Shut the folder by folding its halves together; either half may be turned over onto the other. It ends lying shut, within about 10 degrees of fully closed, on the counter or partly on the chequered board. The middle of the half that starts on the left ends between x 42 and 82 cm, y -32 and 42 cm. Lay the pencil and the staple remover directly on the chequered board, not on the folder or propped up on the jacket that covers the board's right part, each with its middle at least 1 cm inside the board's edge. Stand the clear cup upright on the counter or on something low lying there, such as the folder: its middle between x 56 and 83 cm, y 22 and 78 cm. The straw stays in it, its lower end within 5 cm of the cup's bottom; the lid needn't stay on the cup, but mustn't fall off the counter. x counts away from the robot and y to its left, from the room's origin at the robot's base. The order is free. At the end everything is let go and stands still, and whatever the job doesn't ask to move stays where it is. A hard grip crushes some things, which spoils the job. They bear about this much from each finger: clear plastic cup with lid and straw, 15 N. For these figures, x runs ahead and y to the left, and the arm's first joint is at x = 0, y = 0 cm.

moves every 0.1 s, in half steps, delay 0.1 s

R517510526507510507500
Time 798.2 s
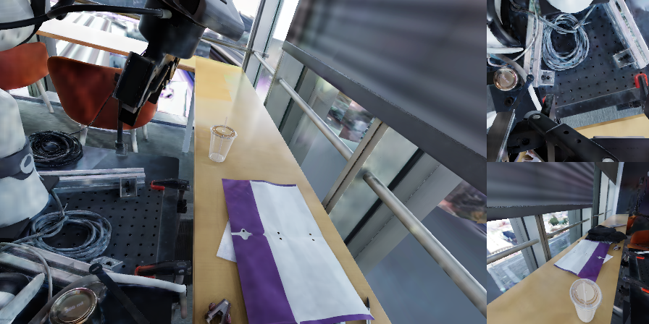C532 R469550339474596502504499600089e372457332

R532520550513522516500
R558540588521536527500
R584556614526546536500
R602572630528550540500
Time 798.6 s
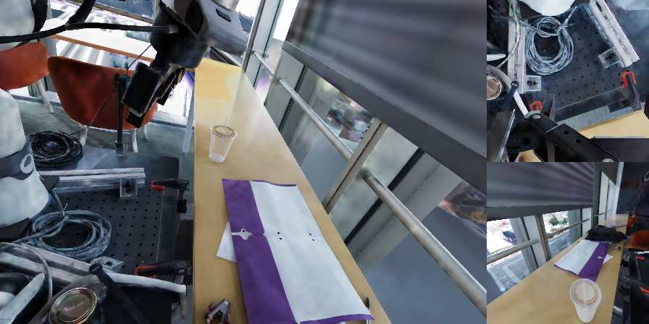C532 R472553346469594512514493599089e379454332

R612584634526550544500
R615594631525548543500
R615598629524546541500
R612602626522544540500
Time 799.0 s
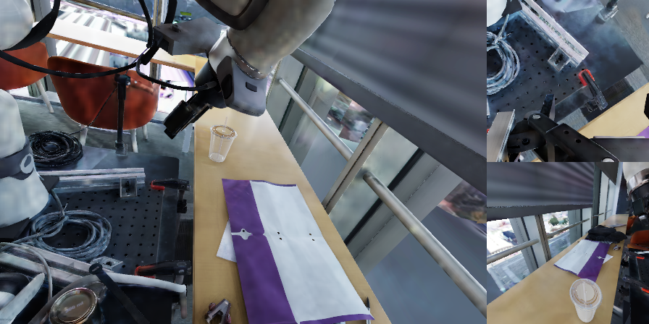C532 R484564366459584534540483590089e409448335

R609602626524544538500
R608606624524544538500
R606608626522546537500
R603612626524546538500
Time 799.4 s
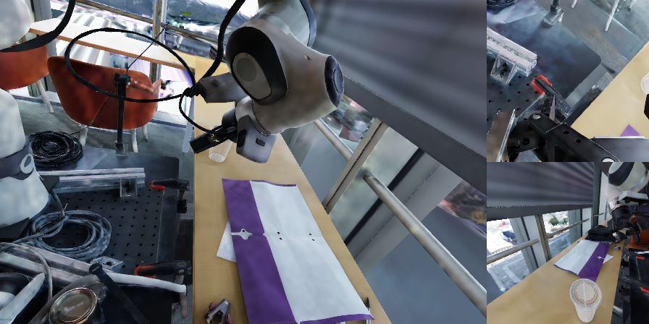C532 R497579384454570554562481576089e438453339

R600614628525546537500
R595616628528550540500
R591620627529554541500
R575612617531556543500
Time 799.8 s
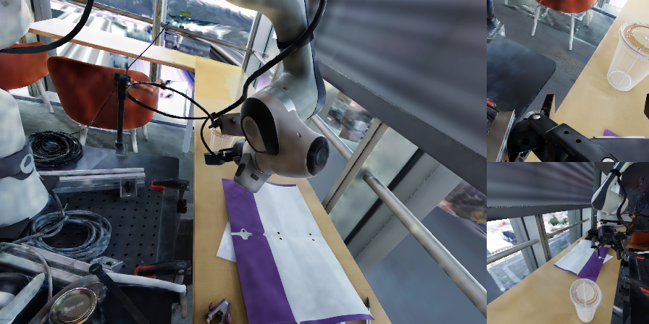C532 R509595402458553574581485557089e461467343

R564602605531556543500
R549574578526546536500
R538548556521536527500
R532520533514522517500
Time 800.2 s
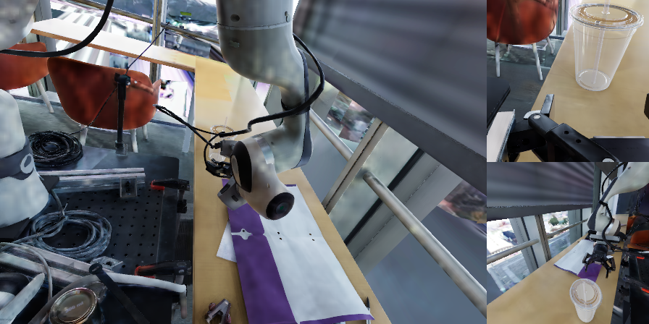C532 R515611416471535589594496533089e476483345

R527498519508514509500
R524484510506508506500
R520480509504506504500
R515482507504504504500
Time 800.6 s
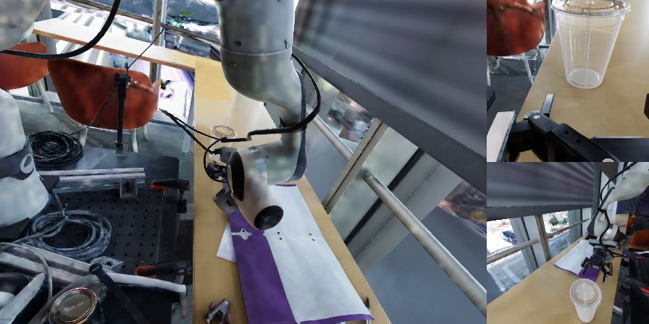C532 R517614419475531592596499527089e479488344

R513482507504504504500
R510486504
R506490500
R501494499
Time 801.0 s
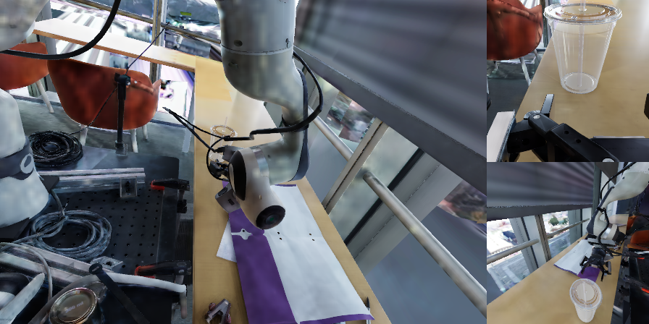C532 R518612420476530592597500525089e479488344

hold
hold
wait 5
R487504521
R477510542
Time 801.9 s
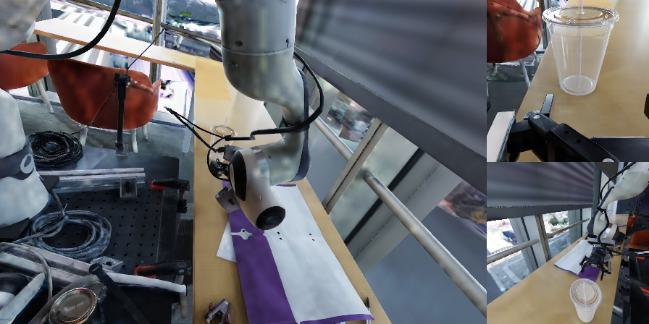C532 R518612420476529593597500525089e479488344

R465516565
R458524577
R462530579496498496500
R468534576494498494500
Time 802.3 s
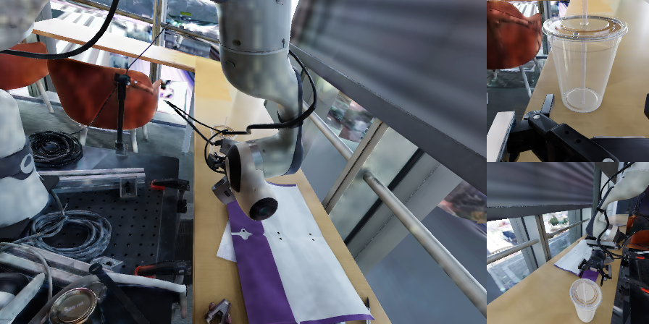C532 R515611428476527593597502525089e479488346

R478534563494498494500
R485532554496500496500
R491528545497500494500
R497526540497500494500
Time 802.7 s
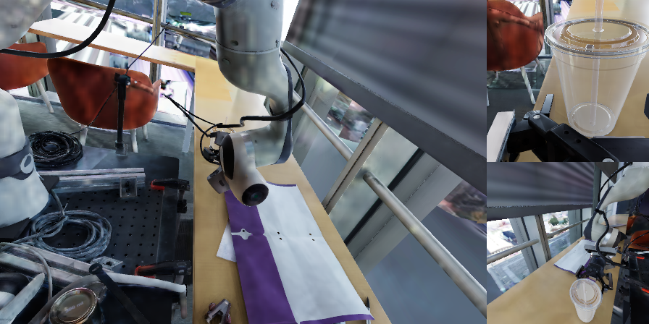C532 R510613439475528593597503525089e478489351

R498526535497500494500
R500524531497500494500
R501524524497500494500
R500524523496500493500
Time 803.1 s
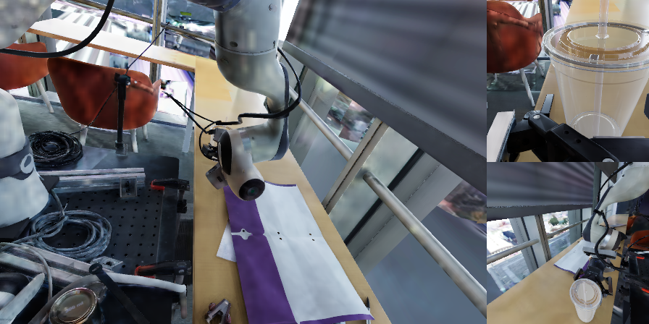C532 R509613443475527593597503525089e478489353

R498524521496500493500
R500522520496498493500
R498522521497498494500
R498522521497498494500
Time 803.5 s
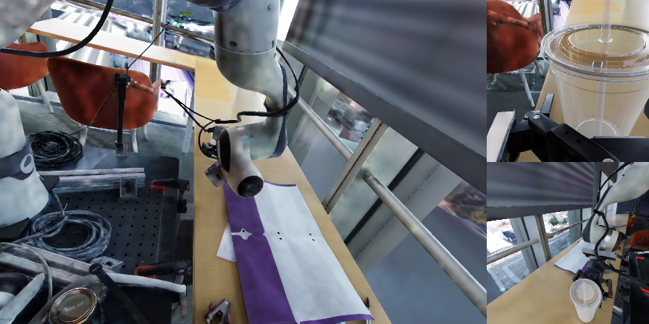C532 R508613445475528593597502525089e478489354

R500522517497500494500
R501524513497500494500
R503524509497500494500
R504524507497500494500
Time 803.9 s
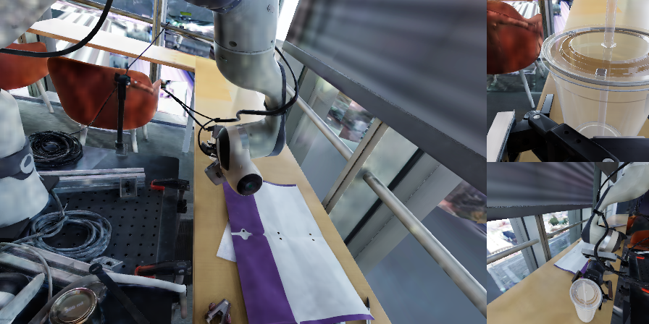C532 R507613447475527593597503525089e478490354

R504522507497500494500
R504522507496500493500
R503520506497500494500
R500514506
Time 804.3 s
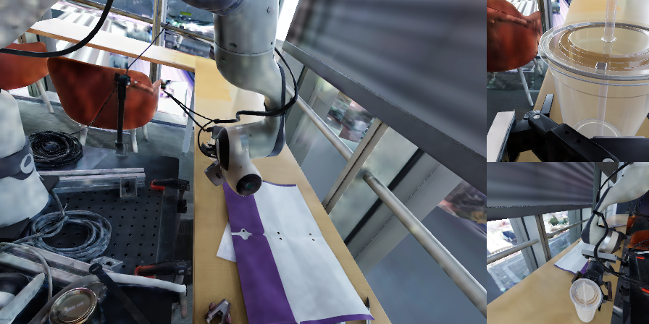C532 R508615447476529593597501525089e478490355

R500508503
hold
hold
R503496497
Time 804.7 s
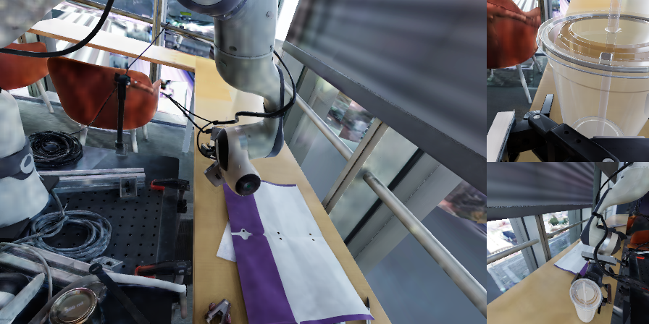C532 R508616448476529593597500525089e479491356

R501496499
R500496497
R500498497
R500498497
R500498497
R500498497
R500498497
R500498497500500500494
R500498497500500500494
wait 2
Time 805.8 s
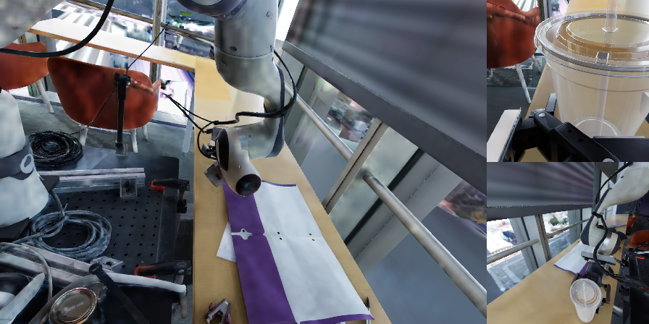C532 R508616448476529593597500525082e479491356

R499496499
R499496499
R499496499
R499496499
R499496499
R499496499
R499496499
R499496499
hold
hold
R496498499
R496500499
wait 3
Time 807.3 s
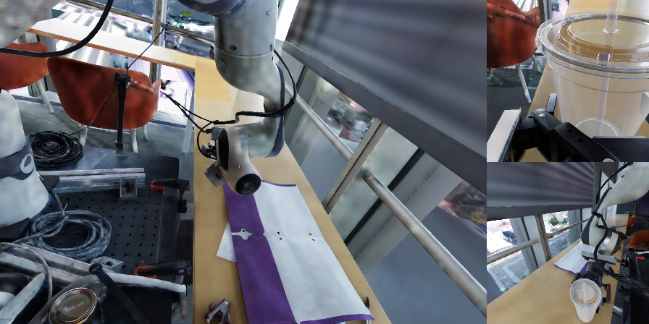C532 R508616448476530593597500525082e479491356

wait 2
R500476500
R500456500
R503432506
R504418510
R512428535499496501500
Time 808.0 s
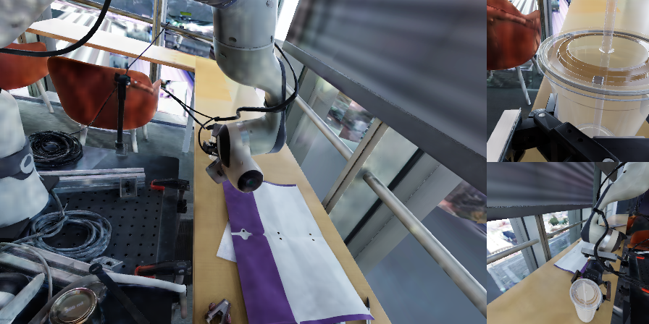C532 R509611448476529593597499525082e477488355

R522444560497494503500
R521468561497492503500
R526492575497490503500
R533508582496488501500
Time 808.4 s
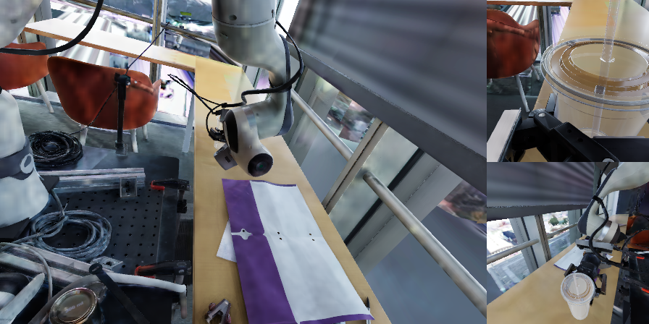C532 R511600454475528593597499526082e474483356

R537518581496490501500
R543528590496490501500
R547534594496490501500
R546536590496490501500
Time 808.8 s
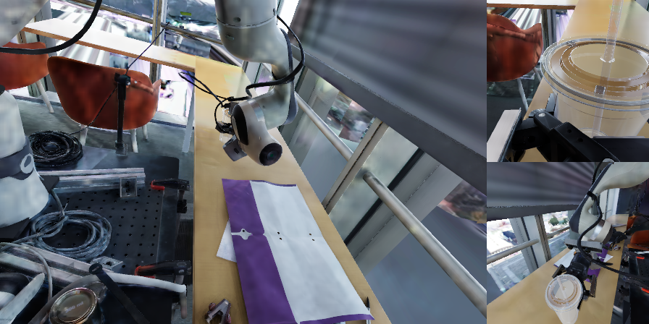C532 R515598464471528592595499530082e474486360

R550536594496490501500
R553536597496490501500
R551536590494492500500
R553536594496492499500
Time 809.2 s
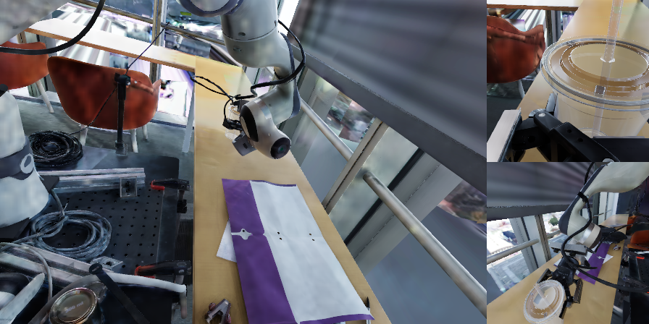C532 R520598475467527590594500534082e476494366

R554536598496492499500
R551536590496492499500
R554542593496492501500
R553548591496492501500
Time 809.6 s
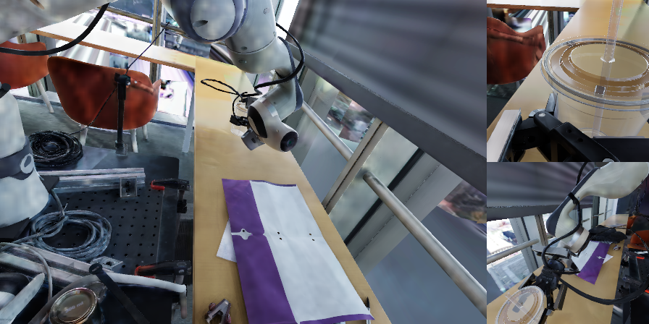C532 R525598487464528589593499538082e478503371

R547550580497492500500
R538564561497494500500
R528572540
R522574526
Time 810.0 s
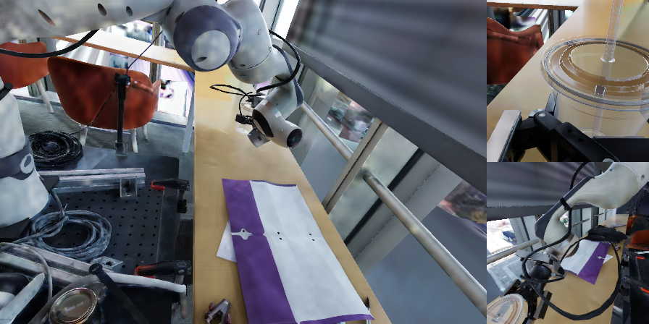C532 R530600497462528588592500540082e478515377

R515564516
R513556510
R510550507
R507548507
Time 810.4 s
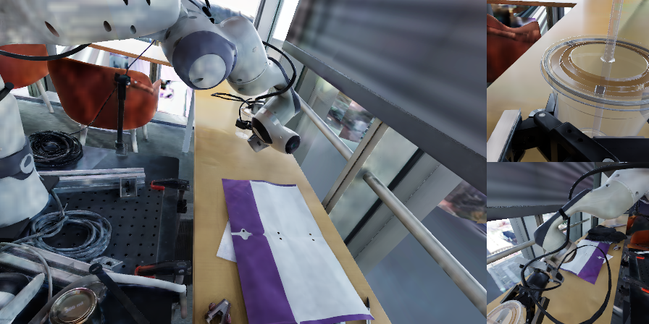C532 R532606499462528588592500540082e479523379

R506546506
R503548506496496499500
R503548503496496499500
R503544503494496500500
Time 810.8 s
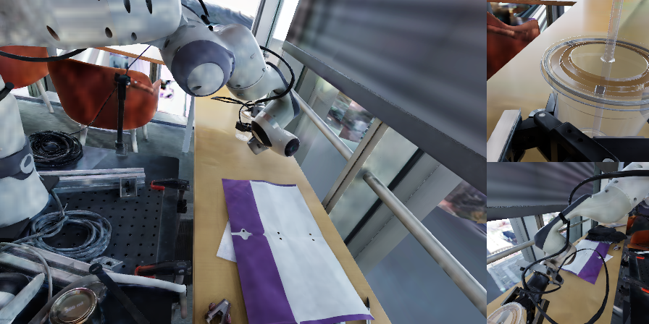C532 R532609499462528588592499540082e479527379

R503538503
R503534503
R503530503
R501530501
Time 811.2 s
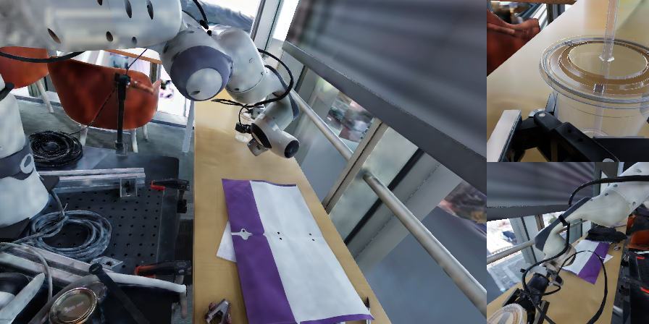C532 R532611500461528588591500541083e478529380

R503524503
R507512504
R510500504
R511492503
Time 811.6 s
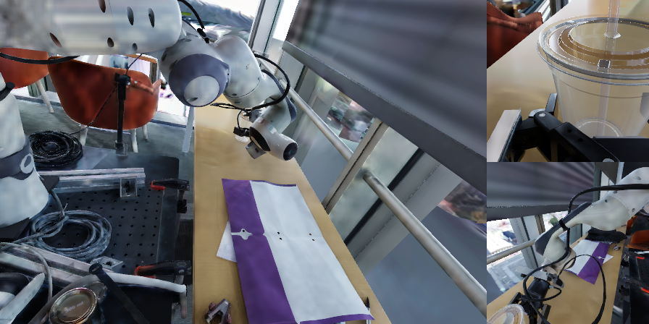C532 R531615500460530587591501542083e478533380

R508490500
R504492499
hold
R497500497
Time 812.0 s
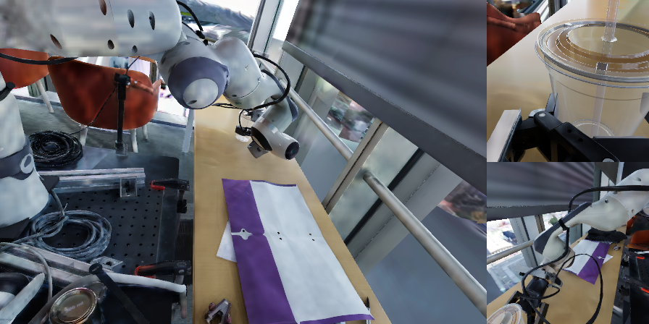C532 R533614500460530587591500542083e478534380

R496500499
R496500499
R496500499
R496500499
R496500499
R497500497
hold
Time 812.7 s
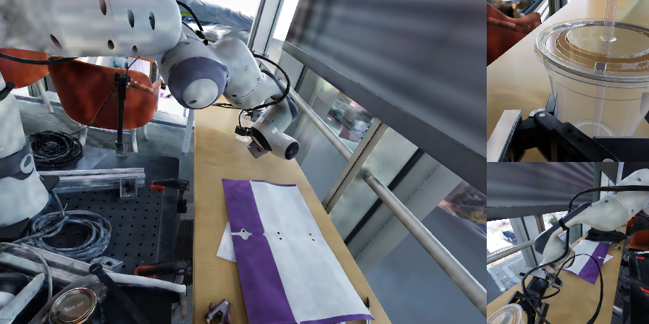C532 R533615500460530587591501542083e478534380

hold
R500496500
R500496500
R500496500501500499506
R500496500501500499506
R500496500
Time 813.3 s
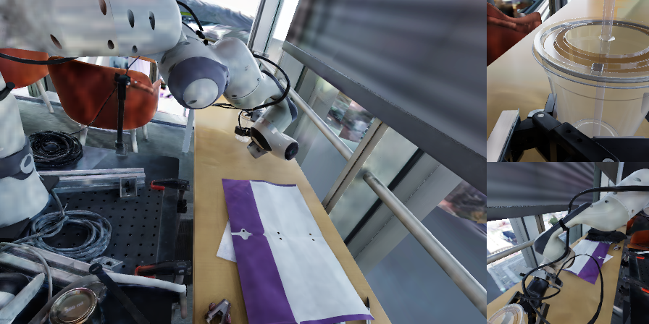C532 R533615500460530587591501542086e478534380

hold
hold
hold
hold
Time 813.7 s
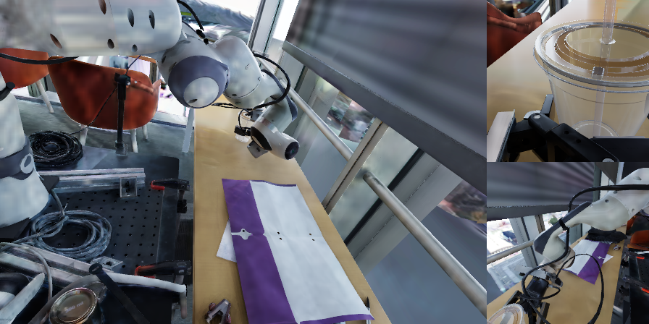C532 R532614500460530587591500542089e478533380

hold
hold
hold
R514498475
R526496449
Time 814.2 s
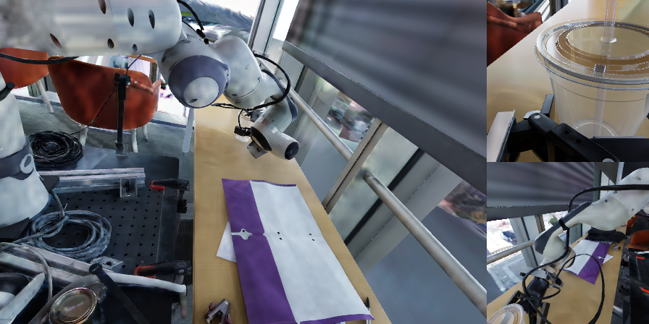C532 R533614500460530587591500542089e478533380

R538492421494498491500
R541486401486494483500
R532478401472484466500
R521472410460476453500
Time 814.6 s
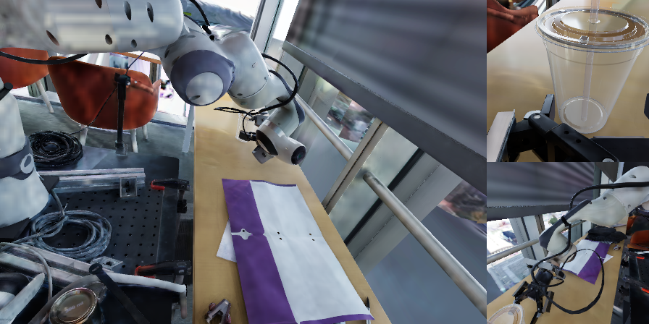C532 R539614490462534586591496542089e480528376

R512470418451470444500
R509472424446468439500
R508478419444466440500
R509484412444464440500
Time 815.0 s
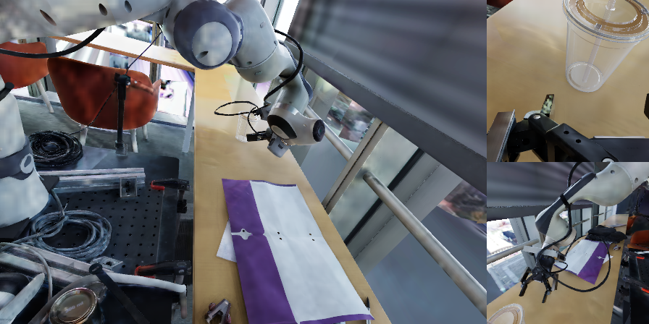C532 R543610477463560571581484556089e478513376

R511490405443460444460
R515494401444458448460
R517498403443454453460
R518500407443452456460
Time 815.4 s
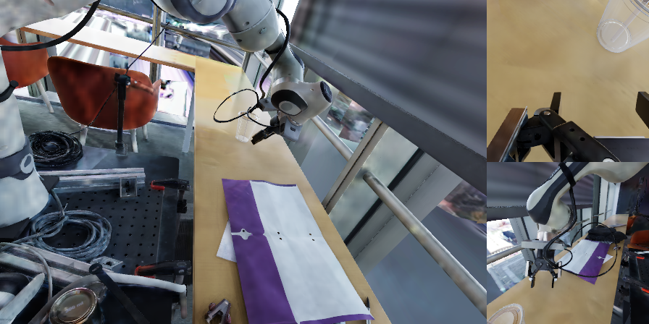C532 R546608462471586543563483576071e471500380

R518502410441450460460
R517504414441448463464
R514506420440446470473
R512506424438444474482
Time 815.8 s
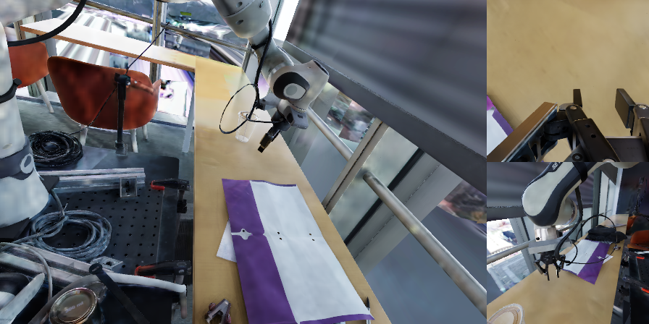C532 R549608447483598510540497592034e466496385

R512510429437444481491
R516514437435444482500
R519524448431446487500
R523532461429446488500
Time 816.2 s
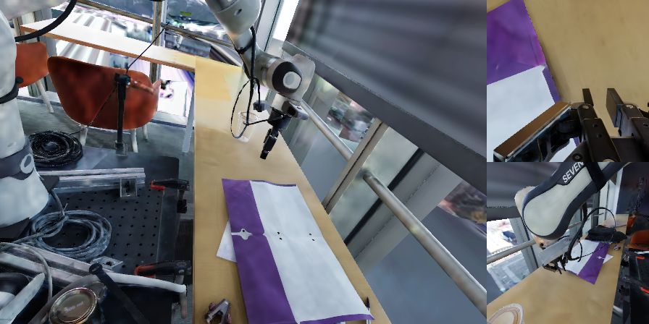C532 R549609433494597476515524596021e461497390

R527538479431448492500
R528542492431450495500
R528538506442458495500
R530532516455466494500
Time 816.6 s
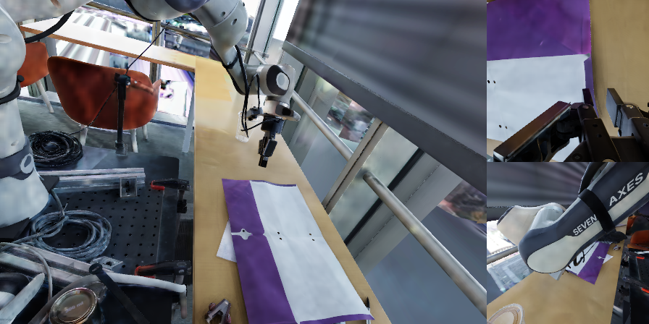C532 R549613424503584446494554584021e459507396

R527522524472476494500
R522508529483484494500
R518500530492488494500
R515494530494490494500
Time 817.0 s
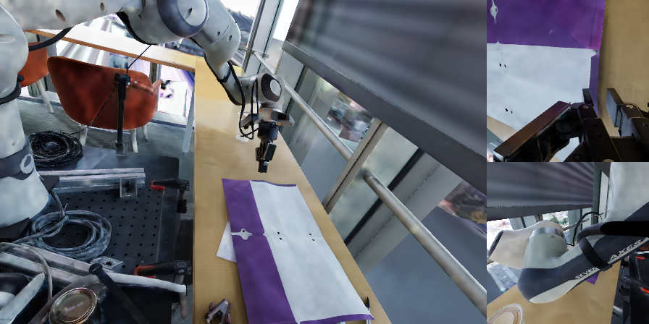C532 R551617423508576436487565575021e459517400

R511496528496492496500
R508498528496492496500
R508500528496492496500
R511498528499494496500
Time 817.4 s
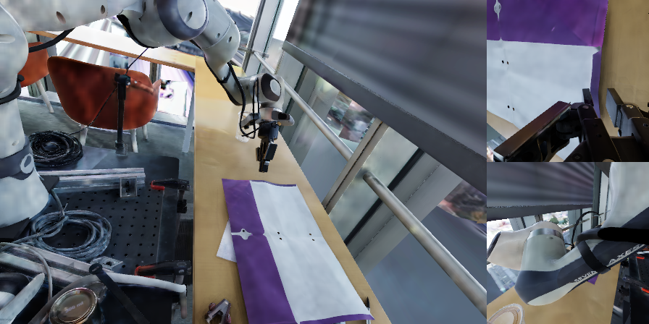C532 R552617423509575434486566573021e459519400

R510492527500496494500
R510488521
R508488511
R504492504
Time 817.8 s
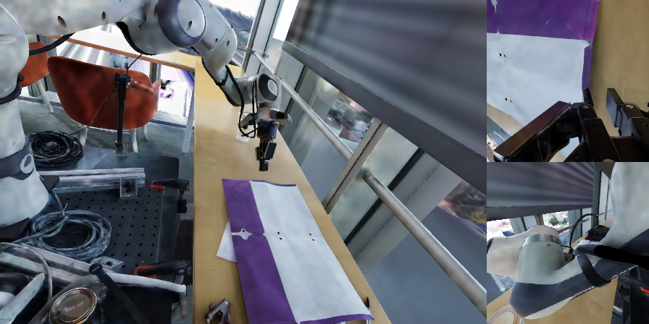C532 R553617427513574434486568572021e459523400

hold
R499502496
R497504494
R496504496
R496504496
R496504499
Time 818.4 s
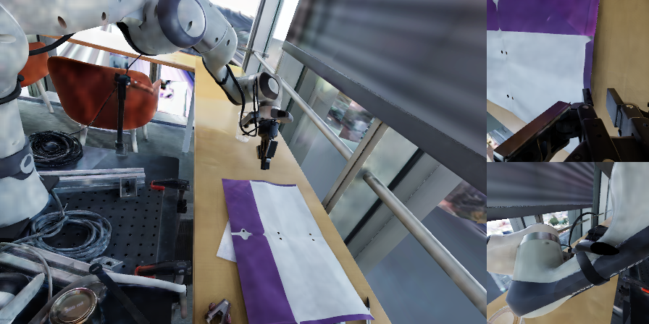C532 R553616427513574434486568572021e459523400

R496502499
R496502501
R496502501
R497500503
R497500503
R497500503
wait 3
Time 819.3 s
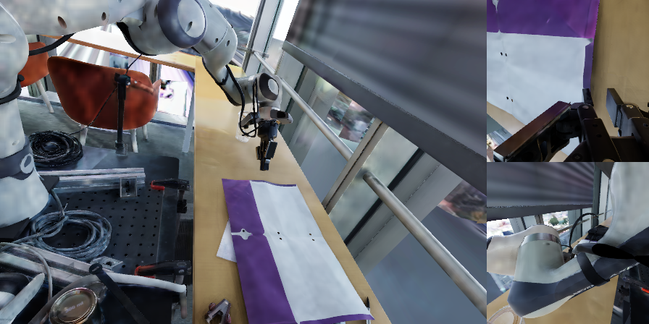C532 R553617426512574434486568572021e459523400

hold
R496508496
R493520490501498501500
R487532484
R486538480
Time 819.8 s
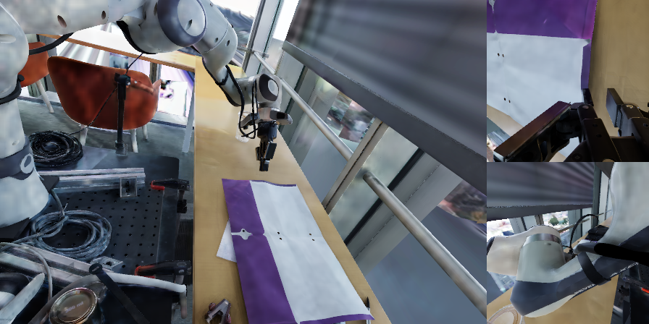C532 R553618426512575435486567573021e459522400

R489532480
R493522482
R497510483
R500504483
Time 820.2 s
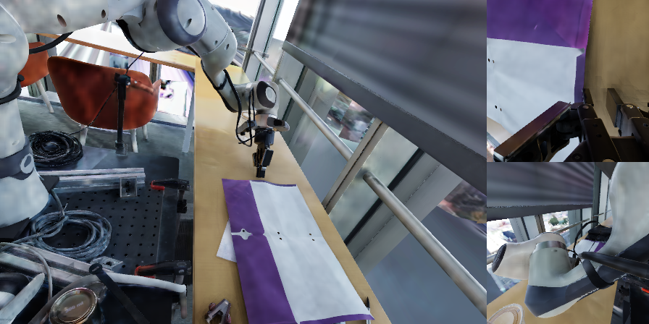C532 R551624424512575435485566574021e459521400

R502504476
R503504472
R503504472
R503504472
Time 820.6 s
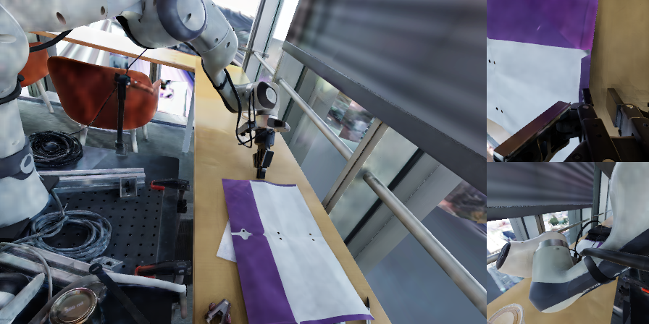C532 R552624422512575435485566574021e459519400

R503504472
R505504470
R506504469
R506504472
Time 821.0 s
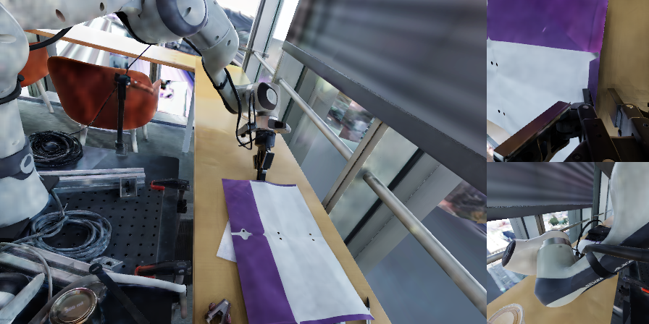C532 R552624419511576435486566574021e459517400

R506504477
R506504483
R507504487
R506504489
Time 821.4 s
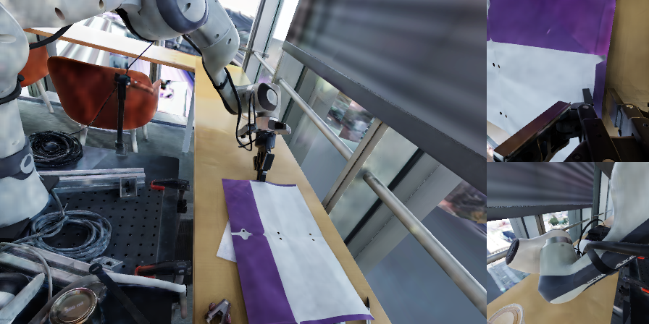C532 R552624417511576435485566574021e458515400

R507504490
R507504490
R506504492
R504504496
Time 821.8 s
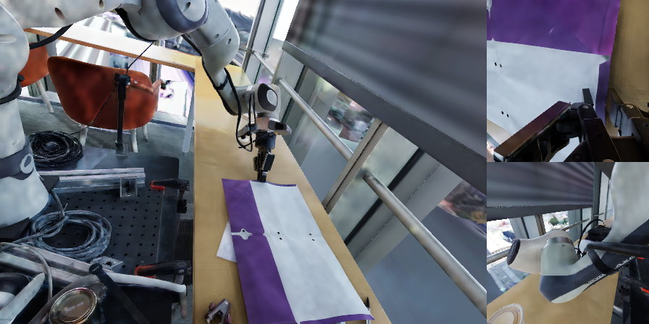C532 R552624416512575435486566573021e458515400

R504504499
R503504500
R503504500
R503504500
R503504500
R503504500
R503504500
R501504501
R501504501
R501504501
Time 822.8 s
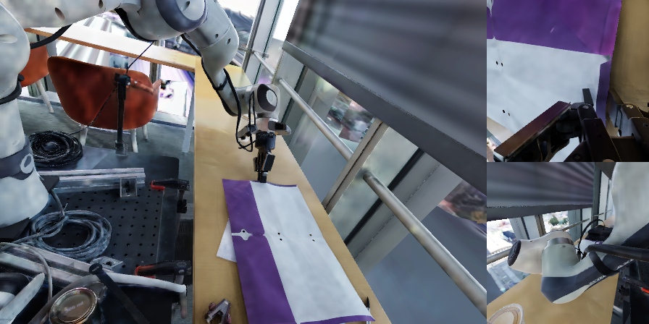C532 R552624416513574434486567573021e458515400

R503490497
R503476494
R503458489
R503438486
R500416483
R496398482
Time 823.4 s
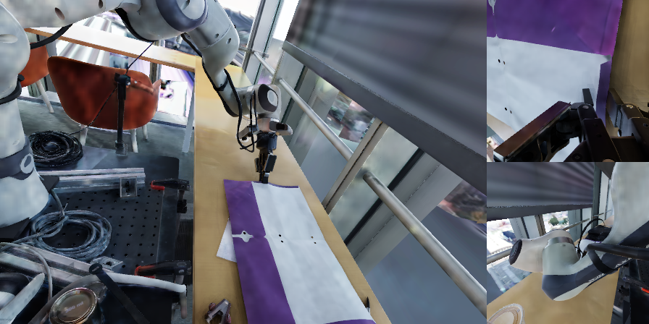C532 R554622414513574434486568572021e458514400

R492380474
R489370466
R488362450
R484356438
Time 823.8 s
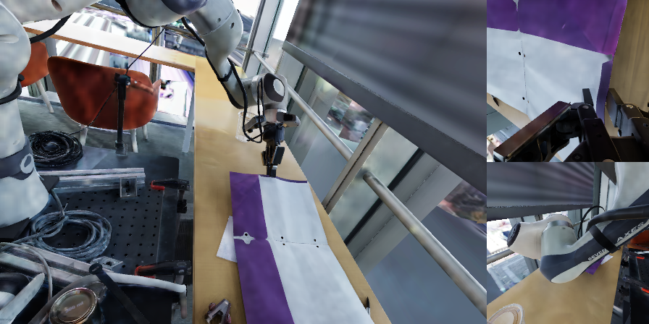C532 R557610411515573434486568572021e457506398

R484356423510500507500
R483358414517500509500
R481376409531500512500
R480390408544500513500
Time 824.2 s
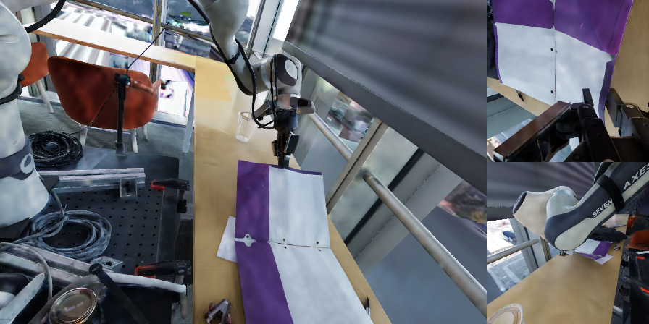C532 R560593401514575435486566574021e455492392

R480410408554500515500
R476422412558500516500
R468442439548500515500
R468450447549500513500
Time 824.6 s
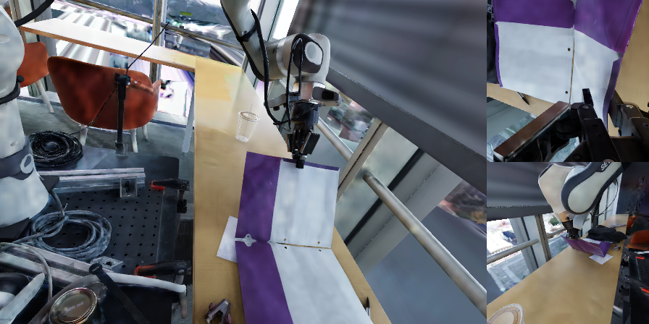C532 R563581385511586451484550585021e454476379

R469456454551498512500
R472464469544498510500
R478462460544498510500
R481462460544498510500
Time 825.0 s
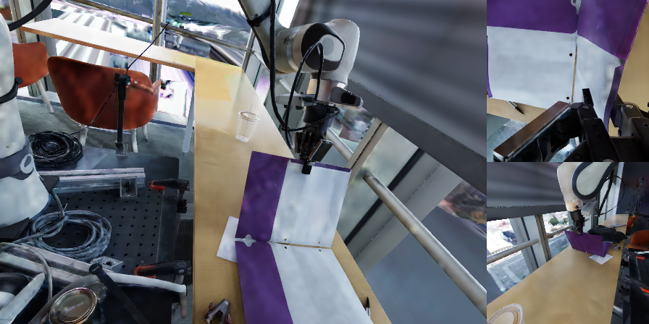C532 R563578375506594468482533593021e453468368

R482464464544498508500
R482466479534498506500
R483468486530498505500
R483472497528498503500
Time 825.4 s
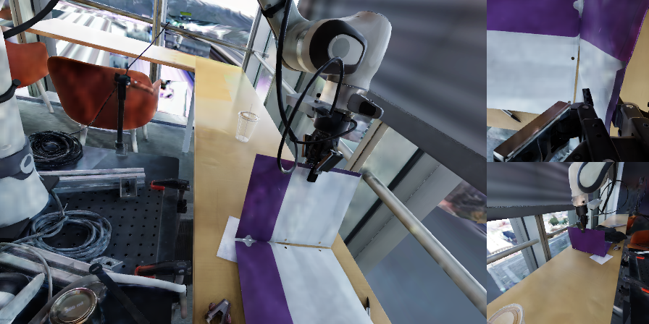C532 R564576366503598482481518596021e453465360

R486474500528498503500
R486474497525498503500
R486472497523498503500
R486470500521498502500
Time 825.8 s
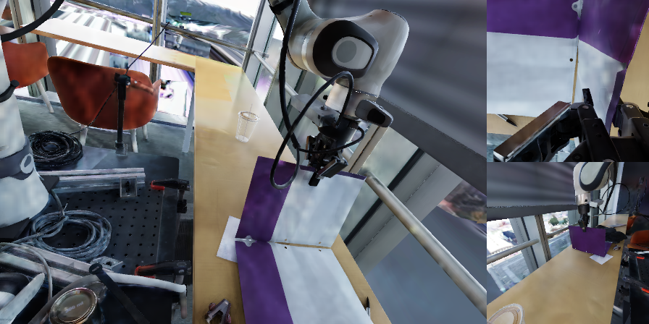C532 R564576363501599490481510598021e454464357

R486470503521500502500
R486470505521500502500
R484470507520498503500
R483470511516498502500
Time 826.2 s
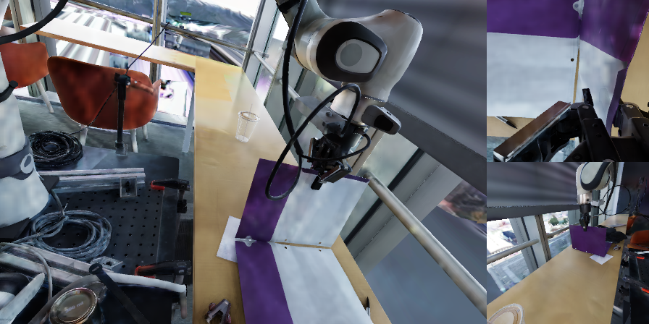C532 R565576360500600495481505598021e454464355

R483470517514498500500
R481470521513498502479
R481470524513498502479
R481470521513500502482
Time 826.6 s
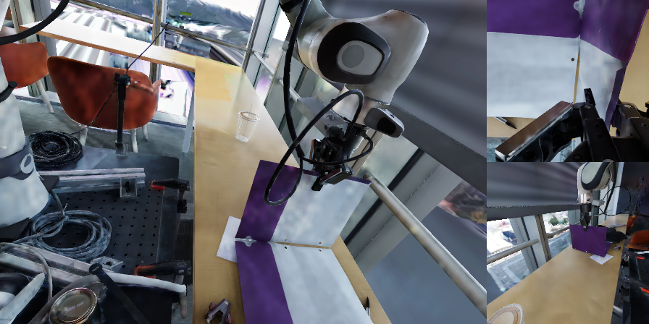C532 R565576359500600497480503598013e455464354

R483470520511500500492
R481472515510500502493
R484478510507500501493
R489488506504500501493
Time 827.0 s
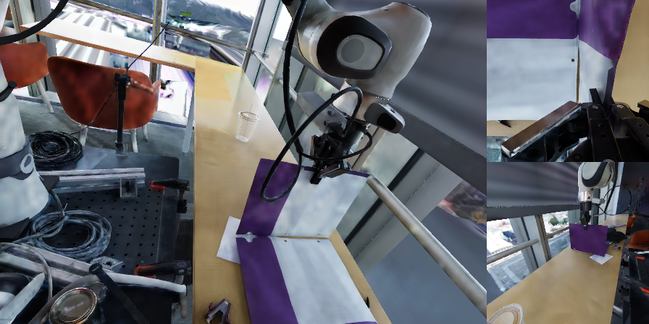C532 R564573361500600501480499598007e453463353

R494498500
R499504499
R501508499
R504506499
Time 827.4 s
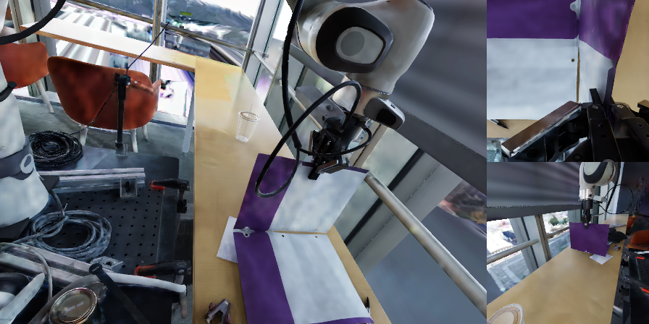C532 R562572362500600502480498598007e451461352

R507504499
R507504499
R507504499
R507504499
R507504499
R507502499
R508502500
R508502500
R508500500
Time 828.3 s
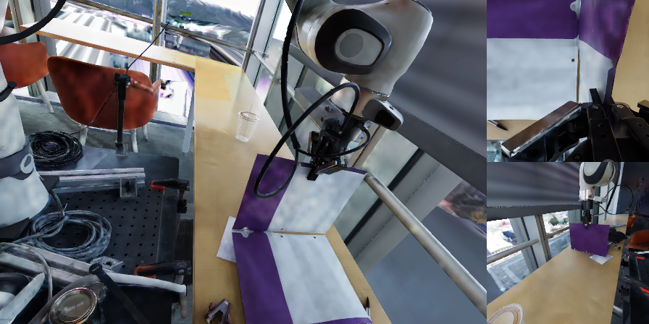C532 R561572362499600502480498598007e452461352

R507500499
R506498500
R504498499
hold
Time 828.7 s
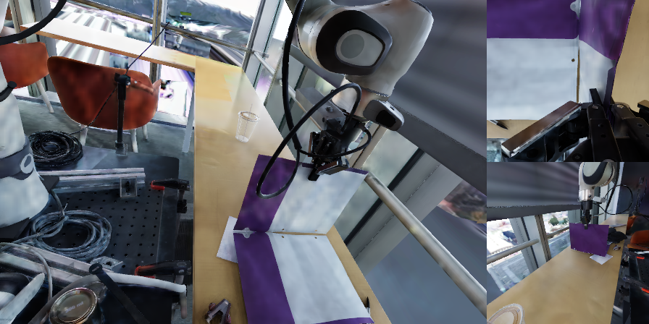C532 R562572362500600502480498598007e452462352

hold
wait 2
R506482511501500507494
R514464526503500511494
R506464555511502514493
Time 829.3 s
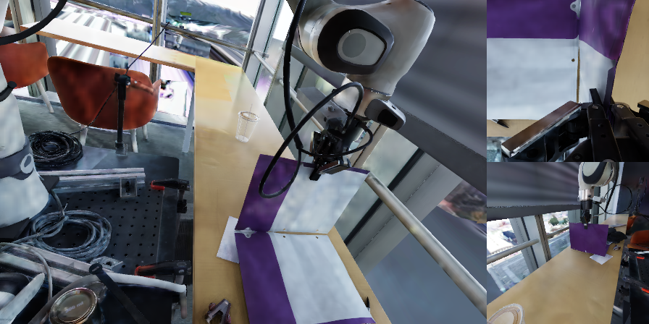C532 R563571362499600502480498598007e452462352

R499472582518504513494
R492486581517504512494
R482498585518504510494
R476504587521504510494
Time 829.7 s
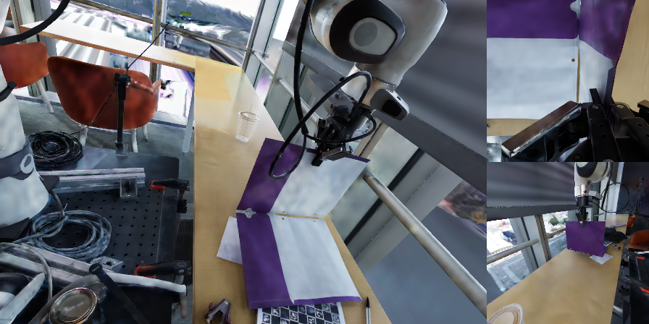C532 R564567372495599509481490598007e454463354

R476504579520504509494
R471510579521504507494
R465514582523504506494
R470514560517504503494
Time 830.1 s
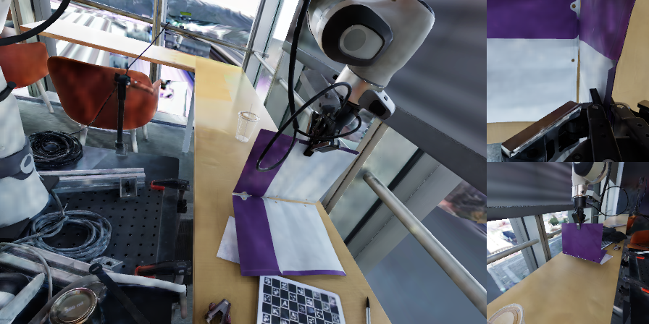C532 R562568384493598519483480596007e454464355

R468524542513502499494
R467530524509502494494
R469524514507500496494
R470512507506498497494
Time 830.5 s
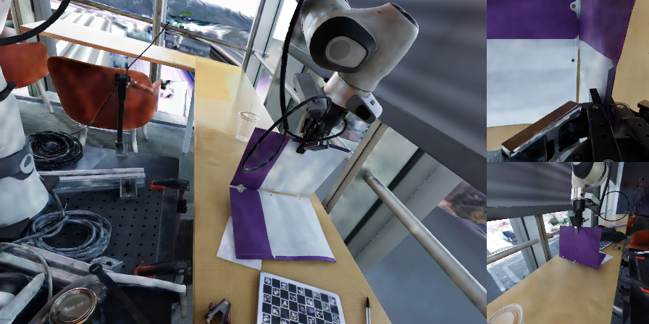C532 R560572391494597525485475596007e454464355

R473498504506498497516
R477490505506498497515
R477488505504498499515
R476488504504498499506
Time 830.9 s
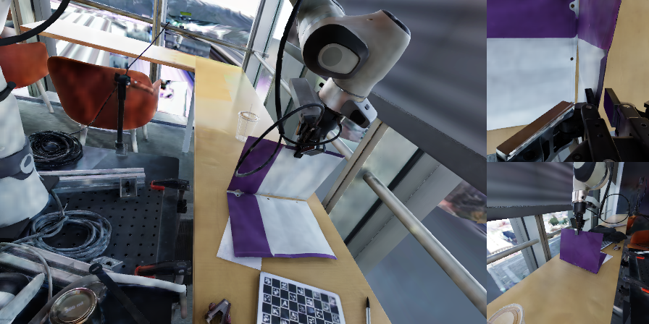C532 R559574391495597525485474595019e454464355

R479490504
R483492503
R490496501
hold
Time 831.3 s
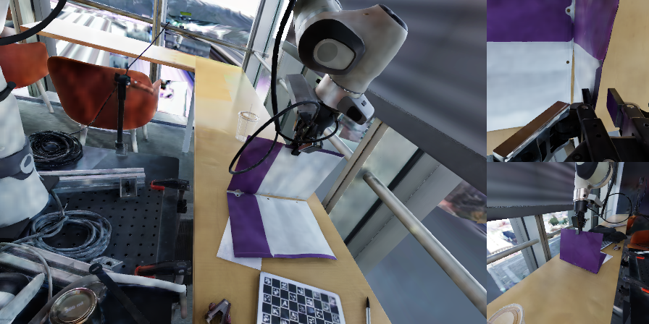C532 R556573391495596527484473595022e452462354

R501504499
R506504500
R506504500
R512516475507496501500
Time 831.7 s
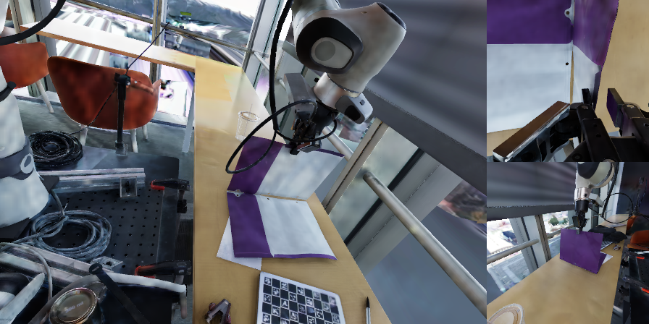C532 R556572391495596527484472595022e451461353

R518530449513492502500
R516532448511494503500
R518542435513496504500
R516548437515496507500
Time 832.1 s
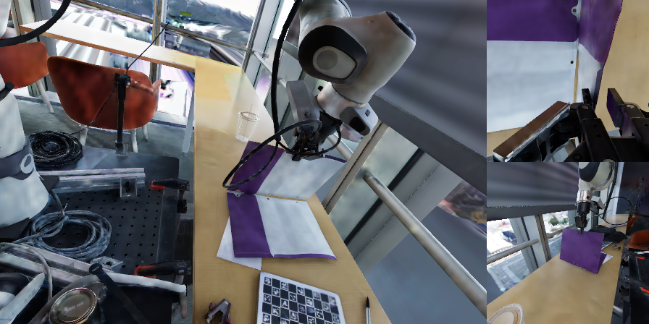C532 R557575385495595532482467593022e453462351

R515554435518496507500
R513544451514496506500
R513548451515496507508
R516552454517496509508
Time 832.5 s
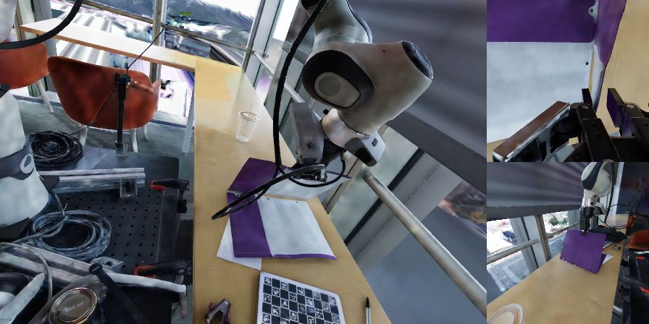C532 R559581375494592540482460590023e457465348

R519560448520496509506
R519550459515498507500
R522558459515498507510
R522566465517496506510
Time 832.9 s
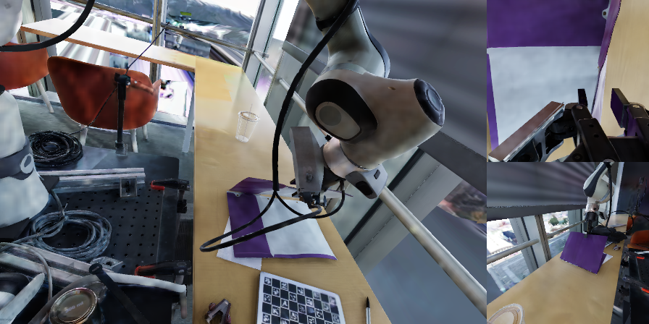C532 R559588366492588547483452586031e463468345

R523574463518496507507
R522562471515496507500
R522568471511496506508
R521568476508496506508
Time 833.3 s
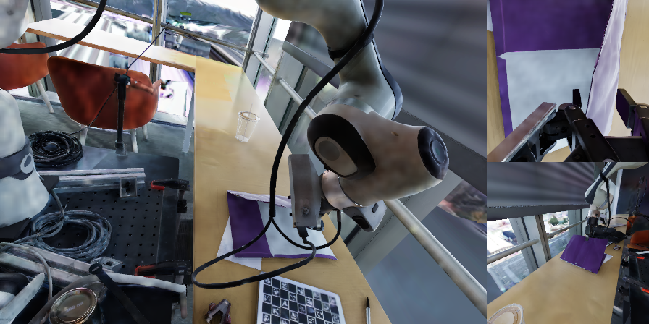C532 R560597360491584554484446582041e469474341

R521568482507496504506
R519564485504496504500
R517556489504496504500
R517548492
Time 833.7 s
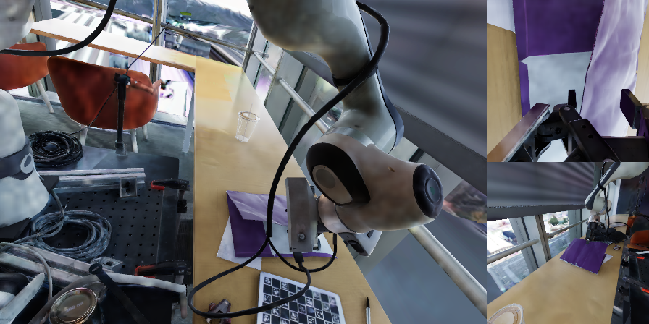C532 R561606356490583555484444581048e474480339

R516540496
R516534496
R514530497
R514528497
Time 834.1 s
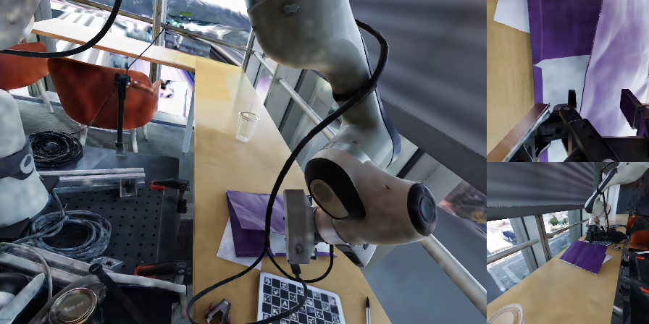C532 R561611355489582556483443581048e477483339

R514528497
R514528497
R513524499
R513520499
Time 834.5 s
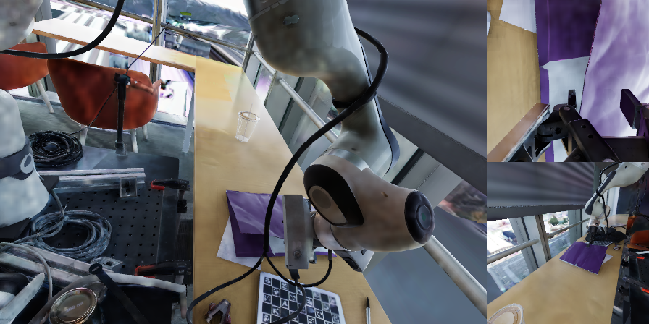C532 R562614355489582556483443580048e478485338

R511514500
R511512500
R511510500
R511510500
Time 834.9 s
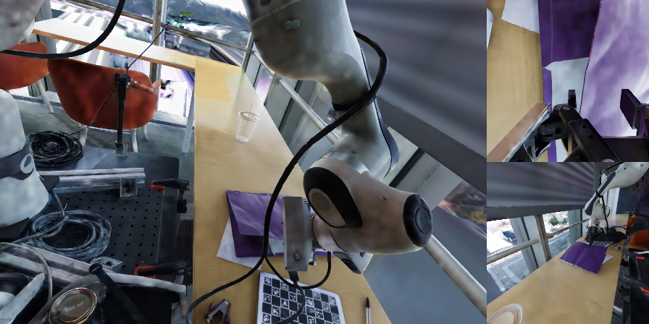C532 R562615354489582556483443580048e478486338

R510510502
R507508501
R501504501
hold
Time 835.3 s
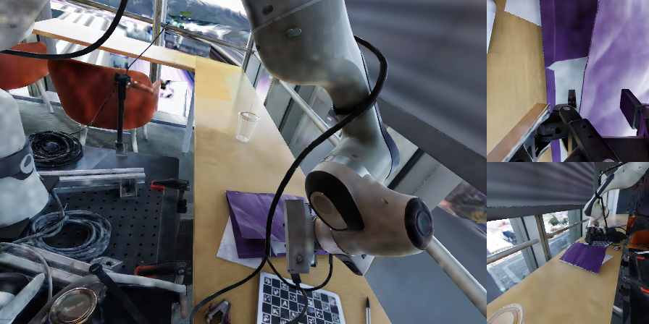C532 R563616354489582556483443580048e479488338

R497496500
R497494500
R497496500
R497496500
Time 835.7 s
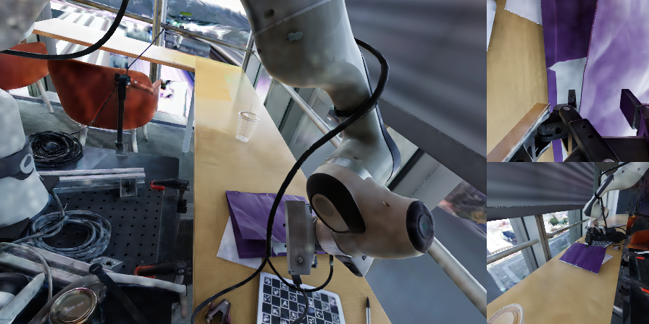C532 R564616355488582557483442580048e480488338

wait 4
R502496479
R505496459
R509484435496496499500
R509476418493492496500
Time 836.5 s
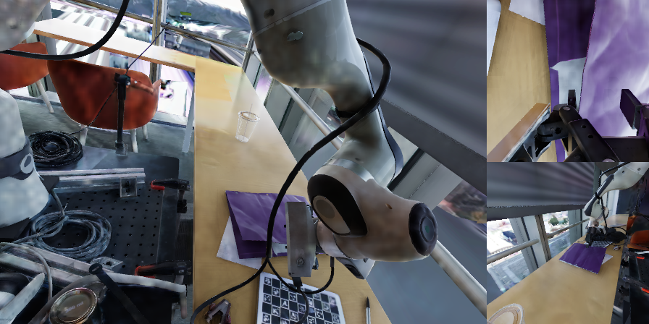C532 R564616352489581557484442580048e480488337

R490448409482470487500
R467424412472452480500
R432412410465440476500
R401408410461436474500
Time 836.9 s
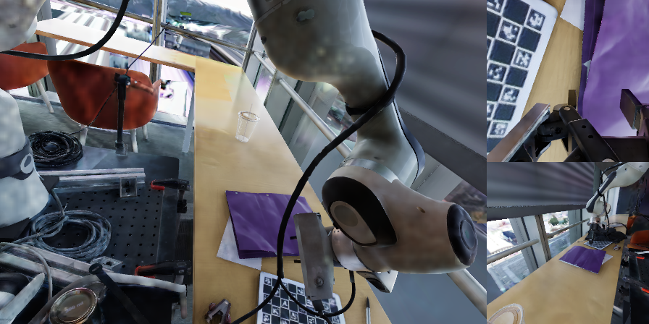C532 R564610339487586549471449581048e477485335

R370430404459436473520
R351450399461438471520
R341478398464438471517
R337494396464436471508
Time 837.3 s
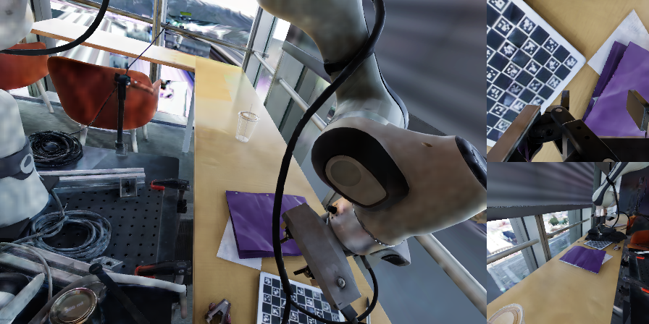C532 R551600324487595528442470576064e466471336

R346512402465436473500
R358524409466438471500
R392524435473448476500
R420520455479458481500
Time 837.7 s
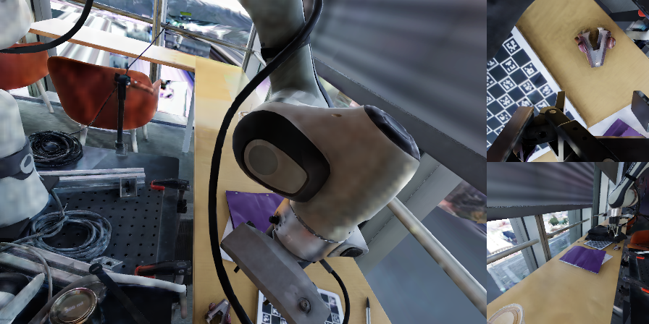C532 R531604307493599508421490560069e453461334

R455506480487470487500
R480496491493480490500
R496488499494486491500
R500486500496488493500
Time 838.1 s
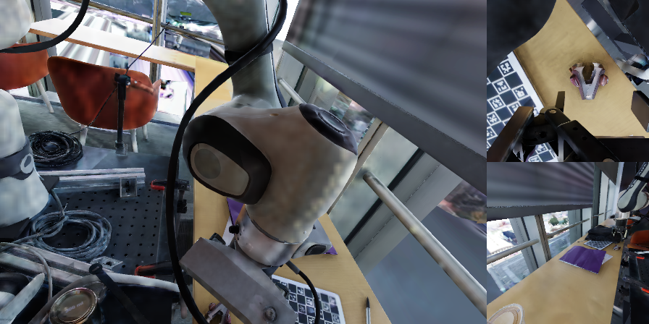C532 R523607303497600502414497552069e450458334

R500486500496490496500
R499488499496490496500
R497490500496492496500
R497492500
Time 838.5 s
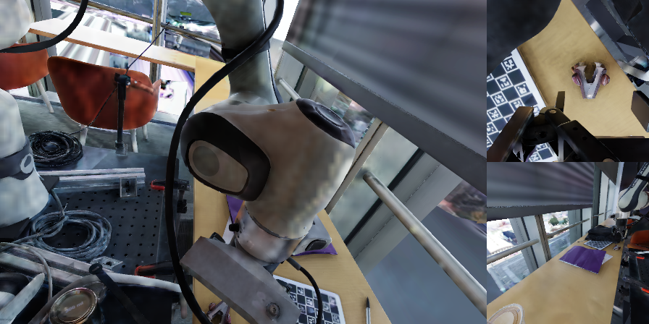C532 R524606303499600501413499549069e449458334

R497496500
hold
hold
hold
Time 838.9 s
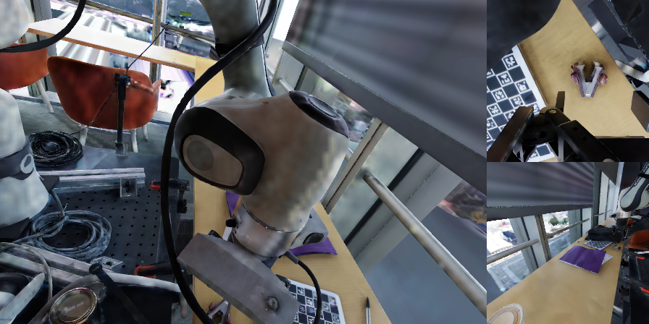C532 R523605304500600500412500547069e447457334

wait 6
R503532500500508500500
R504558499500514500500
R503562500501514501500
R503574503501512501500
R506572503501510501500
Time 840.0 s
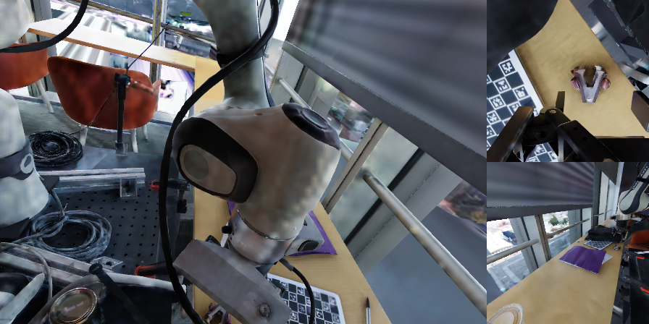C532 R523609303500600499413500550069e451459334

R510566502503508500500
R513560499503506500500
R514548497503506500500
R513542499
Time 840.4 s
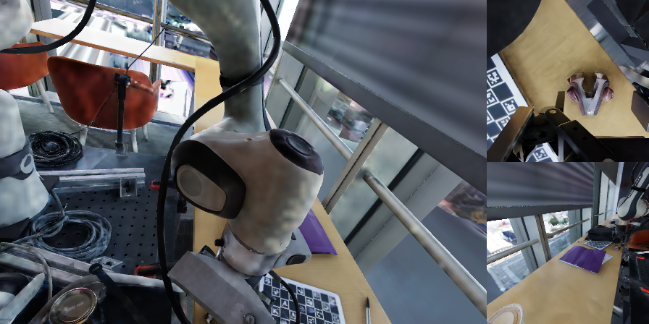C532 R522617303499600499415500552069e457463335

R514536500
R513534502
R511532503
R510530502
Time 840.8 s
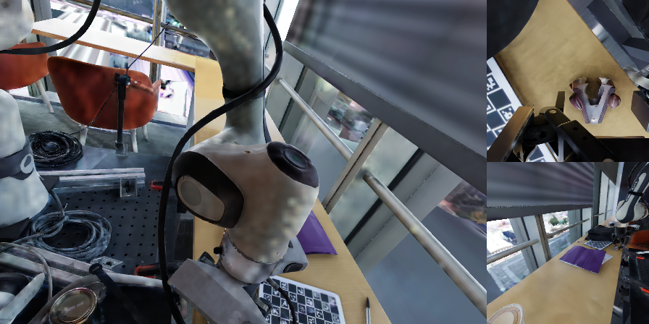C532 R522621303499600498415500552068e460465334

R510528502
R510526502
R511522503
R510518504
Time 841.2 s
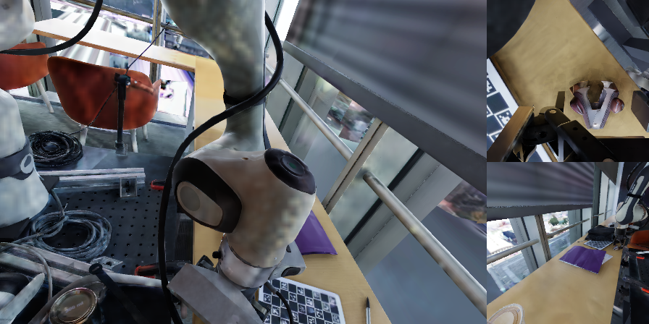C532 R522623303499600498415500552068e462467334

R510516504
R508514503
R508514503
R508514503
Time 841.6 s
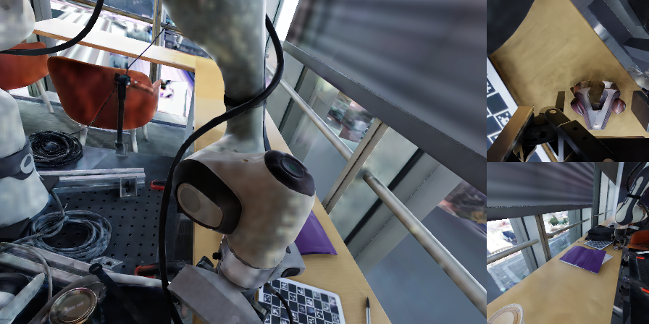C532 R523624303499600498415500552068e462467334

R507512501
R506510500
R503506500
hold
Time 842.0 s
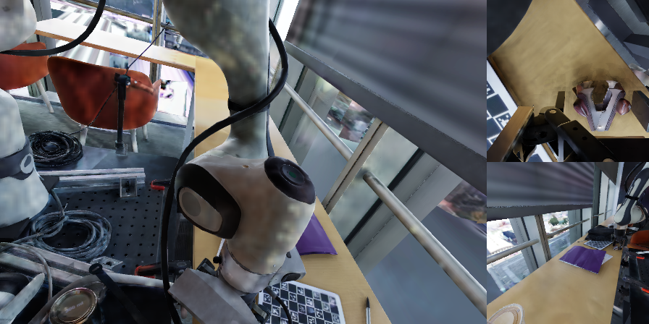C532 R524625303499600500416500554068e463468333

hold
R499496501
R499496501
R499496501
R499496501
R499496501
R499496501
R499496501
R499496501501500499460
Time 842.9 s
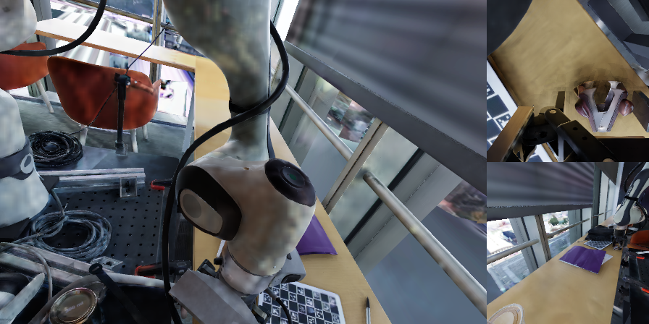C532 R524626303499600500416499554068e464469333

R499496501501500499460
R499496501501500499460
R499496501500500500460
R496498501500500500460
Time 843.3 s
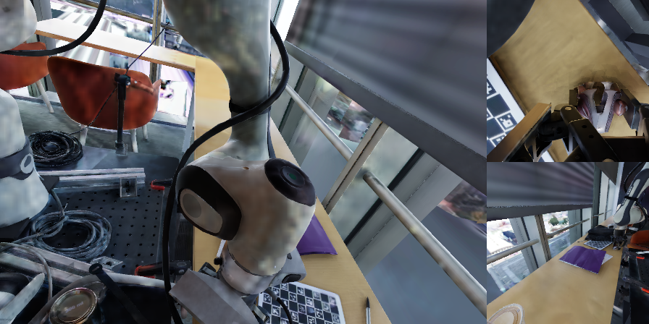C532 R524626303500600500416500554042e464469333

R494500503501500501462
R494500503501500501463
R496500501500500500463
R496500501
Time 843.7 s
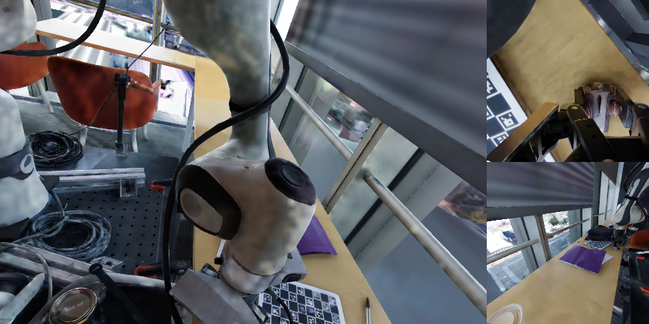C532 R524625303500600500416500554037e464468333

R496500501
R496500501
hold
hold
hold
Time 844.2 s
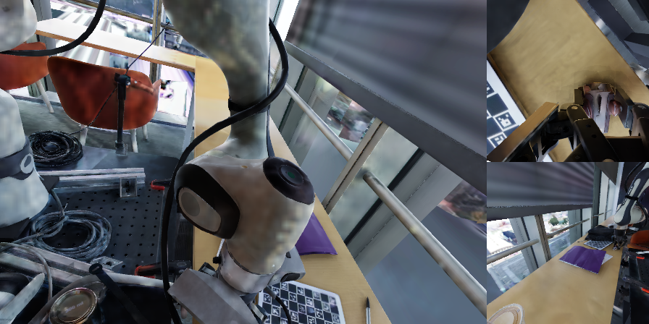C532 R524625303500600500416500554037e463468333

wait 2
R501474499
R503446500
R528436512
R549434525
R556446532
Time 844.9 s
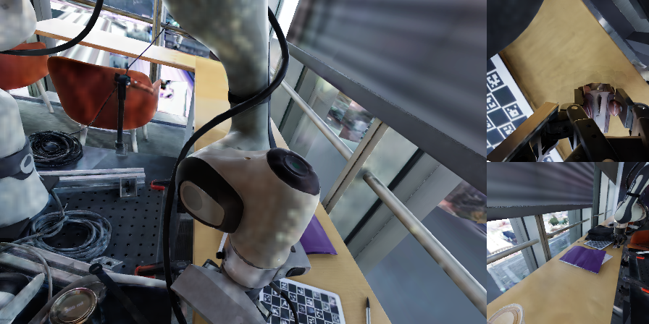C532 R526621304502600500415501553037e461466333

R572466536
R580484533497502506490
R586498531497502506490
R593506529496502507490
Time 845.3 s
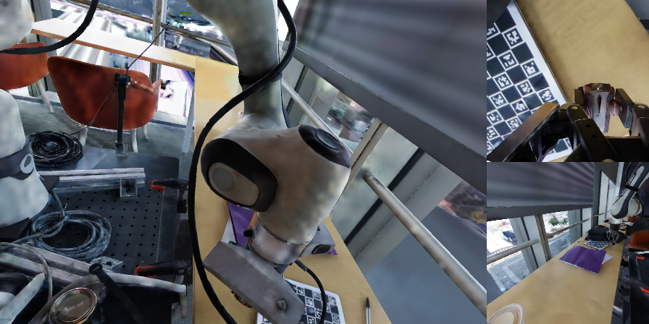C532 R535614311503600502415501553037e459464336

R597516528496502507490
R594520528496502507490
R573522518496502507490
R562532512493502507490
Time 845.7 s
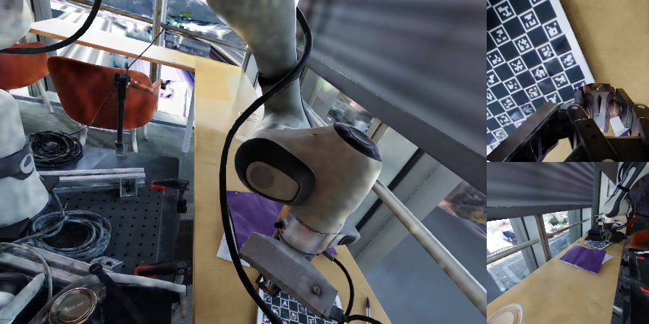C532 R546613316503600503415501553037e463468338

R551536509493502507490
R548540509493500507490
R542538509496500507490
R538534507496500507490
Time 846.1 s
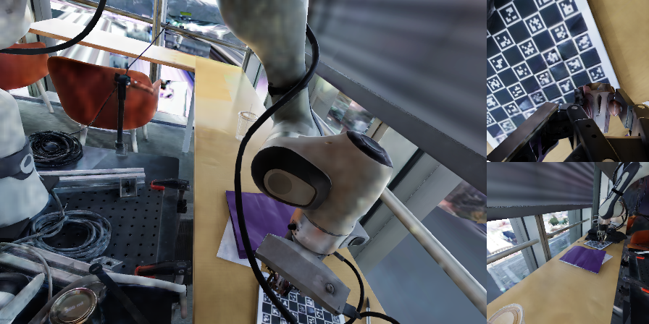C532 R552615318503600502415501553037e467472339

R530532502494502506490
R521532499494502506490
R514534497494502506490
R513534496496502504490
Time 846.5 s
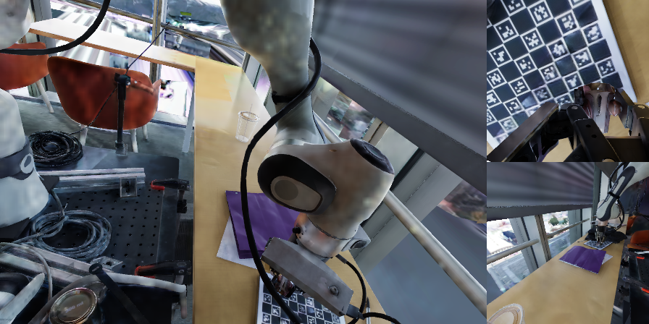C532 R555618319502600502415501553037e470475340

R513534496496502504490
R516528496
R516524496
R518520496
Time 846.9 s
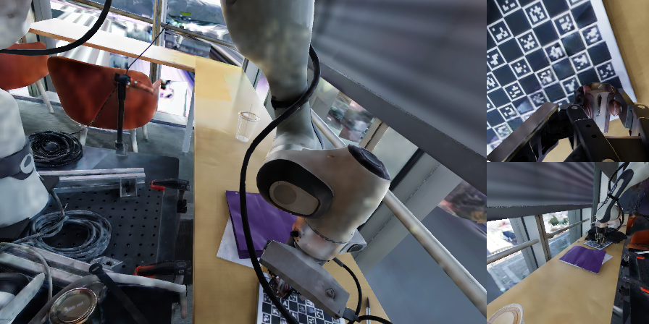C532 R554621319501600502415500552037e471476340

R516516496
R516516496
R516516496
R513514496
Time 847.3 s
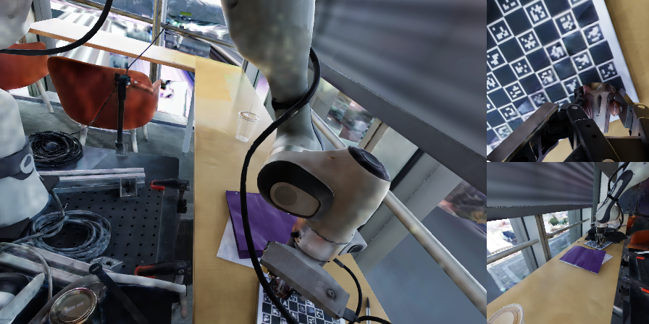C532 R555621319501600502415500553037e472477340

R510512496
R506508497
hold
hold
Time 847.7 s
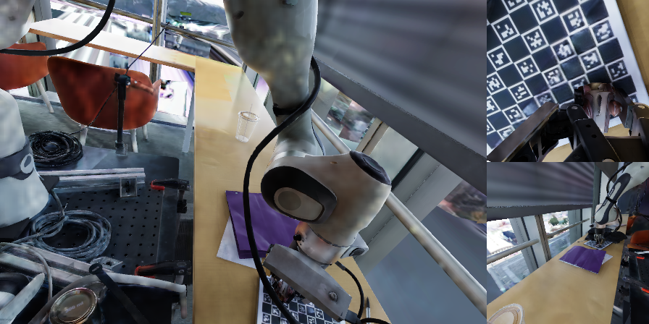C532 R557623319501600500415500553037e473479340

R494500500
R494500500
R494500500
R494500500
R494500500
R494500500
R494500500
R494500500
R494500500501500501527
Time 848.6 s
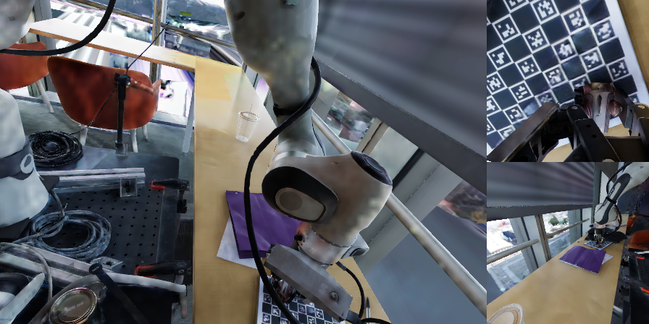C532 R557623319500600500415500553037e473479340

R494500500501500501527
R496500499500500500527
R501498499499500499520
R504496501500500497511
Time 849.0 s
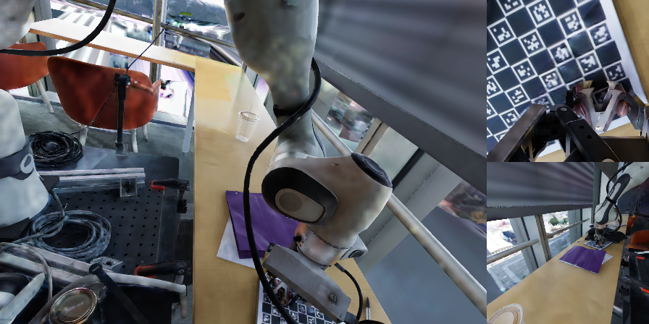C532 R556624319499600500416499554058e473479340

R504494501
R504494501
R504494501
R504494501
R504494501
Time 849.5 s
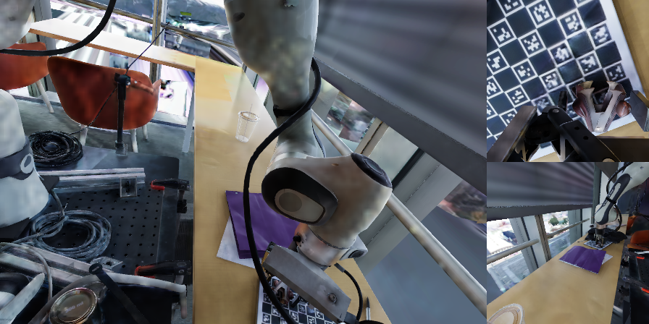C532 R556624319499600500416499554065e473479340

R501496501
R500496503
R500496503
R497466503
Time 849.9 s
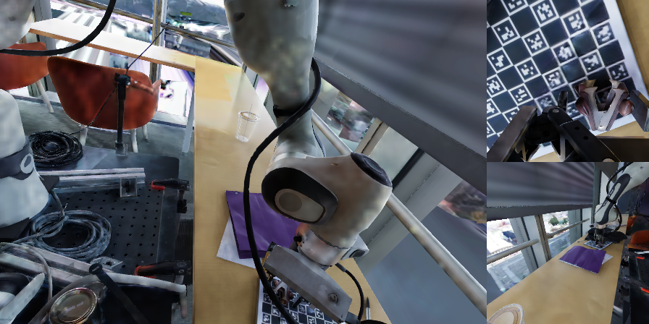C532 R557623319500600500416500554065e473479340

R497436503
R531408495499496499500
R561392488499492499500
R605404476497490497500
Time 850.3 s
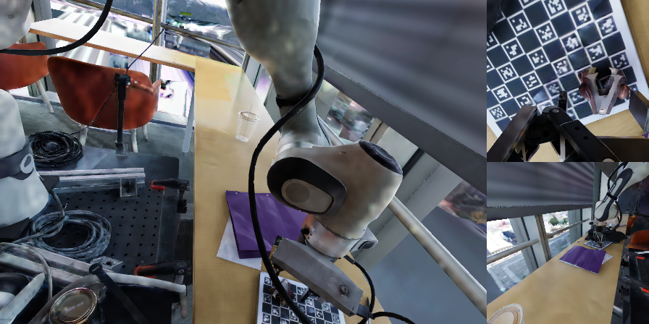C532 R560616319503600500415502552065e471476340

R640428466497490497500
R665462459497488497460
R680492455497488497460
R686524455496486499463
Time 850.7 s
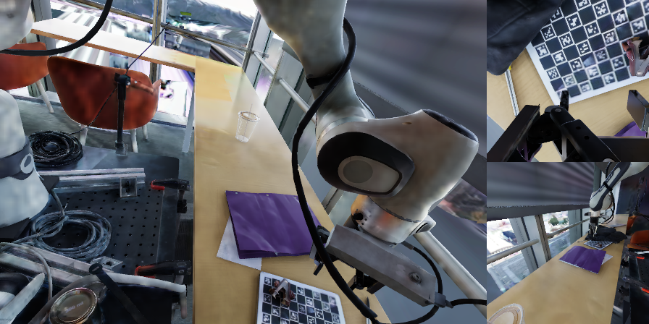C532 R578600316508600500413506549057e472478337

R687546460496486499472
R657556469496486499481
R629556477496488499490
R585546487497490500500
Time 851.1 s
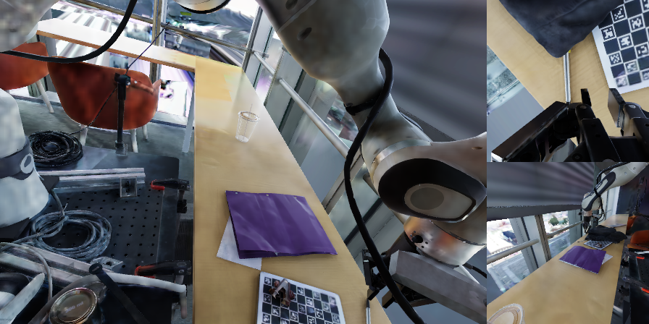C532 R600601310510599500411509545024e483494333

R552534494497492503500
R530524499499494504500
R517518500499494504500
R510516502
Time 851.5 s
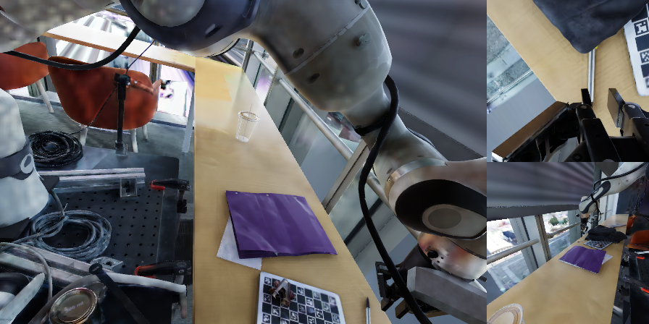C532 R608604309512599499411511544024e487505331

R506518503
R507516501
R510508502
R510498502
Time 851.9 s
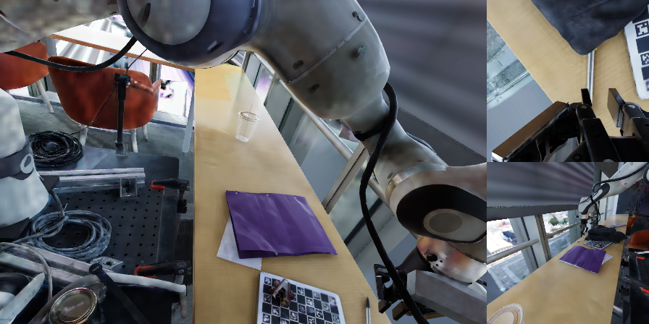C532 R608607309509600499410509542024e488508331

R507492501
R504490501
R499492501
R497496500
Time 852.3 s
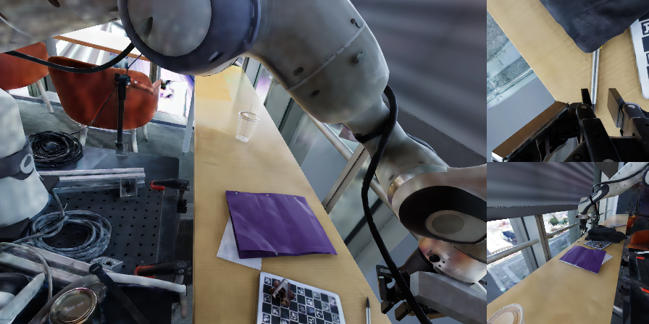C532 R609606309510600499409510541024e488510331

R496500501
R496500501
R496500501
R496500501
R494500500
R494500500
R494500500
R496498501
R497498500
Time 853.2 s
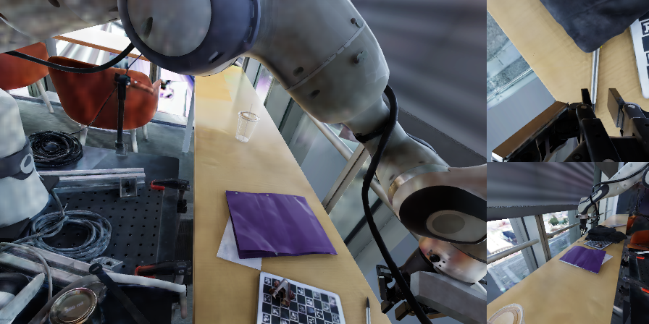C532 R609606309510600499409509541024e488510331

R497496500
R499496501
R499524501501502499500
R500550500501504499500
R501552501
R507562499
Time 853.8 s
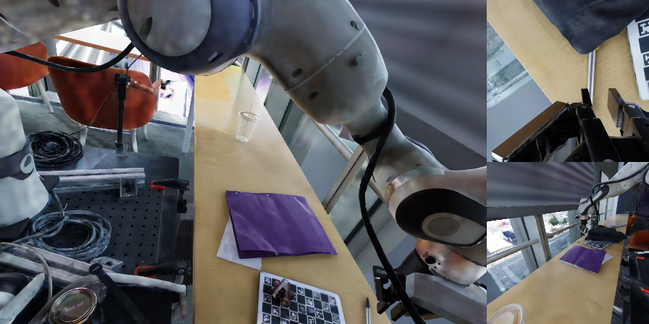C532 R608609309508600499409508542024e488510331

R513562499499504496500
R517562497499504496500
R517558497499504496500
R521546496500504494500
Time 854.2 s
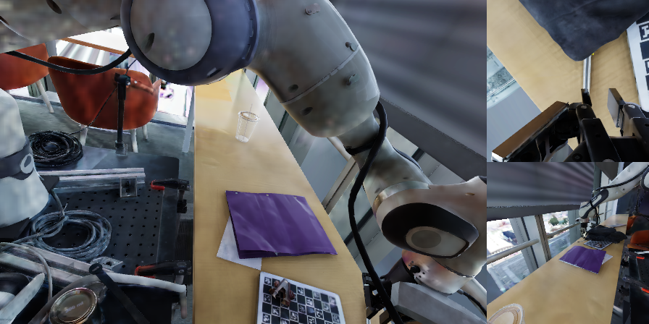C532 R606615310508600500409507542024e489512331

R524538496499504493500
R526532495499504493500
R526530495499504493500
R525530497500504494500
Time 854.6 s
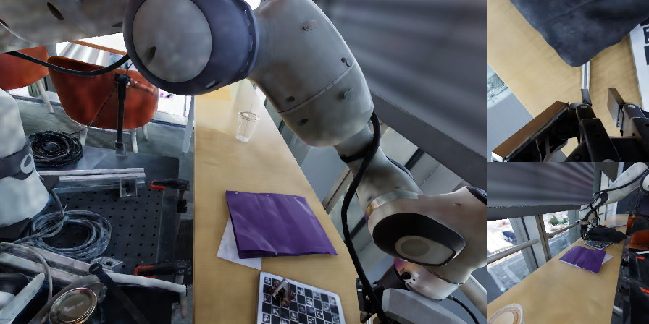C532 R606620310507600499409507542024e489515330

R525530497500504494500
R525528497500504494500
R524526496499504493500
R524522496499504493500
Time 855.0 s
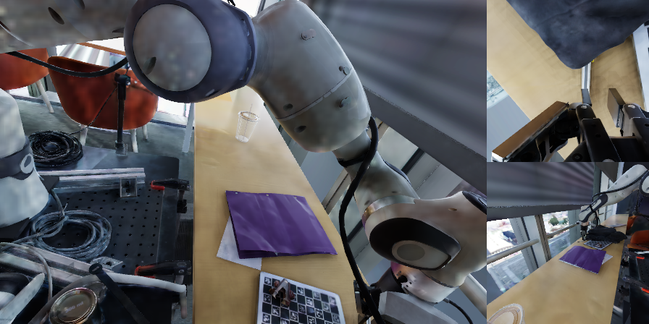C532 R606623310507600500409507542024e490517330

R524518496499504493500
R524514496499504496500
R523514497499504496500
R523514497499504496500
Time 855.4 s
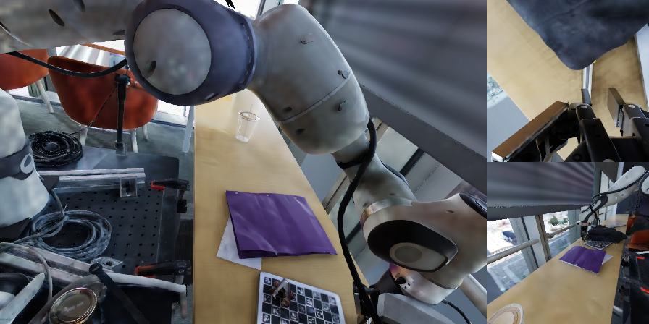C532 R606624310508600500409508542024e490518330

R520512497
R517504497
R514498497
R507498499
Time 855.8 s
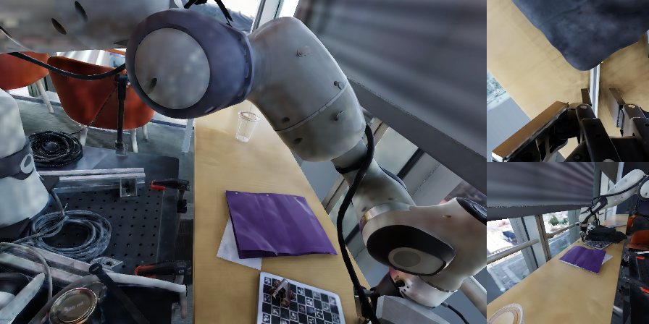C532 R608625309510600499410509543024e490521330

hold
hold
hold
R496498501
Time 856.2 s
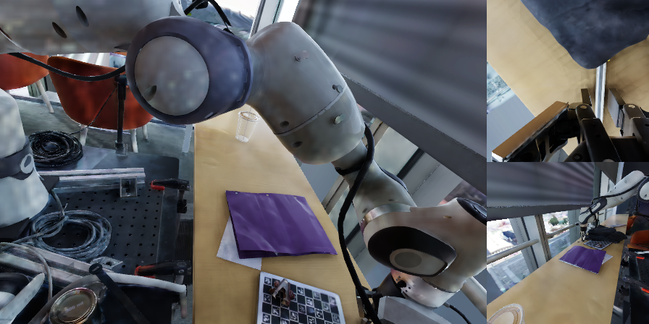C532 R609625309510599499410510543024e490522329

R496498501
R496498501
R496498501
R496498501
R496498501
R497498500
R497498500500500500477
R497498500500500500477
R497498500500500500480
R499498499500500500489
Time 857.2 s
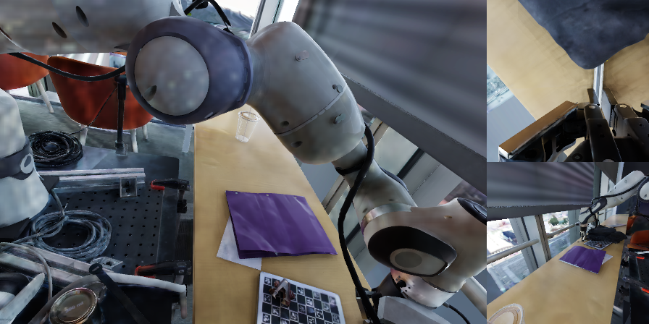C532 R609626309510600499410509543010e490522329

R499498499500500500492
R499498499500500500492
R499498499500500500492
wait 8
R493496527
R488496551
R481492578
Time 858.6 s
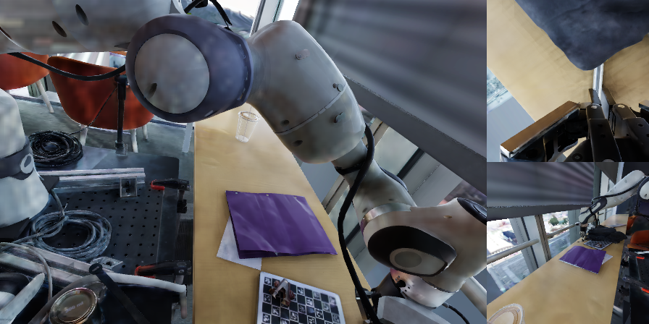C532 R608626310509600499410509543008e490521330

R476488590
R458450566500506497492
R440410533499508499492
R419414495499518499492
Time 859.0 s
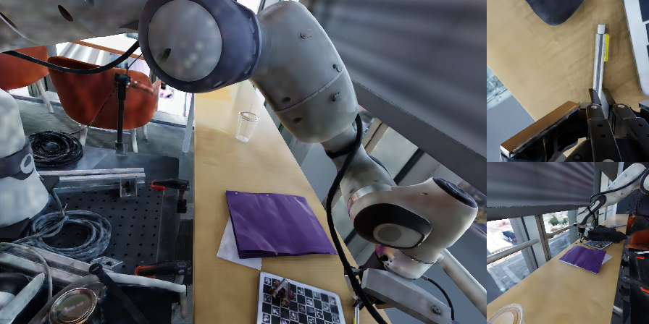C532 R605624322510600499410509543008e489513336

R401430471500524500492
R390460462501530499492
R413484474501522499492
R415494479501524499492
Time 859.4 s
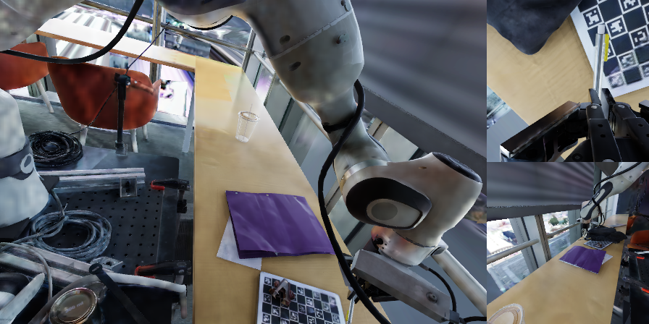C532 R594614317509600497415509553008e484496337

R420494481501526499492
R420492478501528496492
R438490485501524496492
R449500488501520496492
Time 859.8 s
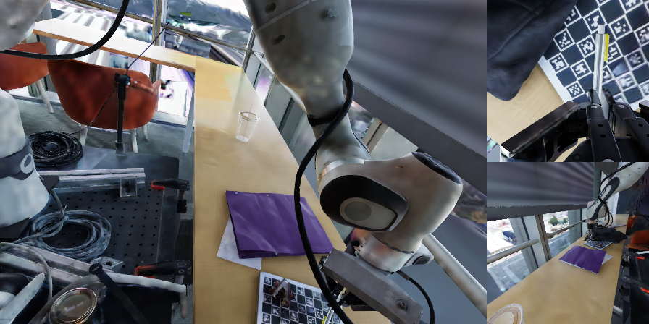C532 R581615312507600496422508562008e479487337

R463508494503518494492
R473514495501516493492
R482516498501514493492
R490512498500510494492
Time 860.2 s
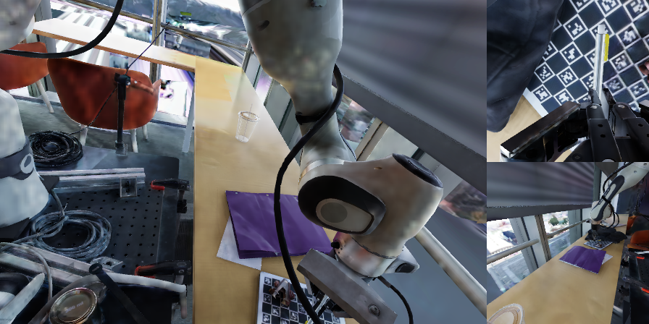C532 R573617309507600495428508569008e477483337

R503510503500508494492
R513508507501504493492
R520508509501504493492
R523512509501502493492
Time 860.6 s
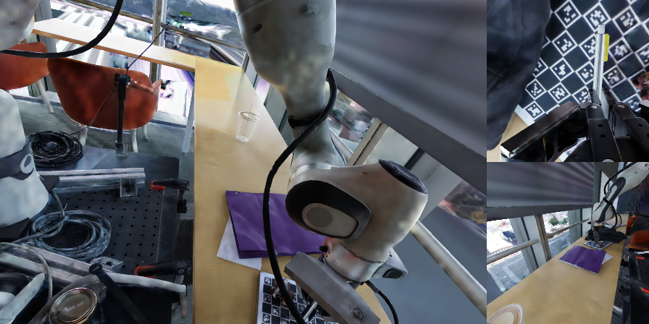C532 R569620309506600495430508571008e477483337

R524516507503502494492
R525516509503502494492
R528514509501500493492
R530514507501500493492
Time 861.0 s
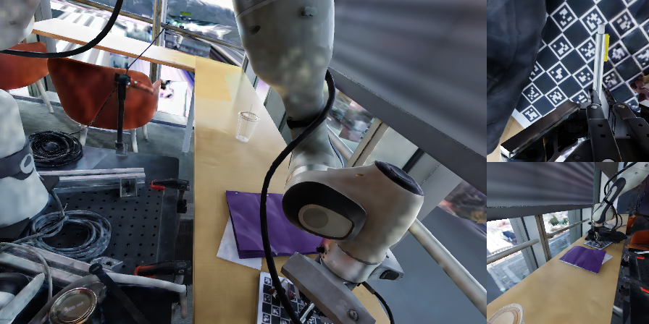C532 R569621309506600495430508571008e477483337

R531512509501500493492
R531510509501500493492
R531510509503500494492
R531510509503500494492
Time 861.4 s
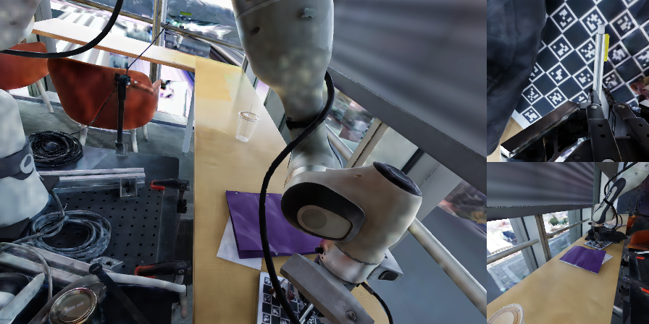C532 R569621309507600495430509571008e477483337

R530510507
R525508503
R518506499
R510502496
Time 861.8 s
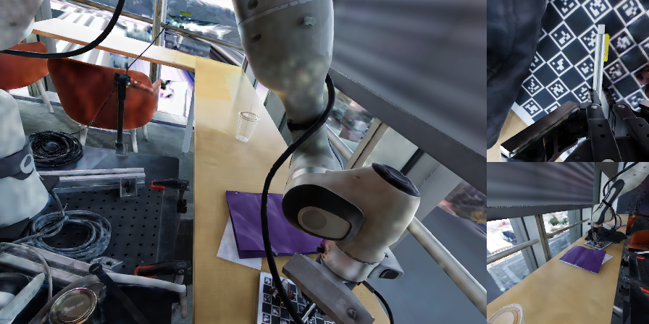C532 R571622310509600495431509572008e478485337

R504500496
hold
R497496500
R496498501
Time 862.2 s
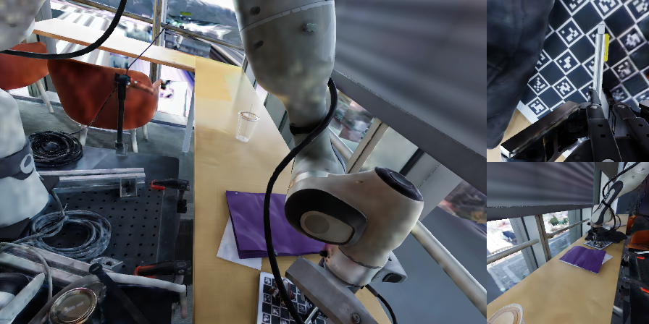C532 R573623309509599496431510572008e478486337

R496498504
R494498503
R494498503
R496498501
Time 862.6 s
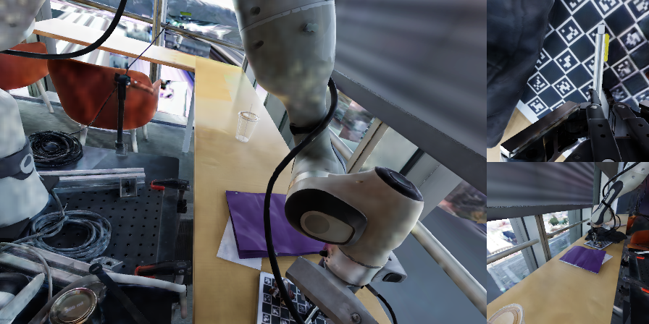C532 R573623310509599496431510571008e478486337

R494498500
R494498500
R494498500499500501516
R494498500499500501516
R494498500499500501515
R494498500499500501507
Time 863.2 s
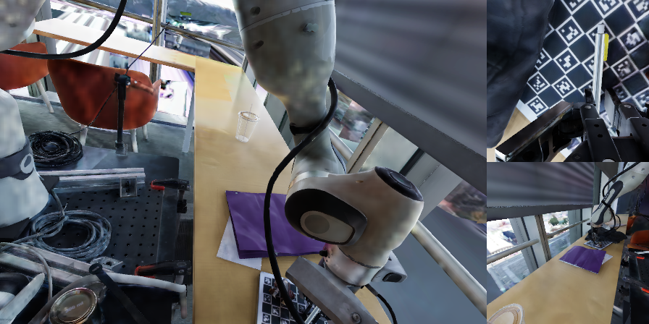C532 R573623310509599496431510571021e478486337

R494498500
R496496501
R497496500
R497496500
R499496499
R497496497
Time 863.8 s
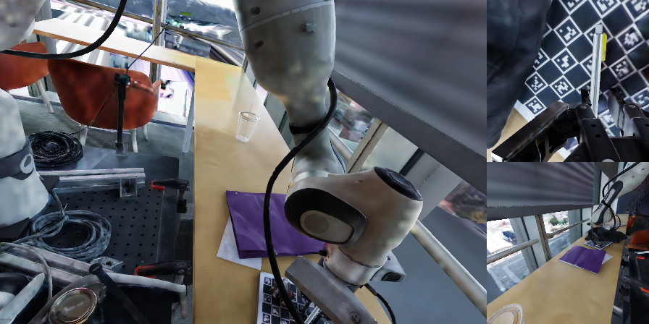C532 R573623310509600496430509571024e478486337

R497496497
R499466499
R497436500
R492392500
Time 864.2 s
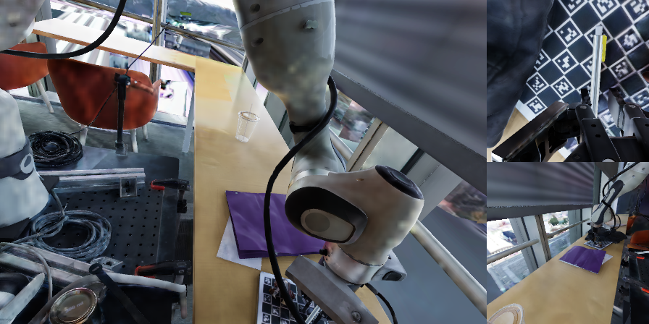C532 R573621310509599495430509571024e477484337

R484360498
R473342498
R467336498
R469384500
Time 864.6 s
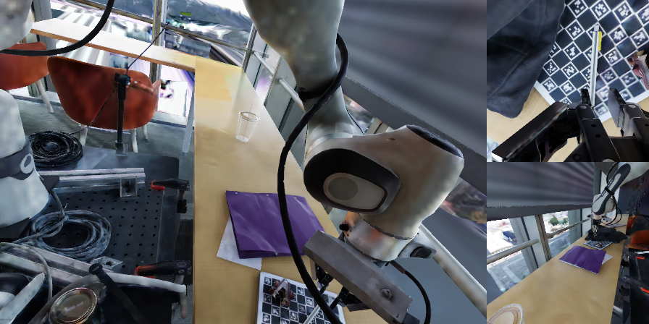C532 R572603309509599495430510571024e470475337

R476434501
R484480501
R494508500
R501514499
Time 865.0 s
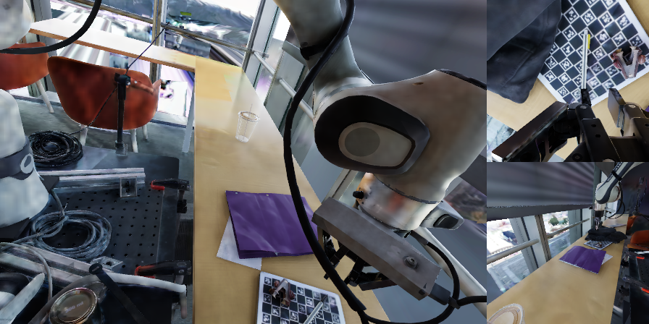C532 R568590309509600497430509571024e462467337

R509510497
R513504496
R516502496
R514502495
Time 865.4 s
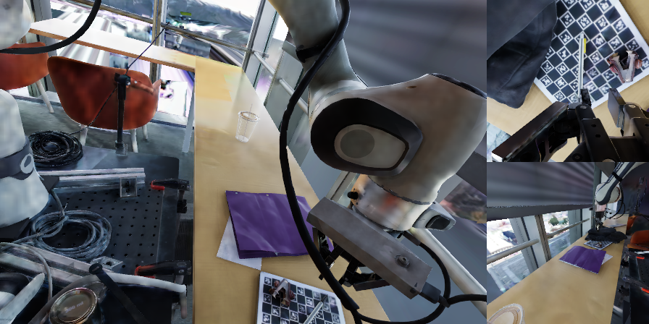C532 R567591310508600496430509571024e462467337

R513502496
R511500497
R509500497
R506500497
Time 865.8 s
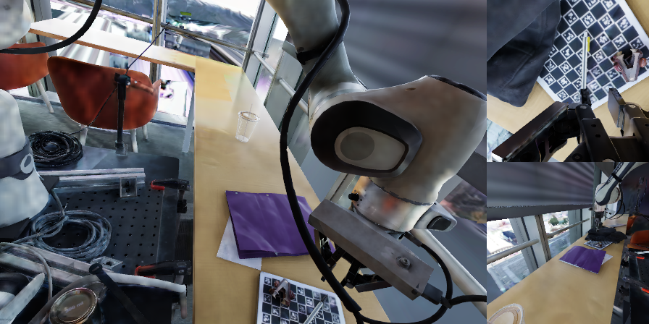C532 R568591309509599495431510571024e463468337

hold
hold
hold
hold
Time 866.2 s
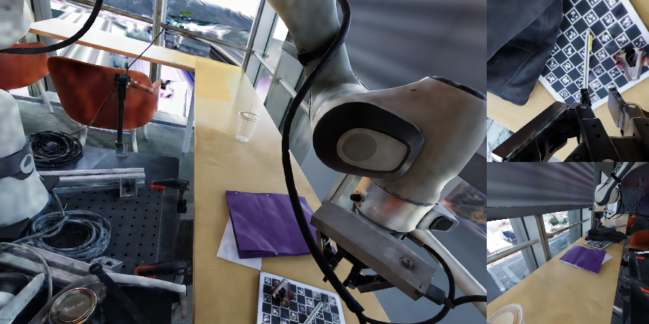C532 R569591309509599495431510571024e463468337

hold
hold
hold
hold
R499498504
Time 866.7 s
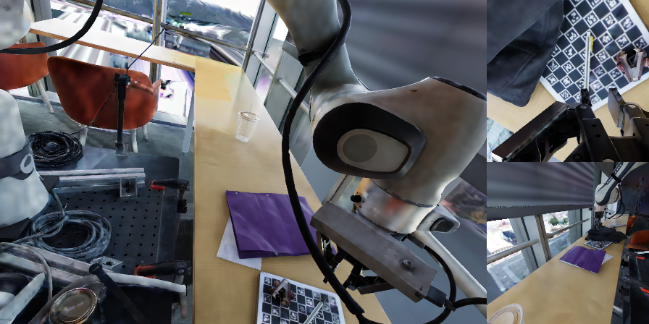C532 R569591309509599495431510571024e463468337

R499498504
R499498504
R499498504
R499498504
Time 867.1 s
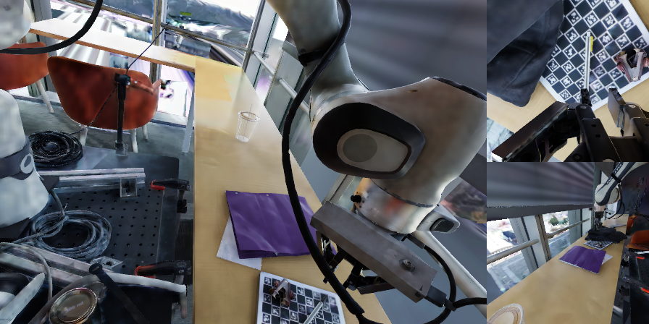C532 R569591309509599495431510571024e463468337

hold
hold
hold
hold
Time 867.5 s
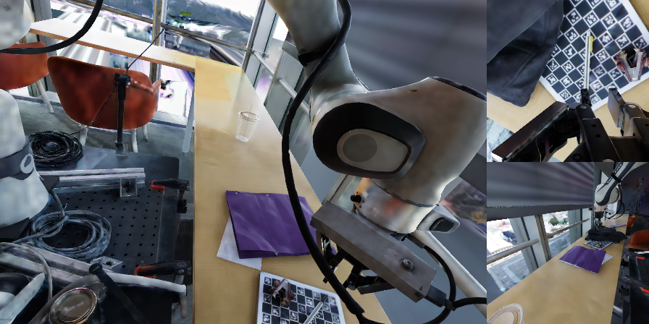C532 R569591309509599495431510571024e463468337

done
